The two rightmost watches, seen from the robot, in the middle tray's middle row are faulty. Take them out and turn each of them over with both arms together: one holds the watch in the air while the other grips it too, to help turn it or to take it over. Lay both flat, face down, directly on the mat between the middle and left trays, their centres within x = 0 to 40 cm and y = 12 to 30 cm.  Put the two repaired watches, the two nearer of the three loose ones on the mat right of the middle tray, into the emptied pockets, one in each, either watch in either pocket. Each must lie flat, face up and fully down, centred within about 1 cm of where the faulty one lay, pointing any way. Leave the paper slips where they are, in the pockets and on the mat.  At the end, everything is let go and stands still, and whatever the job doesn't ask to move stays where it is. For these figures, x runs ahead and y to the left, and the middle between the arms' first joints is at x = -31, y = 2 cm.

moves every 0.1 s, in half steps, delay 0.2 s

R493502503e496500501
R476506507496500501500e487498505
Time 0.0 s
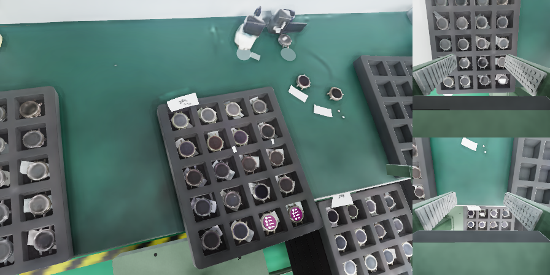C568 R637633289491596528597502523087e653620245 L424633262494596529598499522087e431616205

R454512512491500504500e473496510
R432516519490498506500e460494512
R413520521489498504500e452492514
R397522520485498503500e441488517
R385524519483498502500e434482518
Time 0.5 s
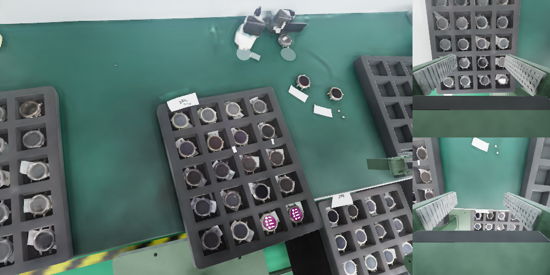C568 R622637293488597521597507523087e645619247 L424633262494596529598499522087e431616205

R376524515485498501500e431480517
R372524506486496499500e427476512
R371522500486496497500e426472512
R374522494489496495500e426468508
R384520488491496494500e429466505
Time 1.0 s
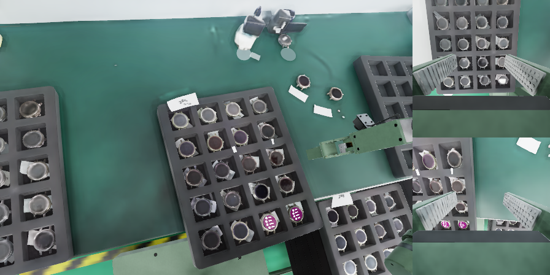C568 R588644296488599506596510525087e627613251 L424633262494596529598499522087e431616205

R393518484492496490500e432464503
R405516483496498491500e438464500
R420514482498498491500e448468494
R436514483498498491500e454470496
R450510485500500492500e464476494
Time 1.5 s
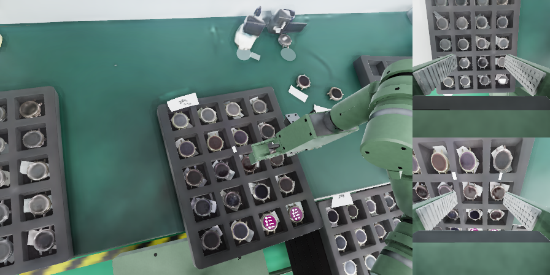C568 R559649292495600500596504527087e610605252 L424633262494596529598499522087e431616205

R466506488501500494500e474482496
R481502494e486490497
R494502499e494496499
hold
hold
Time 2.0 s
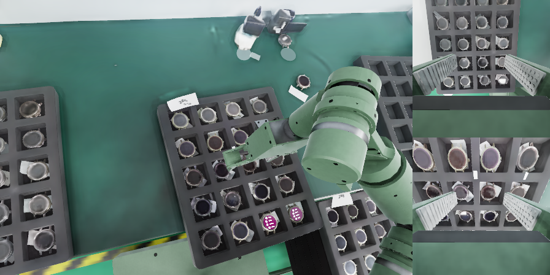C568 R551651290499600500596501527087e603600251 L424633262494596529598499522087e431617205

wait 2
L509502506500504500500e502500500
L533510526500518498500e509502504
L567520548500538498500e521502507
L601530562501552496500e529504509
L632536569503562495500e537504510
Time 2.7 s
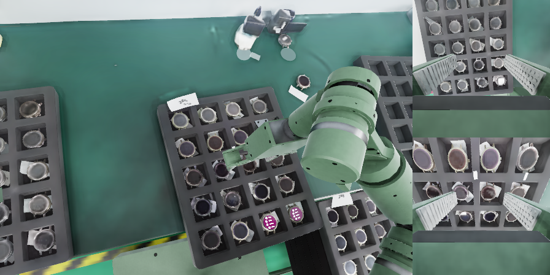C568 R551651290499600500596501527087e603600251 L432635268499595530600499506087e434617206

L661538567506570493500e542504512
L683540560508574490500e546502513
L697538546511576488500e549500511
L704532530513574489500e548498513
L702524515515568487500e548496513
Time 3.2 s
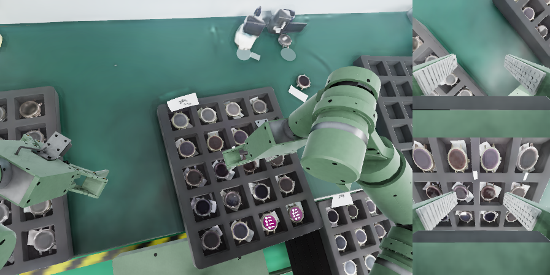C568 R551651290499600500596501527087e603600251 L479645285528592528580494441087e445617209

L686520501515562487500e545496510
L664514490515554487500e539494509
L635508485513542489500e534496506
L597504487510530492500e526496504
L555502492505518495500e514498503
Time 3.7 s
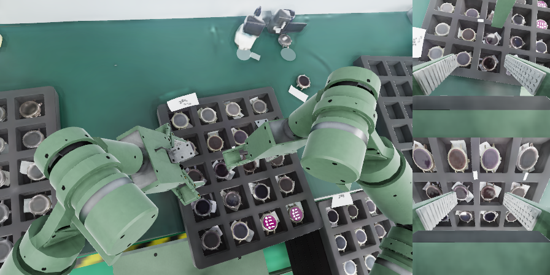C568 R551651290499600500596501527087e603600251 L527650286552584518535499406087e455616212

L517500496e504500501
hold
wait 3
R500510502 L500504500500500500479
R497522503 L500508500500500500479
R497526505 L500510500500500500485
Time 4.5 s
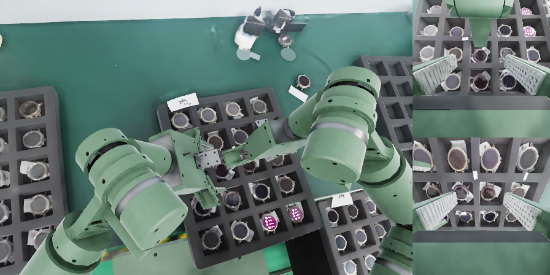C568 R551651290499600500596501527087e604601251 L534650285555582516528500404084e458616212

R499524506500498498500e513502513 L500508500
R499522504499498504500e526508514 L498510500500500500505
R499520506497500512500 L498516500
R500522502495500513500 L498514500
R502522498495500511500 L500510498
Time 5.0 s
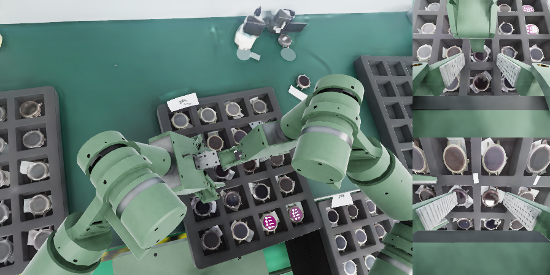C568 R550658291495600499596505528087e608603252 L534653285555582516528500404064e458616211

R502516498496500509500 L500506500
R500512500498500510500 L498504500
R498510500499500506500 L500504498
R500508498e515502507 L500506498
R498502500e512500509 L498504500
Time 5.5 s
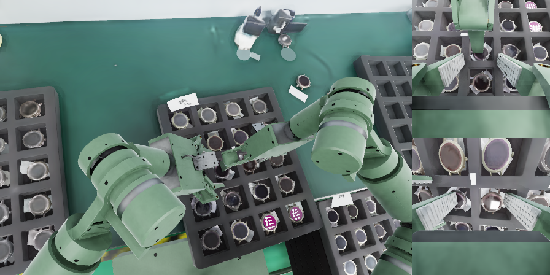C568 R550662291486599496595514528087e613607251 L534655285555582516528500404065e458617211

R498500502
R494498499500502502500
R494498499499502504500
R497498497499500506500
R497496497498500508500
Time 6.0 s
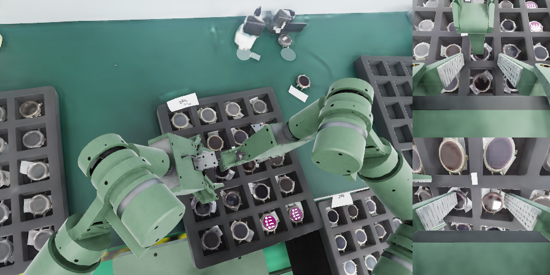C568 R549663291485599496595515527087e614608251 L534655285556582516528500404066e457617211

R498494500496500507500
R498492500496500507500
R496490499498500508500
R497490497498500508500
R498490500498500508500
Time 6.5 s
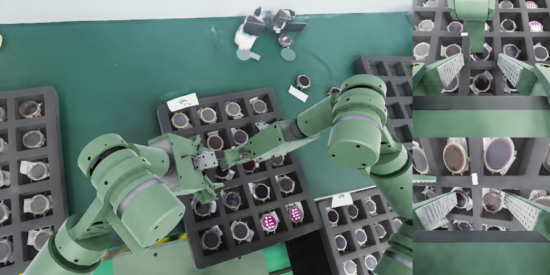C568 R549661291479597494594522527087e616609251 L534655285556582516528500404066e457617211

R498490500499500506500
R498492498
R497492497499500504500
R496492499499500506500
R498494500497500505500
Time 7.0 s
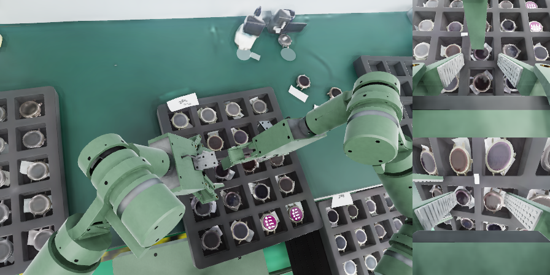C568 R549658291474596493592527527088e618610251 L534655285556582516528500404066e457617211

R498496500
R498494500499500504500
R498494498
R498496498
R497496497499500504500
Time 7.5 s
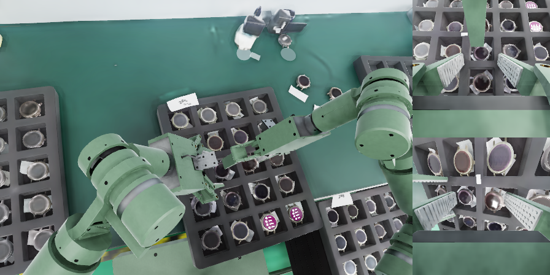C568 R548657291470595491591531526088e619610251 L534655285556582516528500404066e457617211

R497496497
R498496498499500504500
R498496498
R498496498497500503500
R498496498
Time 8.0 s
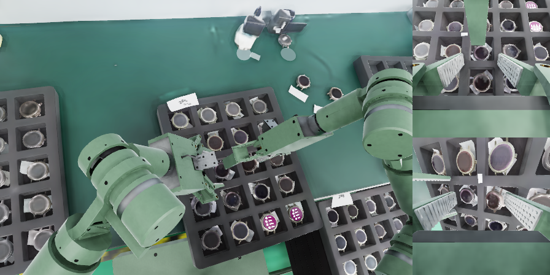C568 R548656291468594491591533526088e620611250 L534655285556582516528500404066e457617211

R498496498499500504500
R497496495499500506500 L500502498
R499496496 L500500498
hold
hold
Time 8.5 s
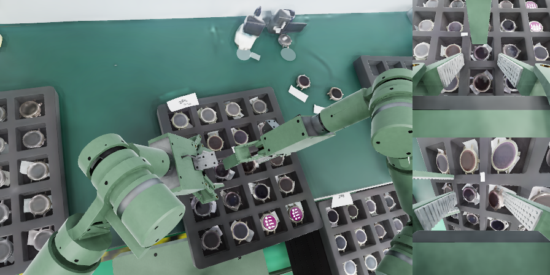C568 R548655290464593489589537526088e620612250 L534655285555582516528500404066e457617211

hold
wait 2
R497498497498500508500
R495494495497500514500
R497496495498500510500
R497498495498500508500
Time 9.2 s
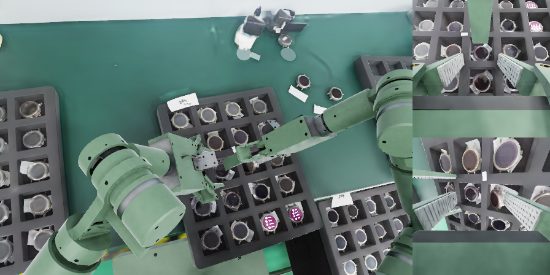C568 R547654289459591488587542525088e621613249 L534655285555582516528500404066e458617211

R499500496496500507500
R498502498497500505500
R496502499498500508500
R496502499499500506500
hold
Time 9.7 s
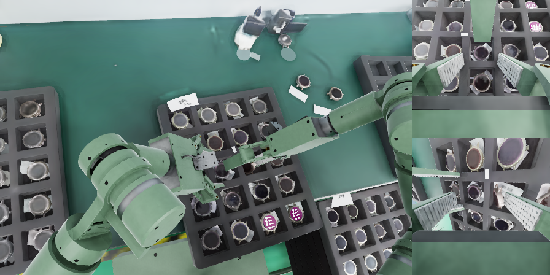C568 R546654288453587486584549524088e623615247 L534655285555582516528500404066e458617211

hold
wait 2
R506498501500500502495
R512498503500500502495
R512500503500500500492
R511500505500500502492
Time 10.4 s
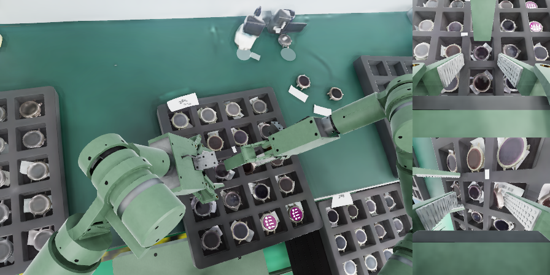C568 R547654288451586486583551524082e625616247 L534655285555582516528500404066e458617211

R511500505500500502492
R512500503500500500492
R508500502500500500492
R505500503500500500492
R508502502500500502492
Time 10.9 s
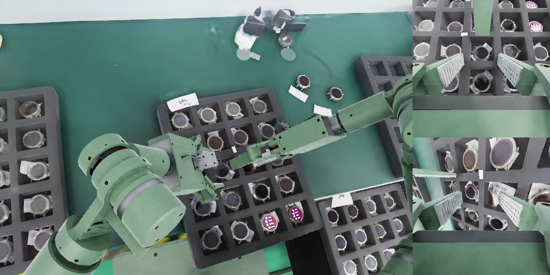C568 R550654289451586486583551524067e627616247 L534655285555582516528500404066e458617211

R506502501500500502492
R506502501500500500492
R505500503500500500492
R503500503500500500492
R504500501500500500492
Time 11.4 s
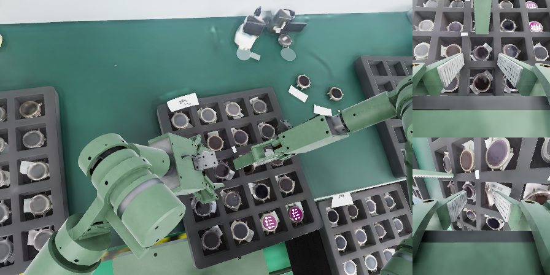C568 R552654290450586485582552523052e628617247 L534655285555582516528500404066e458617211

R504502501500500502492
R502502500500500502492
R502502500500500500492
R504500501500500500492
R504500501500500500492
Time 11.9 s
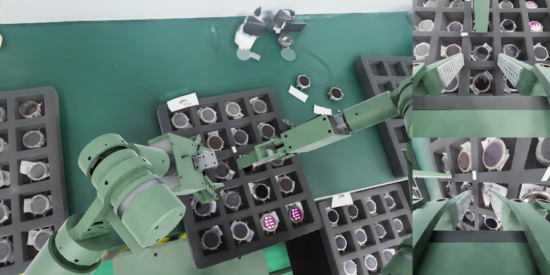C568 R553654290450585486582552523038e629617247 L534655285555582516528500404066e458617211

R502502500500500502492
R502502500500500502493
R502500500500500500495
R500500500
R502502500
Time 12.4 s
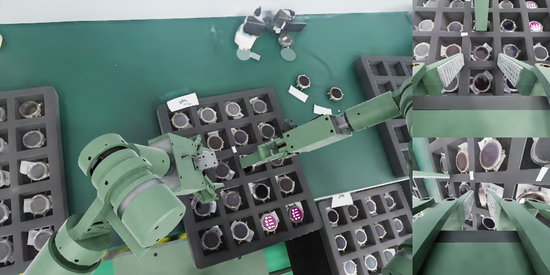C568 R554655291450585486582552523026e630617246 L534655285555582516528500404066e458617211

R504502501
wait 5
R502502500500500502495
R502502500500500502495
R504502501500500500491
R506502501500500500491
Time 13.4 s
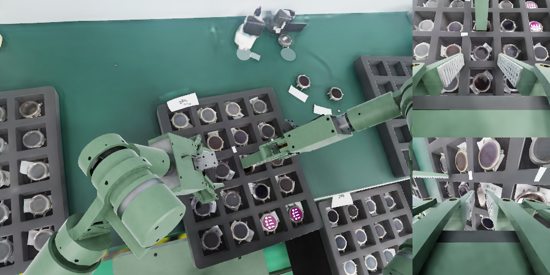C568 R555655291449585485581553523020e630618246 L534655285555582516528500404066e458617211

R504502501500500500492
R502502500500500500494
R502502500500500500494
R502500500500500500495
R504492501500500500495
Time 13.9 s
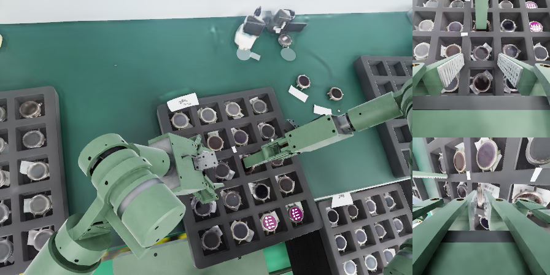C568 R555656291449585486581553524012e631618246 L534655285555582516528500404066e458617211

R506486501500500500505
R506484501 L498492498
R505484503 L498482498
R505484503 L500476500
R507484504 L502476502
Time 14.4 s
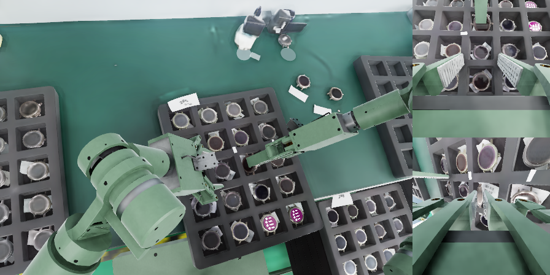C568 R557653291449585485582553524011e631617247 L534653285555582516528500404066e458616211

R503484503499500504500 L502476502
R500486502496500507500 L500474500
R500488500498500510500 L500476500
R500488500498500508500 L500476502
R500488500498500508500 L500476500
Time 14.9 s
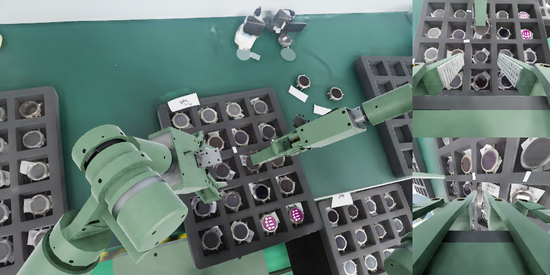C568 R557648292445582484579557523011e631617249 L534646285555582516527500404066e459614214

R500486502498500508500 L500476500
R500488500496500507500 L502476502
R500488502498500508500 L502474502
R500488502498500508500 L500474500
R498486500498500510500 L500476500
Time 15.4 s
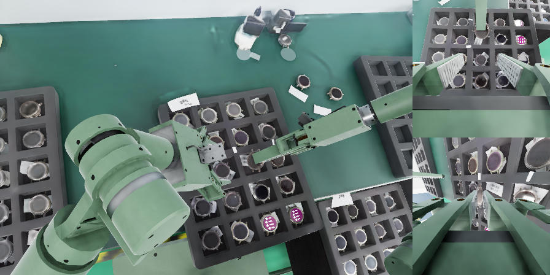C568 R557645292440578482575563522011e632617248 L534640285555582516528500404066e460612217

R500486500498500508500 L500476500
R500488500498500508500 L500476500
R500488502498500508500 L500476502
R500488502498500508500 L500476502
R500492502 L502486500
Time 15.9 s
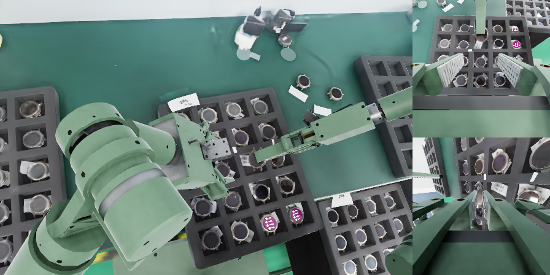C568 R557641291434572480569569520011e633618248 L534633285555582516527500404066e461610219

Re512502503 L502496500
Re510502502
hold
hold
hold
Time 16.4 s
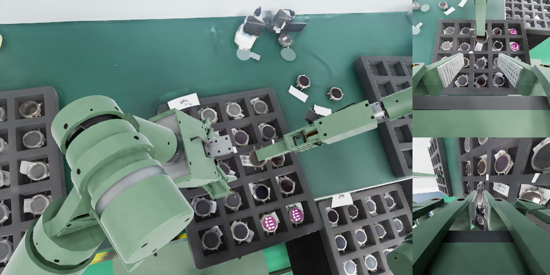C568 R557640292432571480568571520011e633618248 L534631285555582516528500404066e461609221

R500502500469532491500
R500502500438564482500
R498498500435568481500
R498498500435568481500
R498498500435570481500
R498498500435570481500
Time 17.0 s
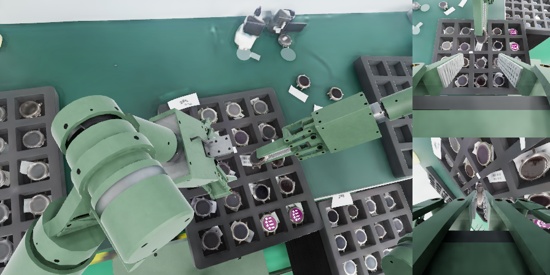C568 R557641292432571480569551449011e627617246 L534631285555582516528500404066e461609221

R496498499434568483500
R496498499434568483500
R498498500435570481500
R498496502435570481500
R498496502435568481500
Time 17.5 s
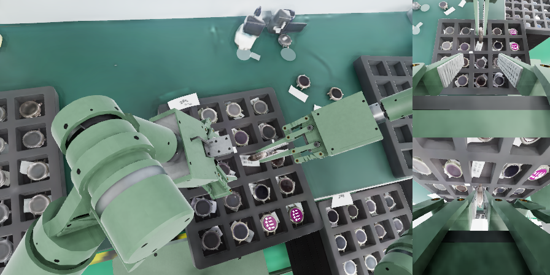C568 R557641292432571480516488402011e616614243 L534631285555582516528500404066e461609221

R498498500435568481500
R498498500435568481500
R498498500434568483500e484490498
R496498501434570483500e488494497
R500500502435570481500
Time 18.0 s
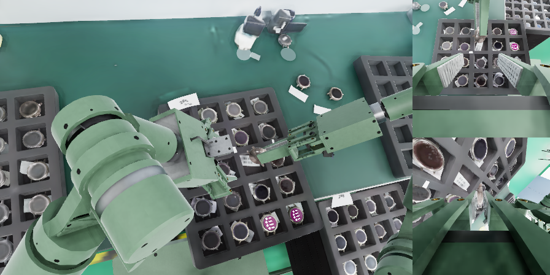C568 R557641292432571480450435442011e607610242 L534631285555582516528500404066e461609221

R498498500465536490500
R498498500494504499500
hold
hold
hold
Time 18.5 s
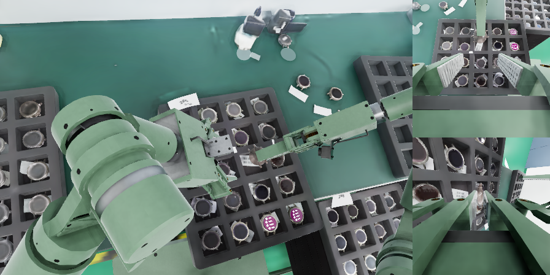C568 R557641292432571480432429480011e604609242 L534631285555582516528500404066e462609220

hold
L513506505497496495500e505504495
L548524515493486486500e518512484
L581542524486478478500e531518470
L592552527483474474500e539518466
L581550522485476476500e535518465
L551536510489486487500e523510479
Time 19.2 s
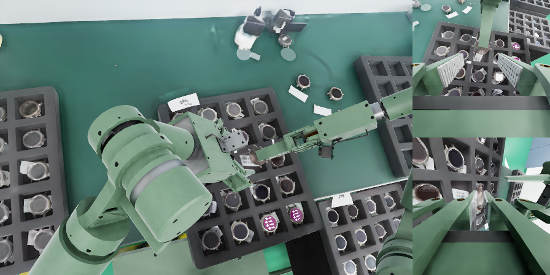C568 R557641292432571480432429481011e604609242 L550639291565574519541487410066e466611216

L518514500495494495500e510502492
hold
hold
hold
hold
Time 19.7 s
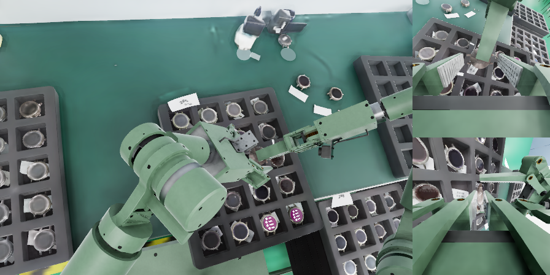C568 R557641292432571480432429481011e604609242 L556643292568570520546479414066e470613212

L500500500500500500495
L500500500500500500495
L500500500500500500493
L500500500500500500493
L500500500500500500493
L500500500500500500493
L500500500500500500493
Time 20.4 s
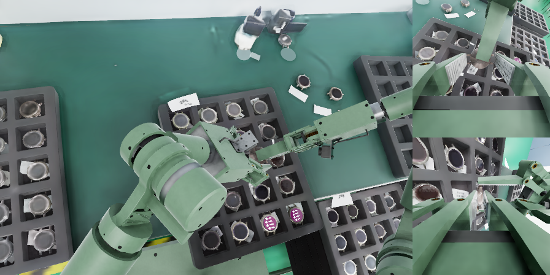C568 R557641292432571480432429481011e604609242 L556643292568570520546479414052e470613212

L500500500500500500493
L500500500500500500493
L500500500500500500495
L500500500500500500495
L500500500500500500506
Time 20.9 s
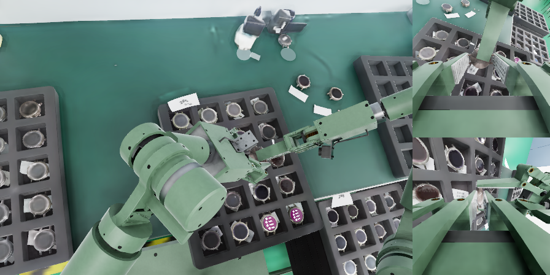C568 R557641292432571480432429481011e604609242 L556643292568570520546479414047e470613212

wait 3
R500500500502500500540
R500500500502500500540
R500500500500500500540
R500500500500500500540
R500500500500500500533
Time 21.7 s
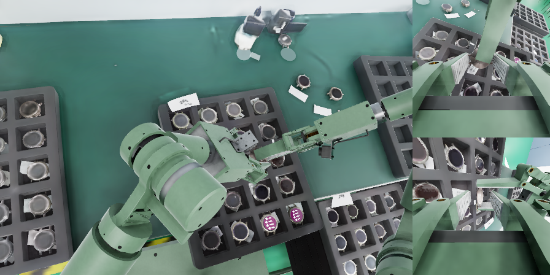C568 R557641292432571480432429480053e604609241 L556643292568570520546479414047e470613212

R500500500500500500521
R500500500500500500507
hold
hold
hold
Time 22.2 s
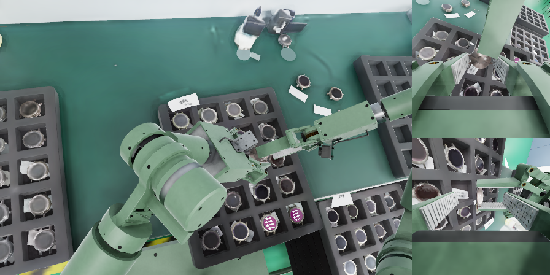C568 R557641292432571480432429480085e604609242 L556643292568570520546479414047e470613212

R504490501
R510480502
R509476504
R509476504e519504517
R509478504e523506517
R513482505
R505488503
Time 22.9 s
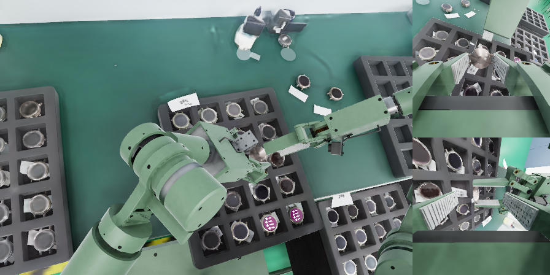C568 R560635292432571480432429480085e606608245 L556643292568570520546479414047e470613212

hold
hold
hold
L490504500501504506500e496494509
L461514501501512521500e487480532
L421522507502520535500e473464555
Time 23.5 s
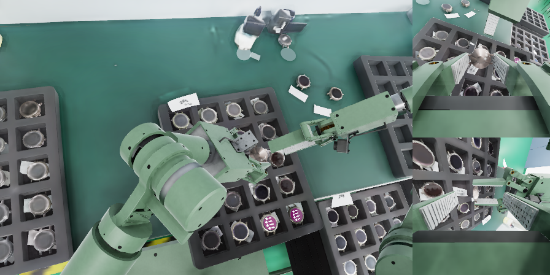C568 R560634293432571480432429480085e607608246 L555644292567572519546480413047e469611215

L378518513501526549500e463446572
L342500520499526557500e459428581
L322474523497524559500e458418579
L319452523495520556500e459412571
L334434518495514548500e465418556
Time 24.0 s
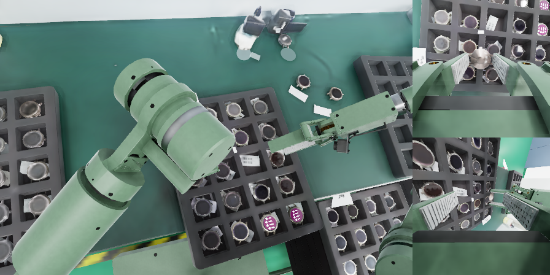C568 R560633293432571480432429480085e607608246 L519646294529596505529496404047e461598230

L368436511496508538500e475432539
L425456506497504522500e485458523
L475482503499500506500e494484509
L496496501
hold
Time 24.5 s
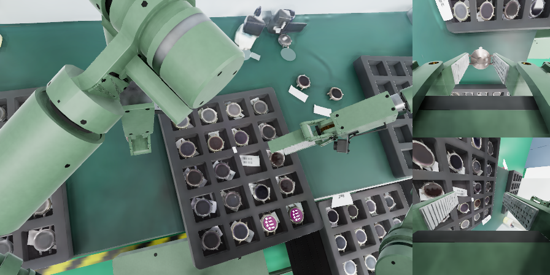C568 R560633293432571480432429480085e607608246 L490634296500600500523500403047e455583241

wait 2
L501538504e497516493
L503618507e494552474
L498674498e491574459
L495642487e492560463
L496560489e498524483
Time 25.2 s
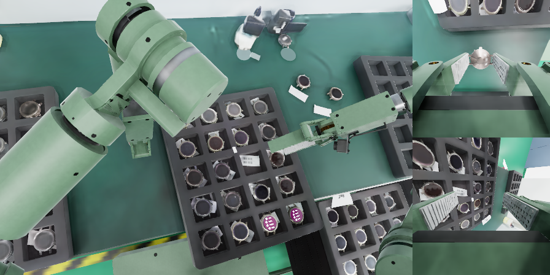C568 R560633293432571480432429480085e607608246 L491656297501600501523501403047e454589238

L499510496
hold
hold
hold
L500500500500502500521
L500500500500502500521
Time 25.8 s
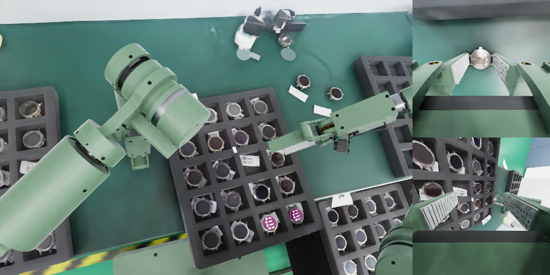C568 R560633293432571480432429480085e607608246 L490664296500600500523500403047e453595234

L500500500500500500516
hold
hold
hold
hold
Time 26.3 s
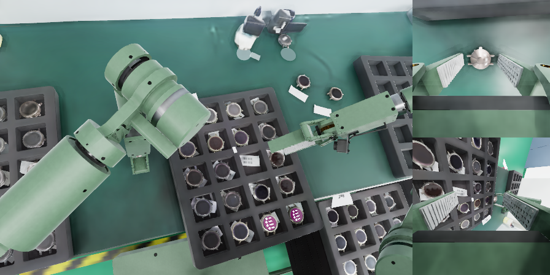C568 R560633293432571480432429480085e607608246 L490664296500600500522500403067e453595234

L500490500
L500478500
L502474502
L502474502
L500476500
L500476500
L502474500
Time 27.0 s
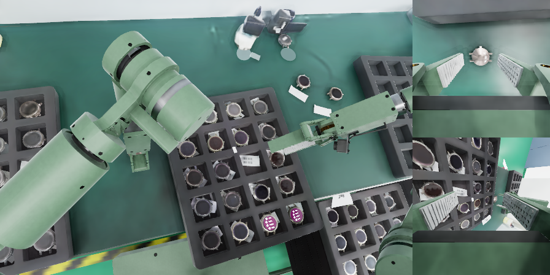C568 R560633293432571480432429480085e607608246 L490657296500600500522500403067e453593235

L502474502
L500474502
L500474500
L502486500
hold
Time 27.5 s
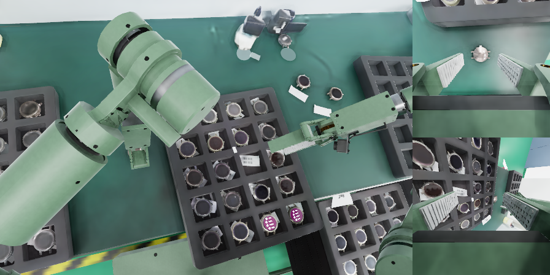C568 R560633293432571480432429480085e607608246 L490650296500600500522500403067e453591237

hold
hold
R500506498499500494500e500500500
R499526494500498482500e497498497
R502548492501496467500e493498494
R508562492504496454500e492496492
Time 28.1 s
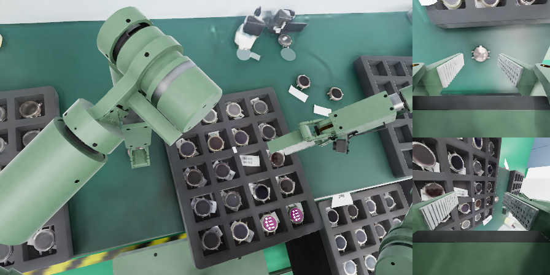C568 R560636292437575480428434480085e606608246 L490650296500600500522500403067e453590237

R515564495510498445500e490496490
R522558503515498442500e488494489
R528546512521498445500e488492491
R527530518523498454500e490494490
R521516517520498466500e492496492
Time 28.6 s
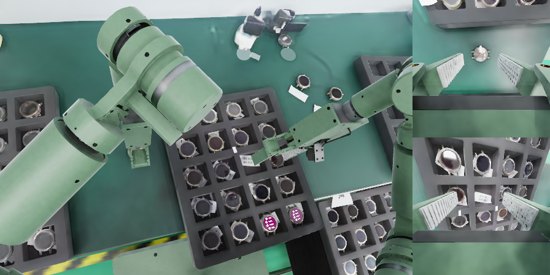C568 R565652293483598490405481474085e604606244 L490650296500600500522500403067e453590237

R513506513513500480500e495496495
R505502505504500493500e497498497
hold
hold
hold
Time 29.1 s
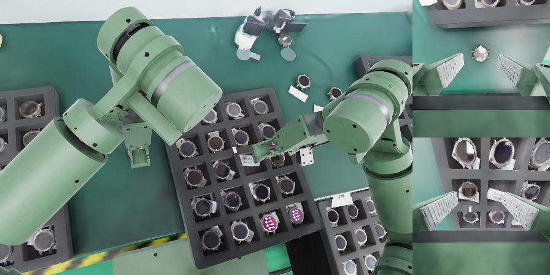C568 R568654296500600500404500472085e602605242 L490650296500600500522500403067e455592236

hold
L535508498504500491500e508514492
L627522490511502468500e526548467
L717518475517502444500e544574440
L747484461516496430500e554582424
L710452459511492433500e550572423
L625456471506492456500e533544446
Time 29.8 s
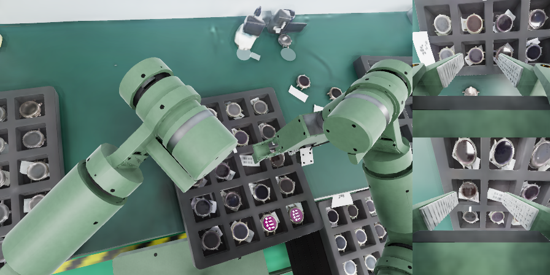C568 R568654296500600500404500472085e602605242 L531650292539591512524503403067e460601228

L544482487500496484500e513516478
L507498495
hold
hold
hold
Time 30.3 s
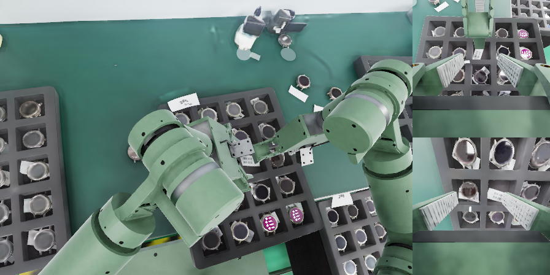C568 R568654296500600500404500472085e603606242 L548644289555582516528500404067e466610219

R500510500 L500508500
R500520502 L500516500
R500526502 L498518498
R502526502e526512510 L498518498
R502516502e527510516 L500512500
R503512503 L500510500
R502514500 L500516500502502500500
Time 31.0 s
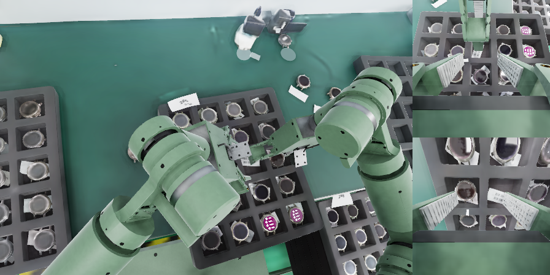C568 R568659296500600500404500472085e605607243 L548648289555582516528500404067e466611217

R504510499 L500518500
R506504499 L500518498
R504506501e522506513 L500518498
R502510500e523506515 L498518500e490502500
R503506503 L498514500e489500502
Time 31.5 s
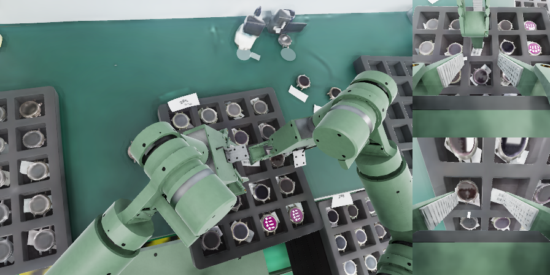C568 R569662296500600500404500472085e608609243 L548652289555582516527500404067e465612216

R500504500 L498510500
R495502497 L500506500
R493498496500502502500 L500504500
R498498500e516504510 L500504500
R504500501499500504500e522506513 L500504500
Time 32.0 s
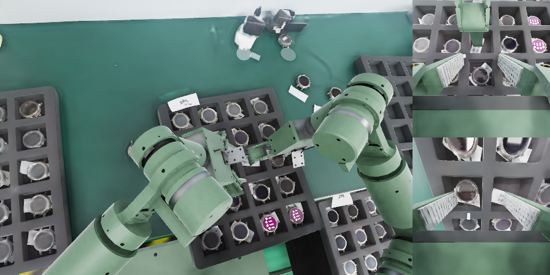C568 R568662297500600500404500472086e610609245 L548655289555582516527500404067e463612216

R506504501
R500508500499500504500
R498506500499500506500
R498504498497500505500
R497500497496500507500
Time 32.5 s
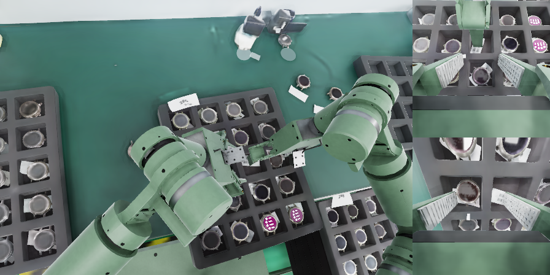C568 R568663297496600499404496473086e613611246 L548655289555582516527501404068e463613216

R496498499498500508500e517506506
R496498499498500508500e519506506
R496498499498500508500
R495498497498500508500
R495498497496500507500
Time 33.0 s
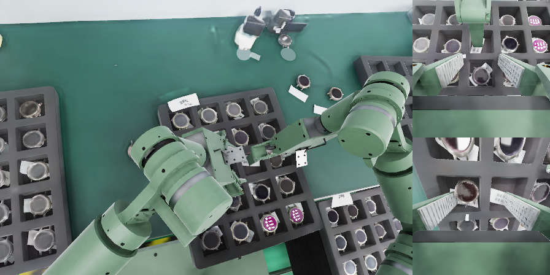C568 R567663296489599497404489473086e616612247 L548655289555582516527501404068e463613216

R496498499496500507500
R496496499498502508500
R496494499498500508500
R496492499498500508500
R496490499498500508500
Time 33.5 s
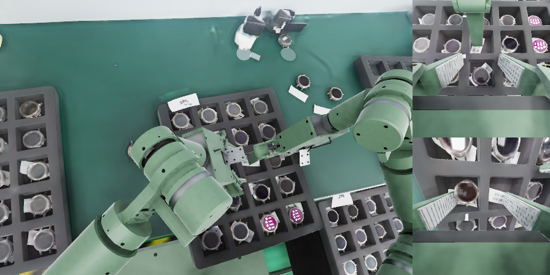C568 R567662296481598495406481473086e618613246 L548655289555582516527501404068e463613216

R497490497498500508500
R498490498498500508500
R497490497496500507500
R496492499
R496492499499500504500
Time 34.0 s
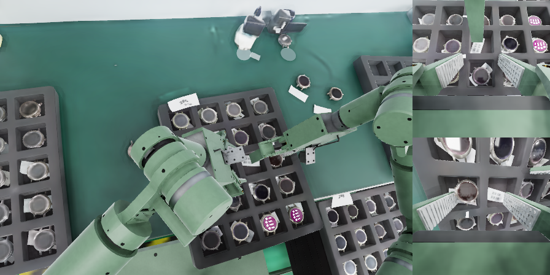C568 R567659296475597493407474474086e619614246 L548655289555582516527501404068e463613216

R497492497499500506500
R497494497
R496496499499500504500
R496494499
R497494497499500504500
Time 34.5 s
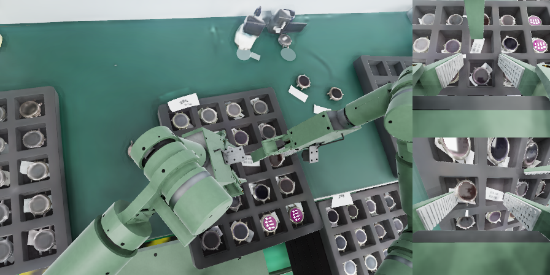C568 R566658296472596492408471474086e619614247 L548655289555582516527501404068e463613216

R497496497
R497496497497500503500
R497496497
R498496498499500504500
R497496497
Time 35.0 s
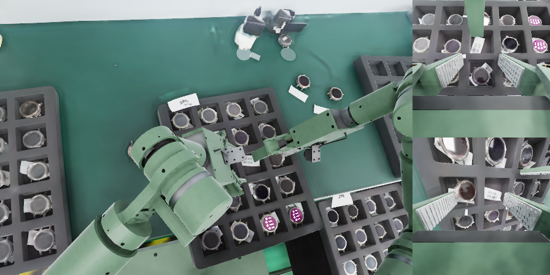C568 R566656296469595491409468475087e620614247 L548655289555582516527501404068e463613216

R497496495499500504500
R497496495
R497496495499500506500
R497496495497500505500 L500500498
R497498495497500503500
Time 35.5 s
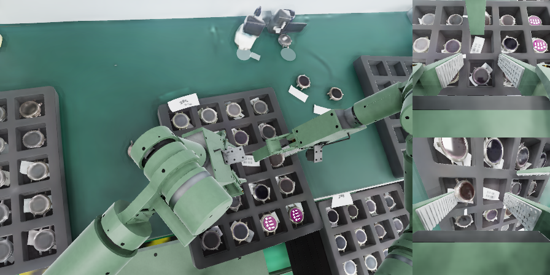C568 R566655295466593491410465474087e620614246 L548655289555582516527501404068e463613216

hold
hold
hold
hold
hold
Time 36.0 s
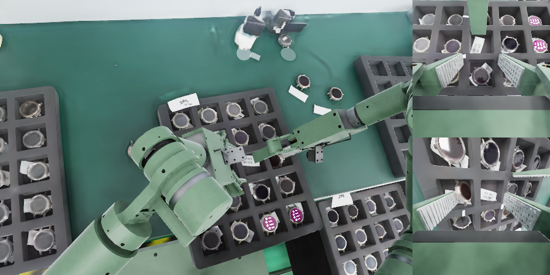C568 R565655295464593490411463475086e621615246 L548655289555582516527501404068e463613216

R498496498498500508500
R495492495497500512500
R495496495498500510500
R497498495498500510500
R499500496497500505500
R497502497497500505500
R496500499498500508500
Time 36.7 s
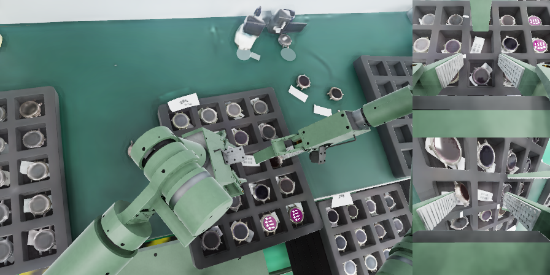C568 R564654293456589487415454476086e622616244 L548655289555582516527501404068e463613216

R497500497499502506500
R498502498
hold
hold
hold
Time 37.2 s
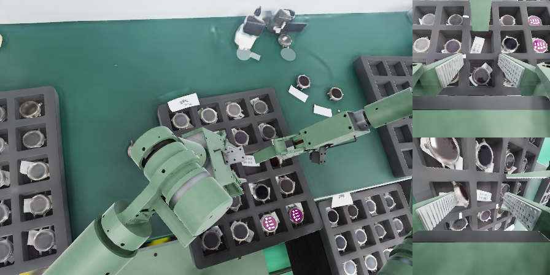C568 R564654293452587487416450476087e623617243 L548655289555582516527501404068e463613216

hold
R504498499500496502495
R510498500502492502495
R514498501503494503492
R512498501503494503492
R512500503504492501492
R512502503504494501492
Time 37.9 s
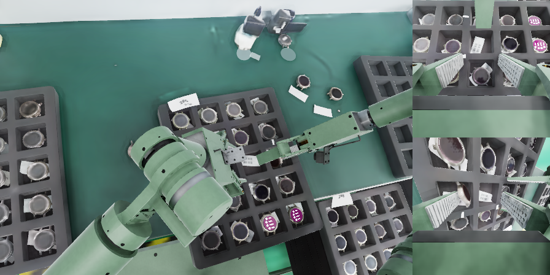C568 R566654293451586486419449471076e625617244 L548655289555582516527501404068e463613216

R506500501502496502492
R506500501502496502492
R508502502504496501492
R506502501502496500492
R506502501502496502492
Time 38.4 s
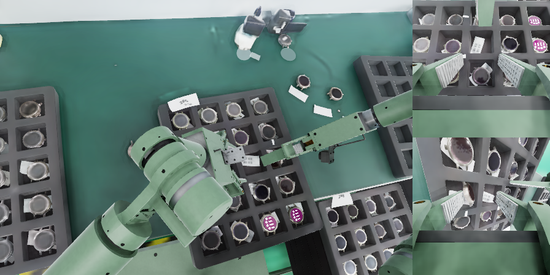C568 R568654294450586486421449466062e627618244 L548655289555582516527501404068e463613216

R506500501502496502492
R506502501502496500492
R504502501502498500492
R502500500502498500492
R502500500502496500492
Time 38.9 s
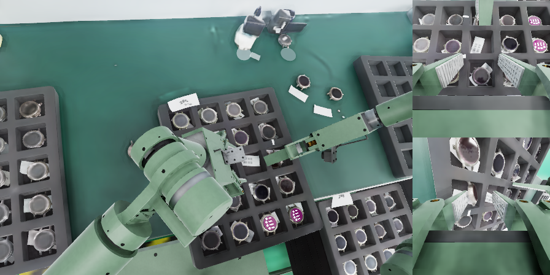C568 R570654294450586486423449462045e628618245 L548655289555582516527501404068e463613216

R502502500502496502492
R502502500502498502492
R502500500500498500492
R502500500500496502492
R502502500502496502493
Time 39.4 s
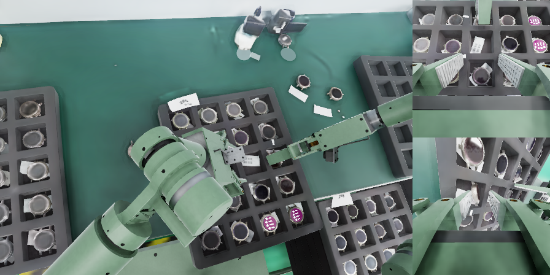C568 R571655295450586486424449459032e630619245 L548655289555582516527501404068e463613216

R502500498502498500495
R500500498
R500502500502498502500
R502502500502496502500
hold
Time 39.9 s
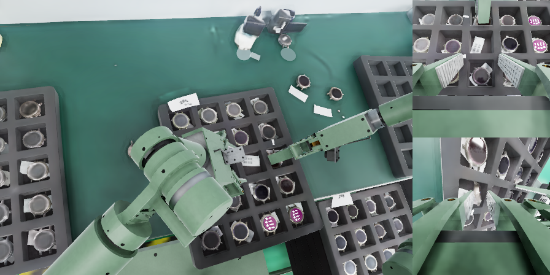C568 R572655295449585486426449456025e630619245 L548655289555582516527501404068e463613216

hold
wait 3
R502500500500500500495
R504502501500500500495
R505502503500498500491
R505502503500498500491
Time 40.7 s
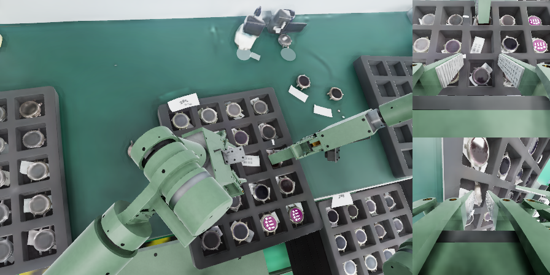C568 R572655295449585486427449455020e631619245 L548655289555582516527501404068e463613216

R503502503500500500492
R502502500500500500494
R502502500500500500494
R500500500500502500495
R502492500500500500495
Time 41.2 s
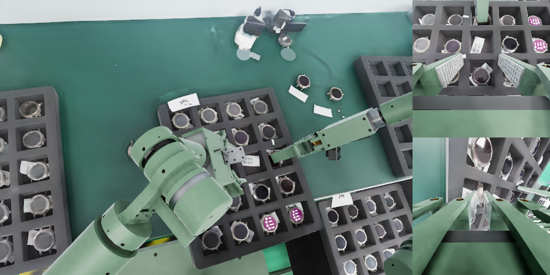C568 R573656296449585486427449455012e632619246 L548655289555582516527501404068e463613216

R506486501500500500495
R507484504500500500505 L500490500
R507484504 L502480500
R505484503 L506476501
R505484503 L506476501
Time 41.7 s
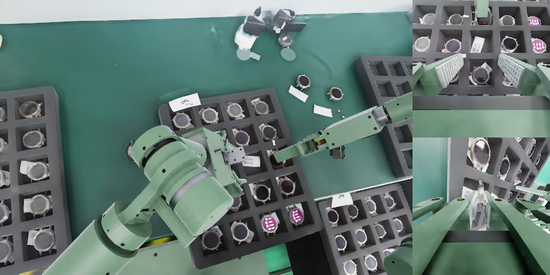C568 R574653296449585485427448455011e632618247 L548653288555582516527500404068e464612216

R503484503497504503500 L503474503
R500486502494508507500 L503474503
R500488502492508506500 L504476501
R500488500492506506500 L504476501
R500486502492506506500 L506476501
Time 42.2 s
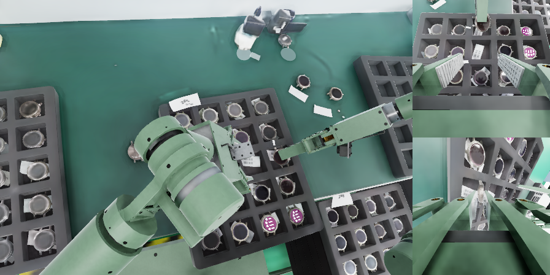C568 R575649296445582484427444460011e631617248 L549646289555582516527500404068e465609219

R500488502493508505500 L505476503
R500488502493508505500 L503474503e494486517
R500486502492506506500 L504474501e492486519
R500486502494506507500 L503476503
R500488502494508507500 L503476503
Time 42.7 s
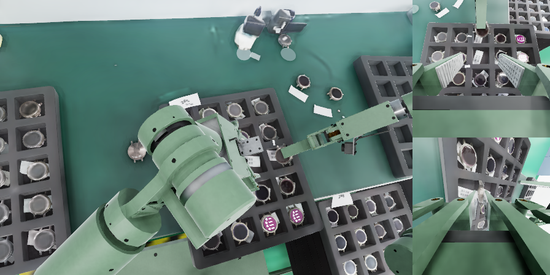C568 R575645296440578482429437469011e631617249 L550639289555582516527500404068e466606222

R498488500492508506500 L504476501
R498488500492506506500 L504476501
R500488502492506506500 L504476501
R500488502492508506500 L504474501e494482519
R500492502497504503500 L503486503e491488514
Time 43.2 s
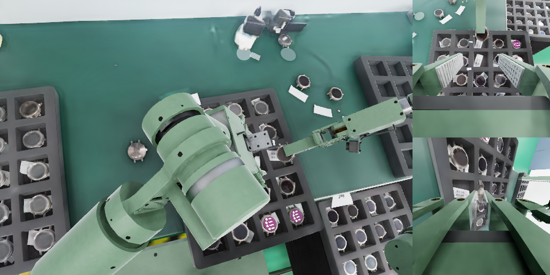C568 R574642296433572481431431478011e630617249 L551633289555582516527500404068e466604225

L499498504
hold
hold
R502500500531468509500
R502500500562436518500
R502502500565432519500
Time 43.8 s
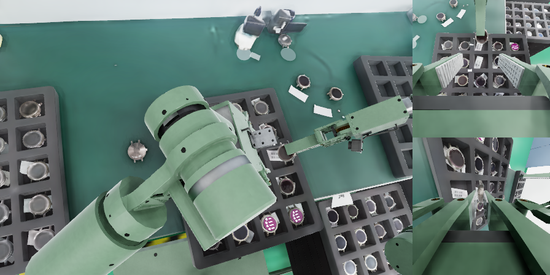C568 R574640296432570481438430465011e632617249 L552631289555582516527500404068e466602227

R502502500566432517500
R502502500566432517500
R502502500565432519500
R504502501565432519500
R504502499566432517500
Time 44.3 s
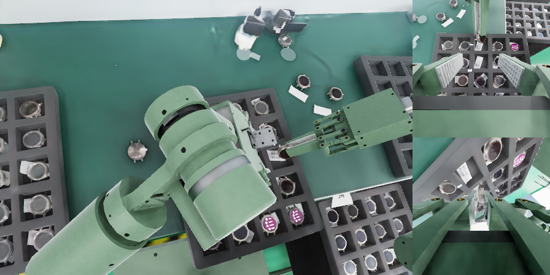C568 R574640297432570481497471404011e642618251 L552631289555582516527500404068e466602227

R502502500566432517500
R502502500565432519500
R502502500565432519500
R502502500565432519500
R502500500565432519500
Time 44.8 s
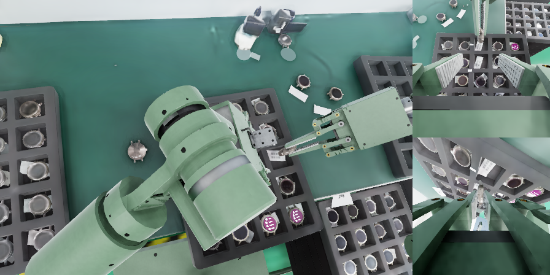C568 R574640296432570481559538429011e650617252 L552631289555582516527500404068e466602227

R502502500566432517500
R502502500566432517500
R502500500565432519500
R502500500537464510500
R502500500506496501500
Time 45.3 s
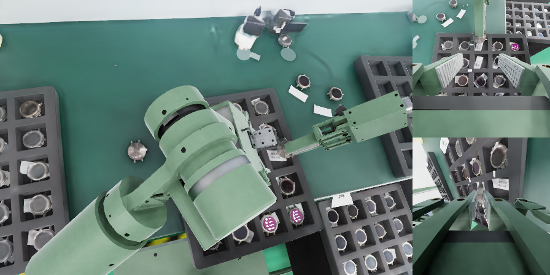C568 R574640296432571480569571516011e656616253 L552631289555582516527500404068e466602227

hold
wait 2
L513506505499500496500e505502497
L549522517499498487500e517508489
L582542529498494481500e532512478
L589552530499492479500e537514473
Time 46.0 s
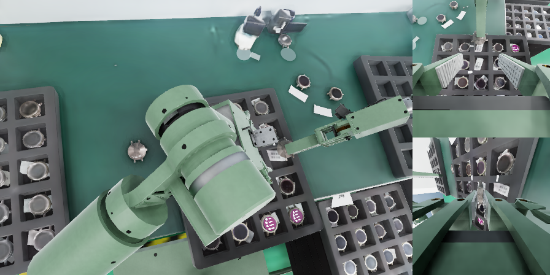C568 R574640296432571481568571519011e657616253 L557633292559579516528499404068e468603225

L579550522500492482500e532514475
L549534511500496490500e522508483
L518514502e510502494
hold
hold
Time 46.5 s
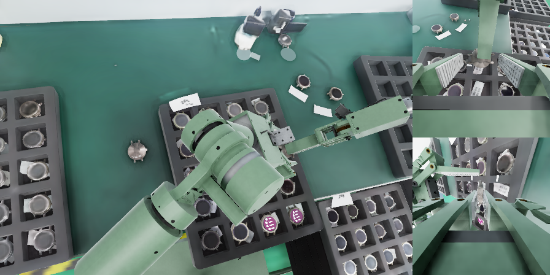C568 R574640296432571481568571519011e657616253 L573643297568571520532495405068e474605221

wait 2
L500500500500500500495
L500500500500500500495
L500500500500500500493
L500500500500500500493
L500500500500500500493
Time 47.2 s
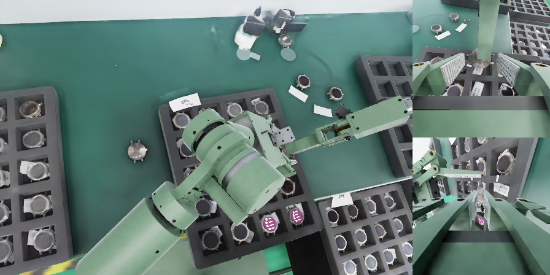C568 R574640296432571481568571519011e657616253 L573643297568571519532495405062e474605221

L500500500500500500493
L500500500500500500493
L500500500500500500493
L500500500500500500493
L500500500500500500493
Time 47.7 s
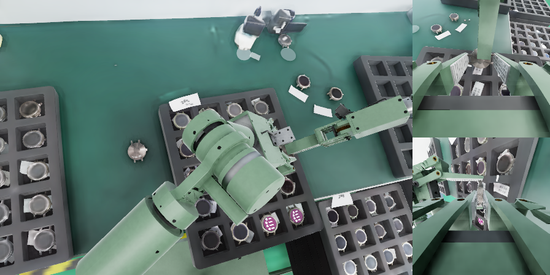C568 R574640296432571481568571519011e657616253 L573643297568571519532495405048e474605221

L500500500500500500495
L500500500500500500495
L500500500500500500506
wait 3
R500500500500500500540
R500500500500500500540
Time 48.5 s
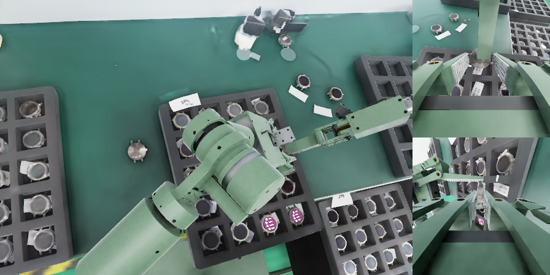C568 R574640296432571481568571519011e658616253 L573643297568571519532495405047e474605221

R500500500500500500537
R500500500500500500517
R500500500500500500506
hold
hold
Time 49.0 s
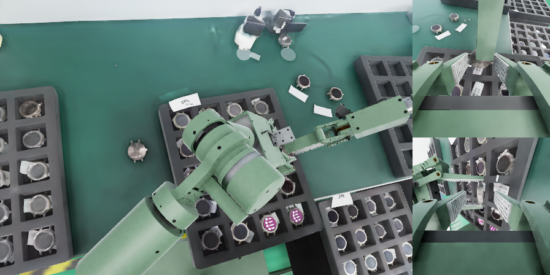C568 R574640296432571481568571519056e658616253 L573643297568571519532495405047e474605221

hold
R504490501
R508480502
R509478504
R511478505
R511478505
R509478504
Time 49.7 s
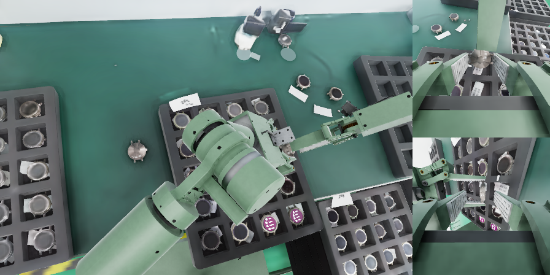C568 R576637297432571481568571519056e658615255 L573643297568571519532495405047e474605221

R506486501
hold
hold
hold
L495502497e498502500
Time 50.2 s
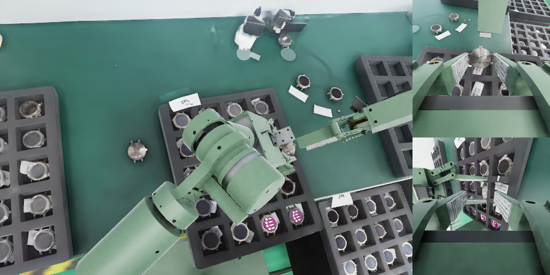C568 R577633297432571481568571519056e659614257 L573643297568571519532495405047e474605221

L476506490498502508500e491500504
L453512483495504515500e485494511
L431514478495506521500e478494514
L410516471494508527500e474492517
L393512468493508531500e469490520
L378508466494508536500e464488523
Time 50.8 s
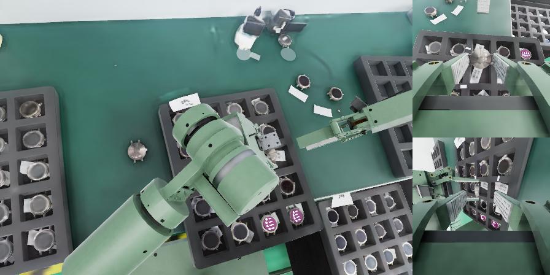C568 R577633297432571481568571519056e659614257 L560646292558580514529496404047e470604223

L368502466494506538500e464484523
L360494468493506539500e464484523
L359486470494504538500e465482521
L367480472494502536500e465484517
L381478475495502532500e470484516
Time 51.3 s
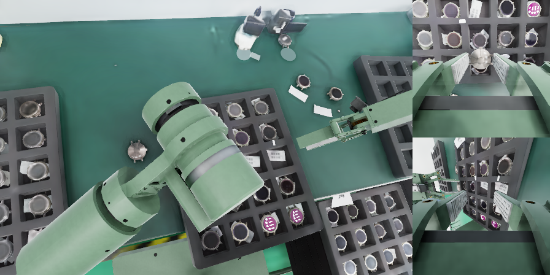C568 R577633297432571481568571519056e659614257 L520647281523597503523498403047e460600229

L402476480498500526500e475488511
L425480485499500520500e482492508
L459488493500500510500e488494506
L486496497e495498503
hold
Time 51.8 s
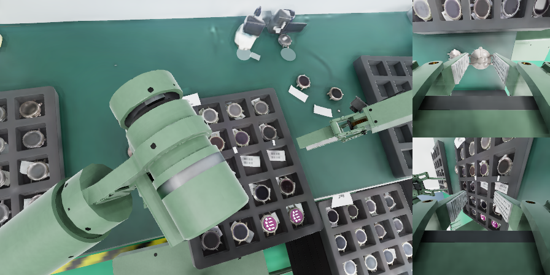C568 R577633297432571481568571519056e659614257 L496642276501600500523500403047e454598232

hold
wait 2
L502526502e497508493
L503588505e487534475
L498630498e479550458
L494606490e484538463
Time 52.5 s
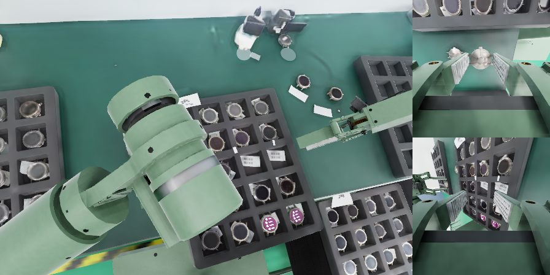C568 R577633297432571481568571519056e659614257 L497650277501600501523501403047e452600230

L495544493e495514485
L498506498
hold
hold
hold
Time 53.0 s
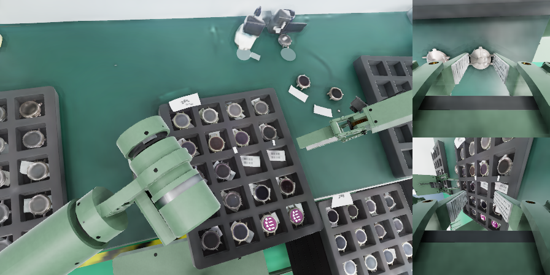C568 R577633297432571481568571519056e659614257 L496664275500600500523500403047e450606225

L500500500500500500521
L500500500500500500521
L500500500500500500516
hold
hold
hold
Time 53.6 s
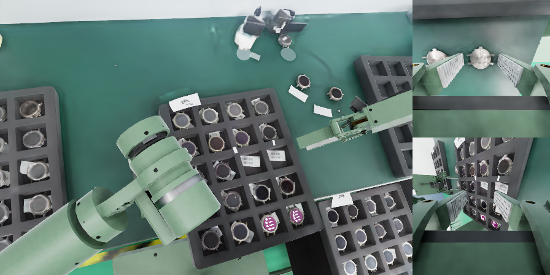C568 R577633297432571481568571519056e659614257 L496664275500600500523500403067e450606225

hold
L500490500
L500478500
L500474502
L502476502
L502476500e522500501
L500474500e525500499
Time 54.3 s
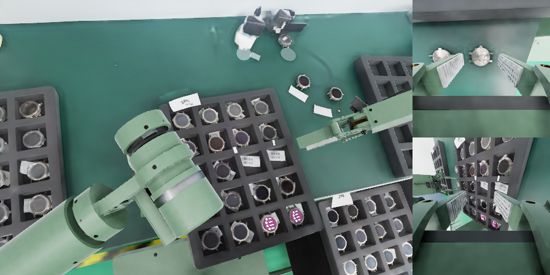C568 R577633297432571481568571519056e659614257 L496659276500600500523500403067e451605226

L502476498
L502476500
L502476500
L500474500
L500486500
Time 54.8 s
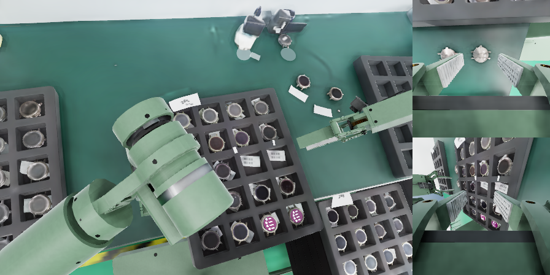C568 R577633297432571481568571519056e659614257 L496652275500600500523500403067e454604227

hold
hold
hold
R497504505498500498500e497496505
R492514519494506492500e491490514
R488524536491512488500e482484525
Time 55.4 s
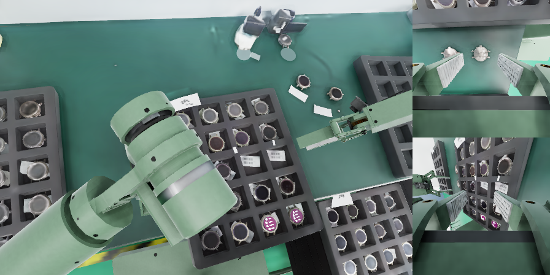C568 R577633298432571480569570519056e657613258 L496650275500600500523500403067e455603228

R487534550488516481500e476476534
R488542563485522474500e470466542
R495548575486528470500e467460546
R506552583489532467500e465452547
R519550588492534461500e460446548
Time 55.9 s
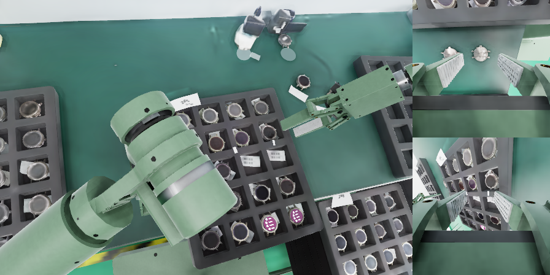C568 R575644313445582483583555495056e651605267 L496650275500600500523500403067e455603228

R534542594495536460500e458438548
R548532595499536461500e459436544
R563520594503536460500e463436539
R570506588506536462500e466440531
R573494578509532467500e472448522
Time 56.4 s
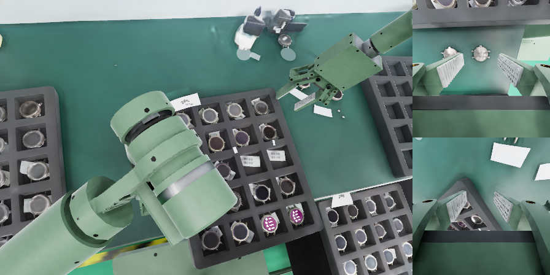C568 R586655339476597494590520462056e641590279 L496650275500600500523500403067e455603228

R565486566510526474500e478456517
R551486548508520481500e483466513
R529490527505512489500e490480506
R510496508501504496500e495492503
hold
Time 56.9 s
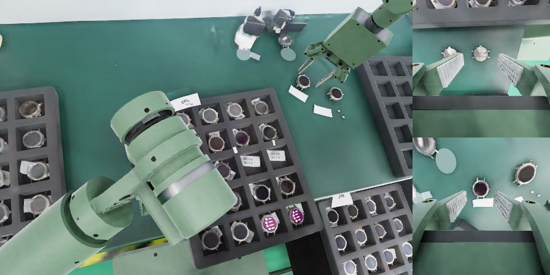C568 R601653354498600505582504443056e635579283 L496650275500600500523500403067e455603228

hold
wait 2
R500518502e497504497
R499552506500496500500e489508493
R501558504500494500500e487508493
R502528500e495504497
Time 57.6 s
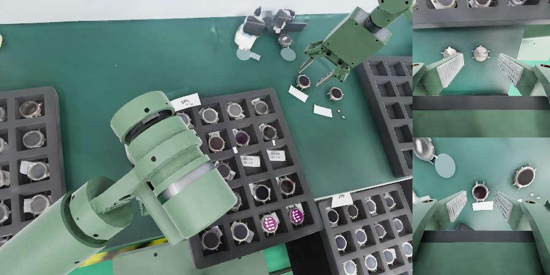C568 R601658356498600505583505444056e634579283 L496650275500600500523500403067e455603228

R500504500
hold
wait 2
R500500500500500500495
R500500500500500500495
R500500500500500500493
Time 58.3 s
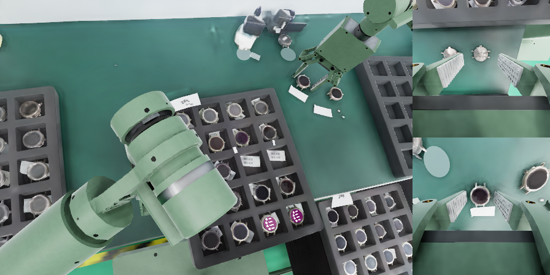C568 R602662356498600505583504445055e633580283 L496650275500600500523500403067e455603228

R500500500500500500493
R500500500500500500493
R500500500500500500493
R500500500500500500493
R500500500500500500493
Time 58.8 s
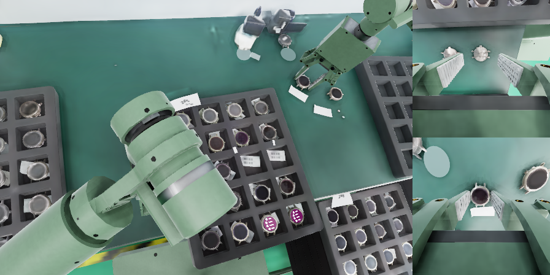C568 R602662356498600505583504445041e633580283 L496650275500600500523500403067e455603228

R500500500500500500493
R500500500500500500495
R500500500500500500495
R500490500500500500506
R500478500
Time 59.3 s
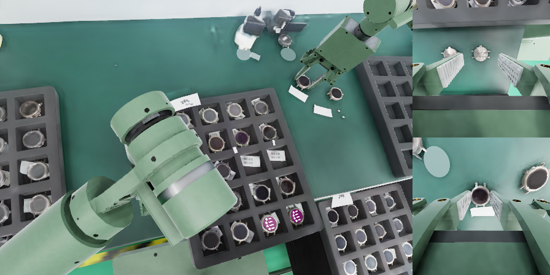C568 R602662356498600505583504445039e633579283 L496650275500600500523500403067e455603228

R500474500
R500476500
R500476502
R500474502
R500474500
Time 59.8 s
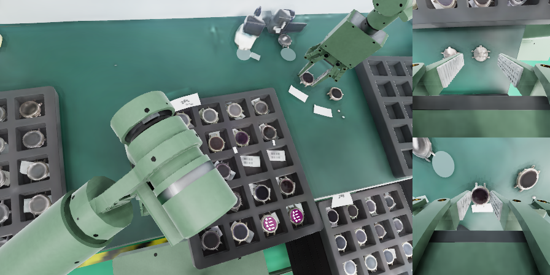C568 R602655355498600505583504445039e634578284 L496650275500600500523500403067e455603228

R500476500
R500476502
R500474502
R500486500
R498498500
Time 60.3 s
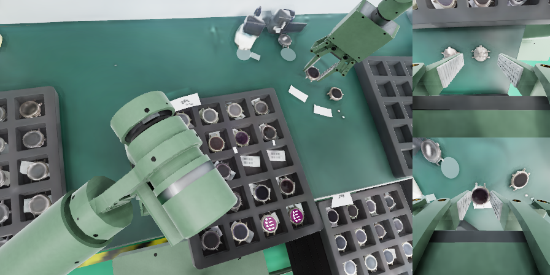C568 R602648356498600505583505445039e634577284 L496650275500600500523500403067e455603228

hold
hold
hold
hold
R495500495e498504498
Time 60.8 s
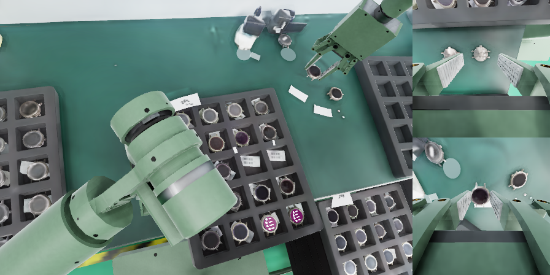C568 R602648356498600505583505445039e633578284 L496650275500600500523500403067e455603228

R482504480498498498500e494514492
R466506460e489528485
R454508440499498496500e484540478
R445508424497498493500e478544472
R440504411e475548466
R440500400500502498500e477556458
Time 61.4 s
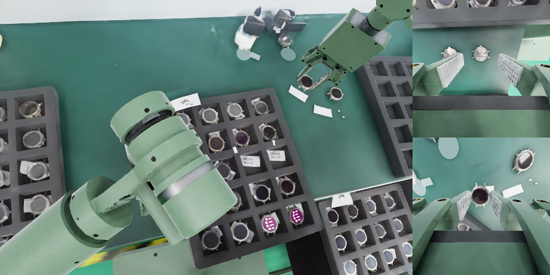C568 R592649342502600504584500446039e630585279 L496650275500600500523500403067e455603228

R444496395e476554453
R450492394502504500500e474550451
R459488399502508502500e477548450
R468484405501508506500e478542450
R476484417501508506500e482536455
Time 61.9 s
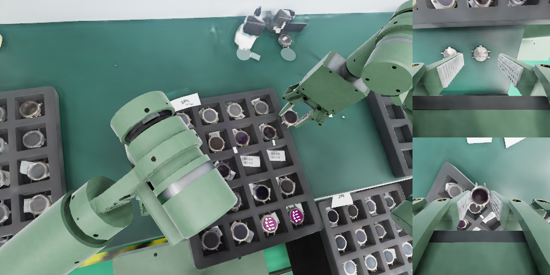C568 R578647314503600504582500442039e623598268 L496650275500600500523500403067e455603228

R485486431501508506500e486528462
R491488449501508504500e490520471
R494494470e494510482
R498498491e497504493
hold
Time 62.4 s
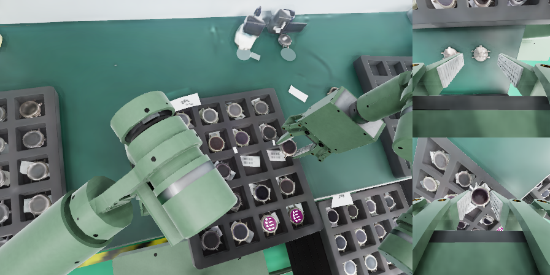C568 R574643298499600505578504437039e620605258 L496650275500600500523500403067e455603228

hold
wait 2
R500522498e508512492
R501562496500502502500e522530474
R505568495e525530473
R505534495e513514489
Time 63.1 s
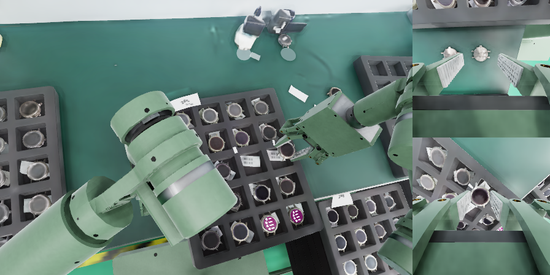C568 R574649297498600505577505436039e620607257 L496650275500600500523500403067e455603228

R502506498
hold
hold
hold
R500500500500500500519
R500500500500500500519
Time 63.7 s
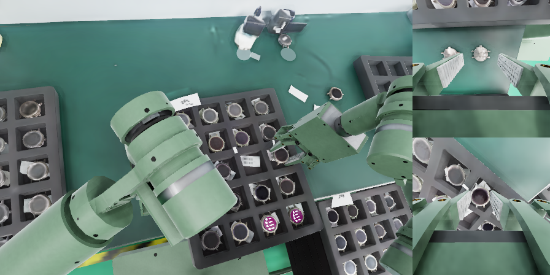C568 R575654297498600505577505436039e623610254 L496650275500600500523500403067e455603228

R500500500500500500515
hold
hold
hold
hold
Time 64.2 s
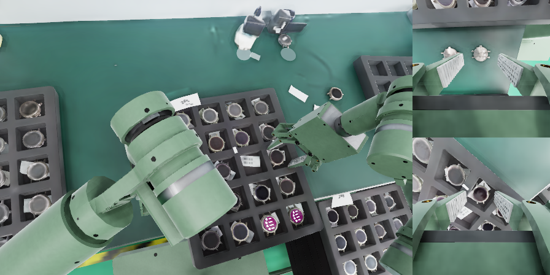C568 R575654297498600505577505436056e623610254 L496650275500600500523500403067e455603228

R500488500
R500478500
R498476502
R498476500
R500474500
R500474502
R498486502
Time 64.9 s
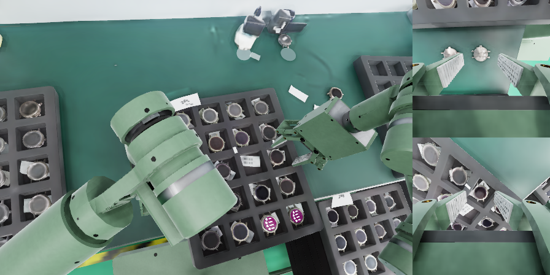C568 R575648297498600505577504436056e621608256 L496650275500600500523500403067e455603228

hold
hold
hold
R509506512500502498500e505498505
R534516549499506496500e521492523
R566526591497512493500e541480546
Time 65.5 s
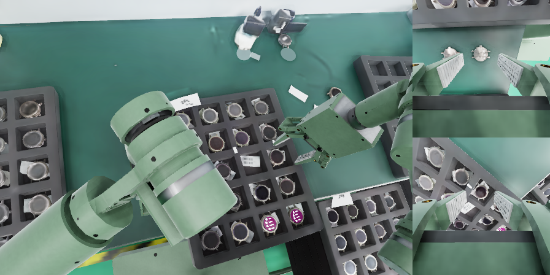C568 R575646298499600505577504436056e622606259 L496650275500600500523500403067e455603228

R597532622496518491500e556470560
R624530639495522495500e565460564
R641520638496526499500e574454562
R644512625498528502500e572450555
R635504602499526504500e564454543
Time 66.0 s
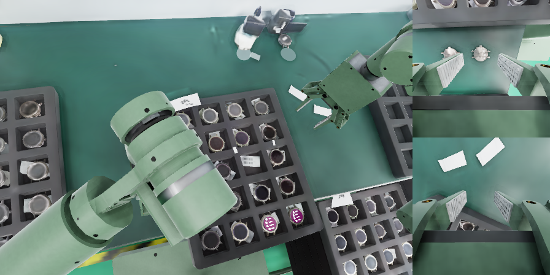C568 R603654331504600501564498423056e635598271 L496650275500600500523500403067e455603228

R606498573499520506500e551462530
R564498541499512504500e531476517
R524498514e513494505
R504498501
hold
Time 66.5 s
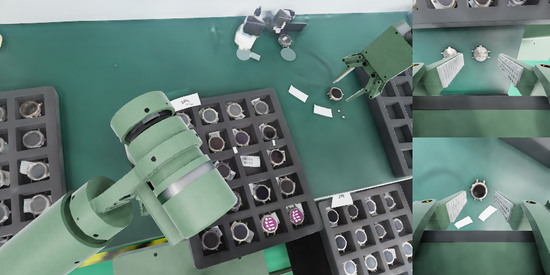C568 R626654348500600500551500414056e647590280 L496650275500600500523500403067e455603228

hold
hold
R500516502500508500500e501506496
R501544506500522500500e499512494
R503548505500524500500e498512491
R504524501500510500500e499508496
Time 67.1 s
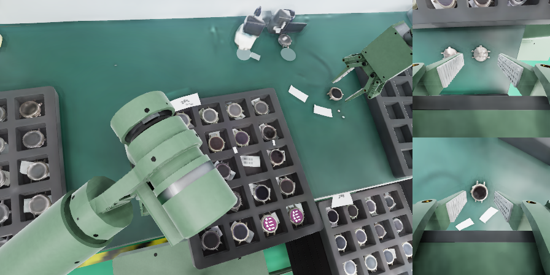C568 R626657349500600500546500411056e647590280 L496650275500600500523500403067e455603228

R500504498
hold
hold
hold
R500502500500500500495
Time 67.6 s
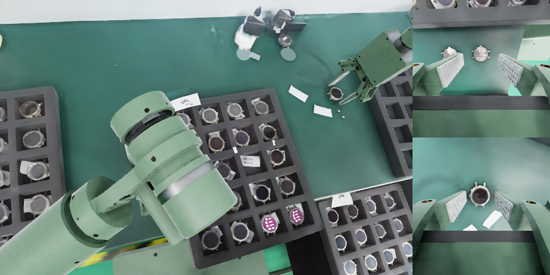C568 R627661349500600500540500408056e647591279 L496650275500600500523500403067e455603228

R500500500500500500495
R500500500500500500493
R500500500500500500493
R500500500500500500493
R500500500500500500493
R500500500500500500493
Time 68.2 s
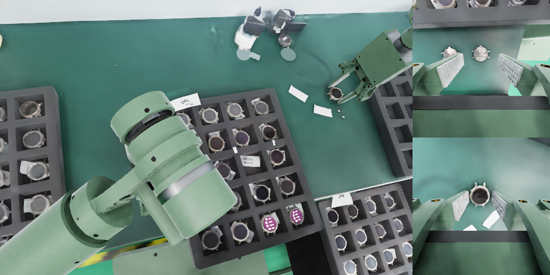C568 R627662349500600500540500408043e647591279 L496650275500600500523500403067e455603228

R500500500500500500493
R500500500500500500493
R500500500500500500495
R500500500500500500495
R500490500500500500506
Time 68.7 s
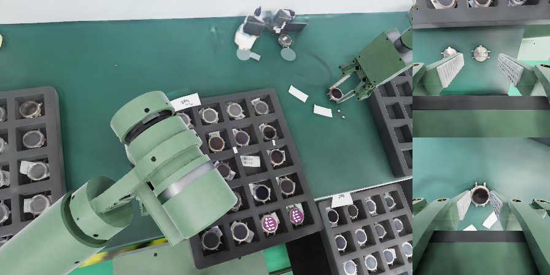C568 R627662349500600500540500408039e647591279 L496650275500600500523500403067e455603228

R500478500
R500474502
R500474502
R500474502
R500476502
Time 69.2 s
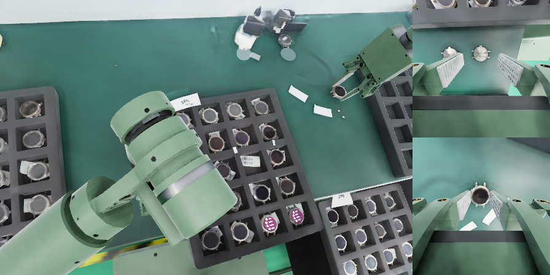C568 R627657349500600500540500408039e647590280 L496650275500600500523500403067e455603228

R500476500
R500474500
R500474502
R500476502
R500486500
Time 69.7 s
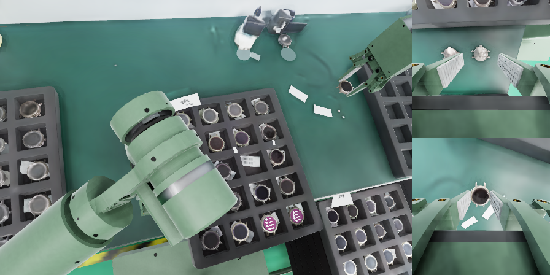C568 R627650349500600500540500408039e647587281 L496650275500600500523500403067e455603228

hold
hold
hold
R477502491500496500500e488504497
R421506460498482498500e460516487
R355510418497468493500e426530473
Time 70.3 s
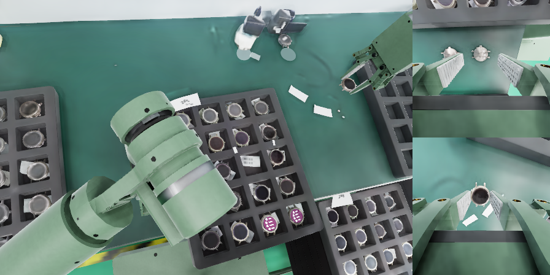C568 R625648348500600500541500409039e643588280 L496650275500600500523500403067e455603228

R308510379497458495500e401536457
R289500346498450500500e392538441
R298486325500450502500e393532431
R326476327501456504500e403524429
R371472356501464506500e426514438
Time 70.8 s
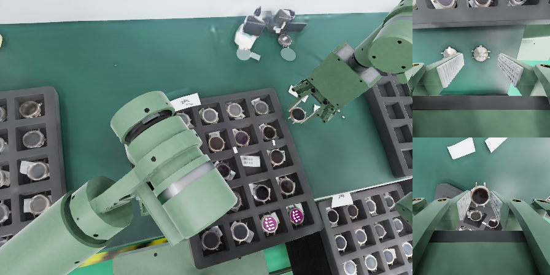C568 R575648312503600499573497432039e623595270 L496650275500600500523500403067e455603228

R426480411501478506500e457508462
R475492468500492502500e485504484
R497498495
hold
hold
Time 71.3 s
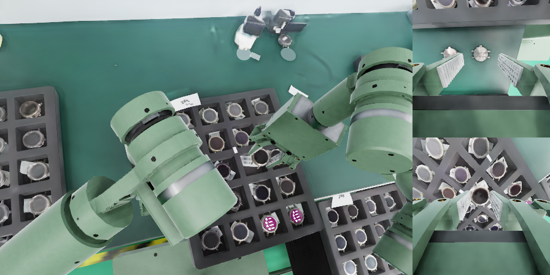C568 R557644292500600500584499446039e610599259 L496650275500600500523500403067e455603228

hold
R498522500e508512494
R498562500e519528482
R502568498e519532480
R505534497e511516488
R502506498
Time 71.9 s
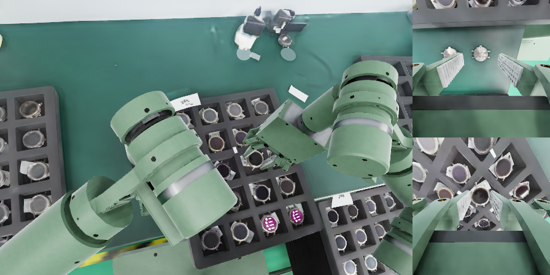C568 R557653292500600500584500446039e611601258 L496650275500600500523500403067e455603228

hold
hold
hold
R500500500500500500519
R500500500500500500519
R500500500500500500515
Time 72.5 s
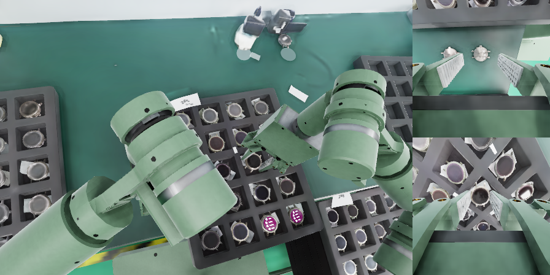C568 R557654292500600500584500446043e612602257 L496650275500600500523500403067e455603228

hold
hold
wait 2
R500490500
R500478500
R500474500
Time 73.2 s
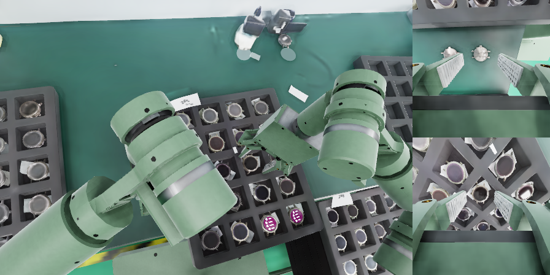C568 R557653292500600500584499446056e612602257 L496650275500600500523500403067e455603228

R500476500
R498476500
R498476502
R500476502
R500474500
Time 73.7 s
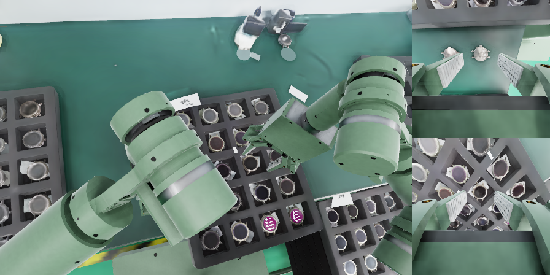C568 R557646292500600500584500446056e610599259 L496650275500600500523500403067e455603228

R498474500
R498476500e503488515
R500476500e503488515
R502474502
R498486500
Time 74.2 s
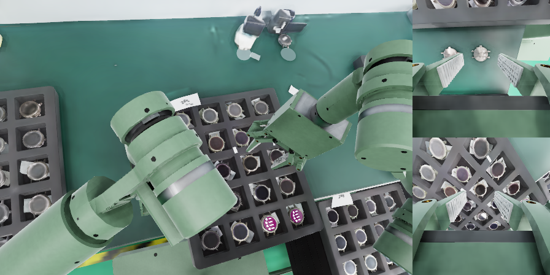C568 R557640292500600500584499446056e609596261 L496650275500600500523500403067e455603228

hold
hold
hold
hold
hold
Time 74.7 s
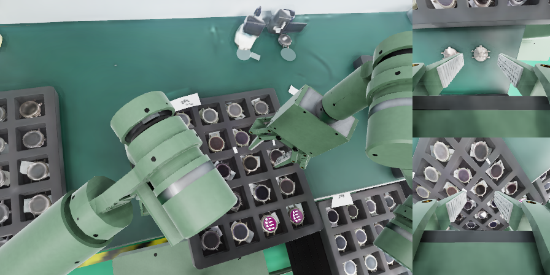C568 R557638292500600500584500446056e609595262 L496650275500600500523500403067e455603228

hold
hold
hold
hold
hold
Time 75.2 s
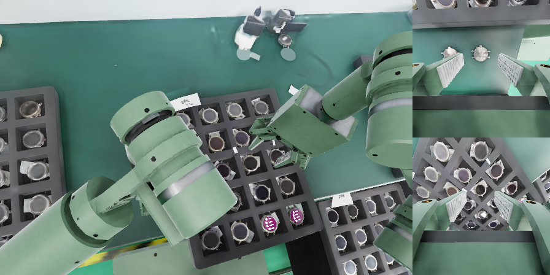C568 R557638292500600500584500446056e609595262 L496650275500600500523500403067e455603228

hold
hold
hold
hold
hold
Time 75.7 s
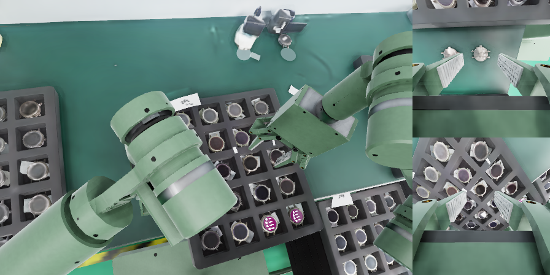C568 R557638292500600500584500446056e609595262 L496650275500600500523500403067e455603228

done
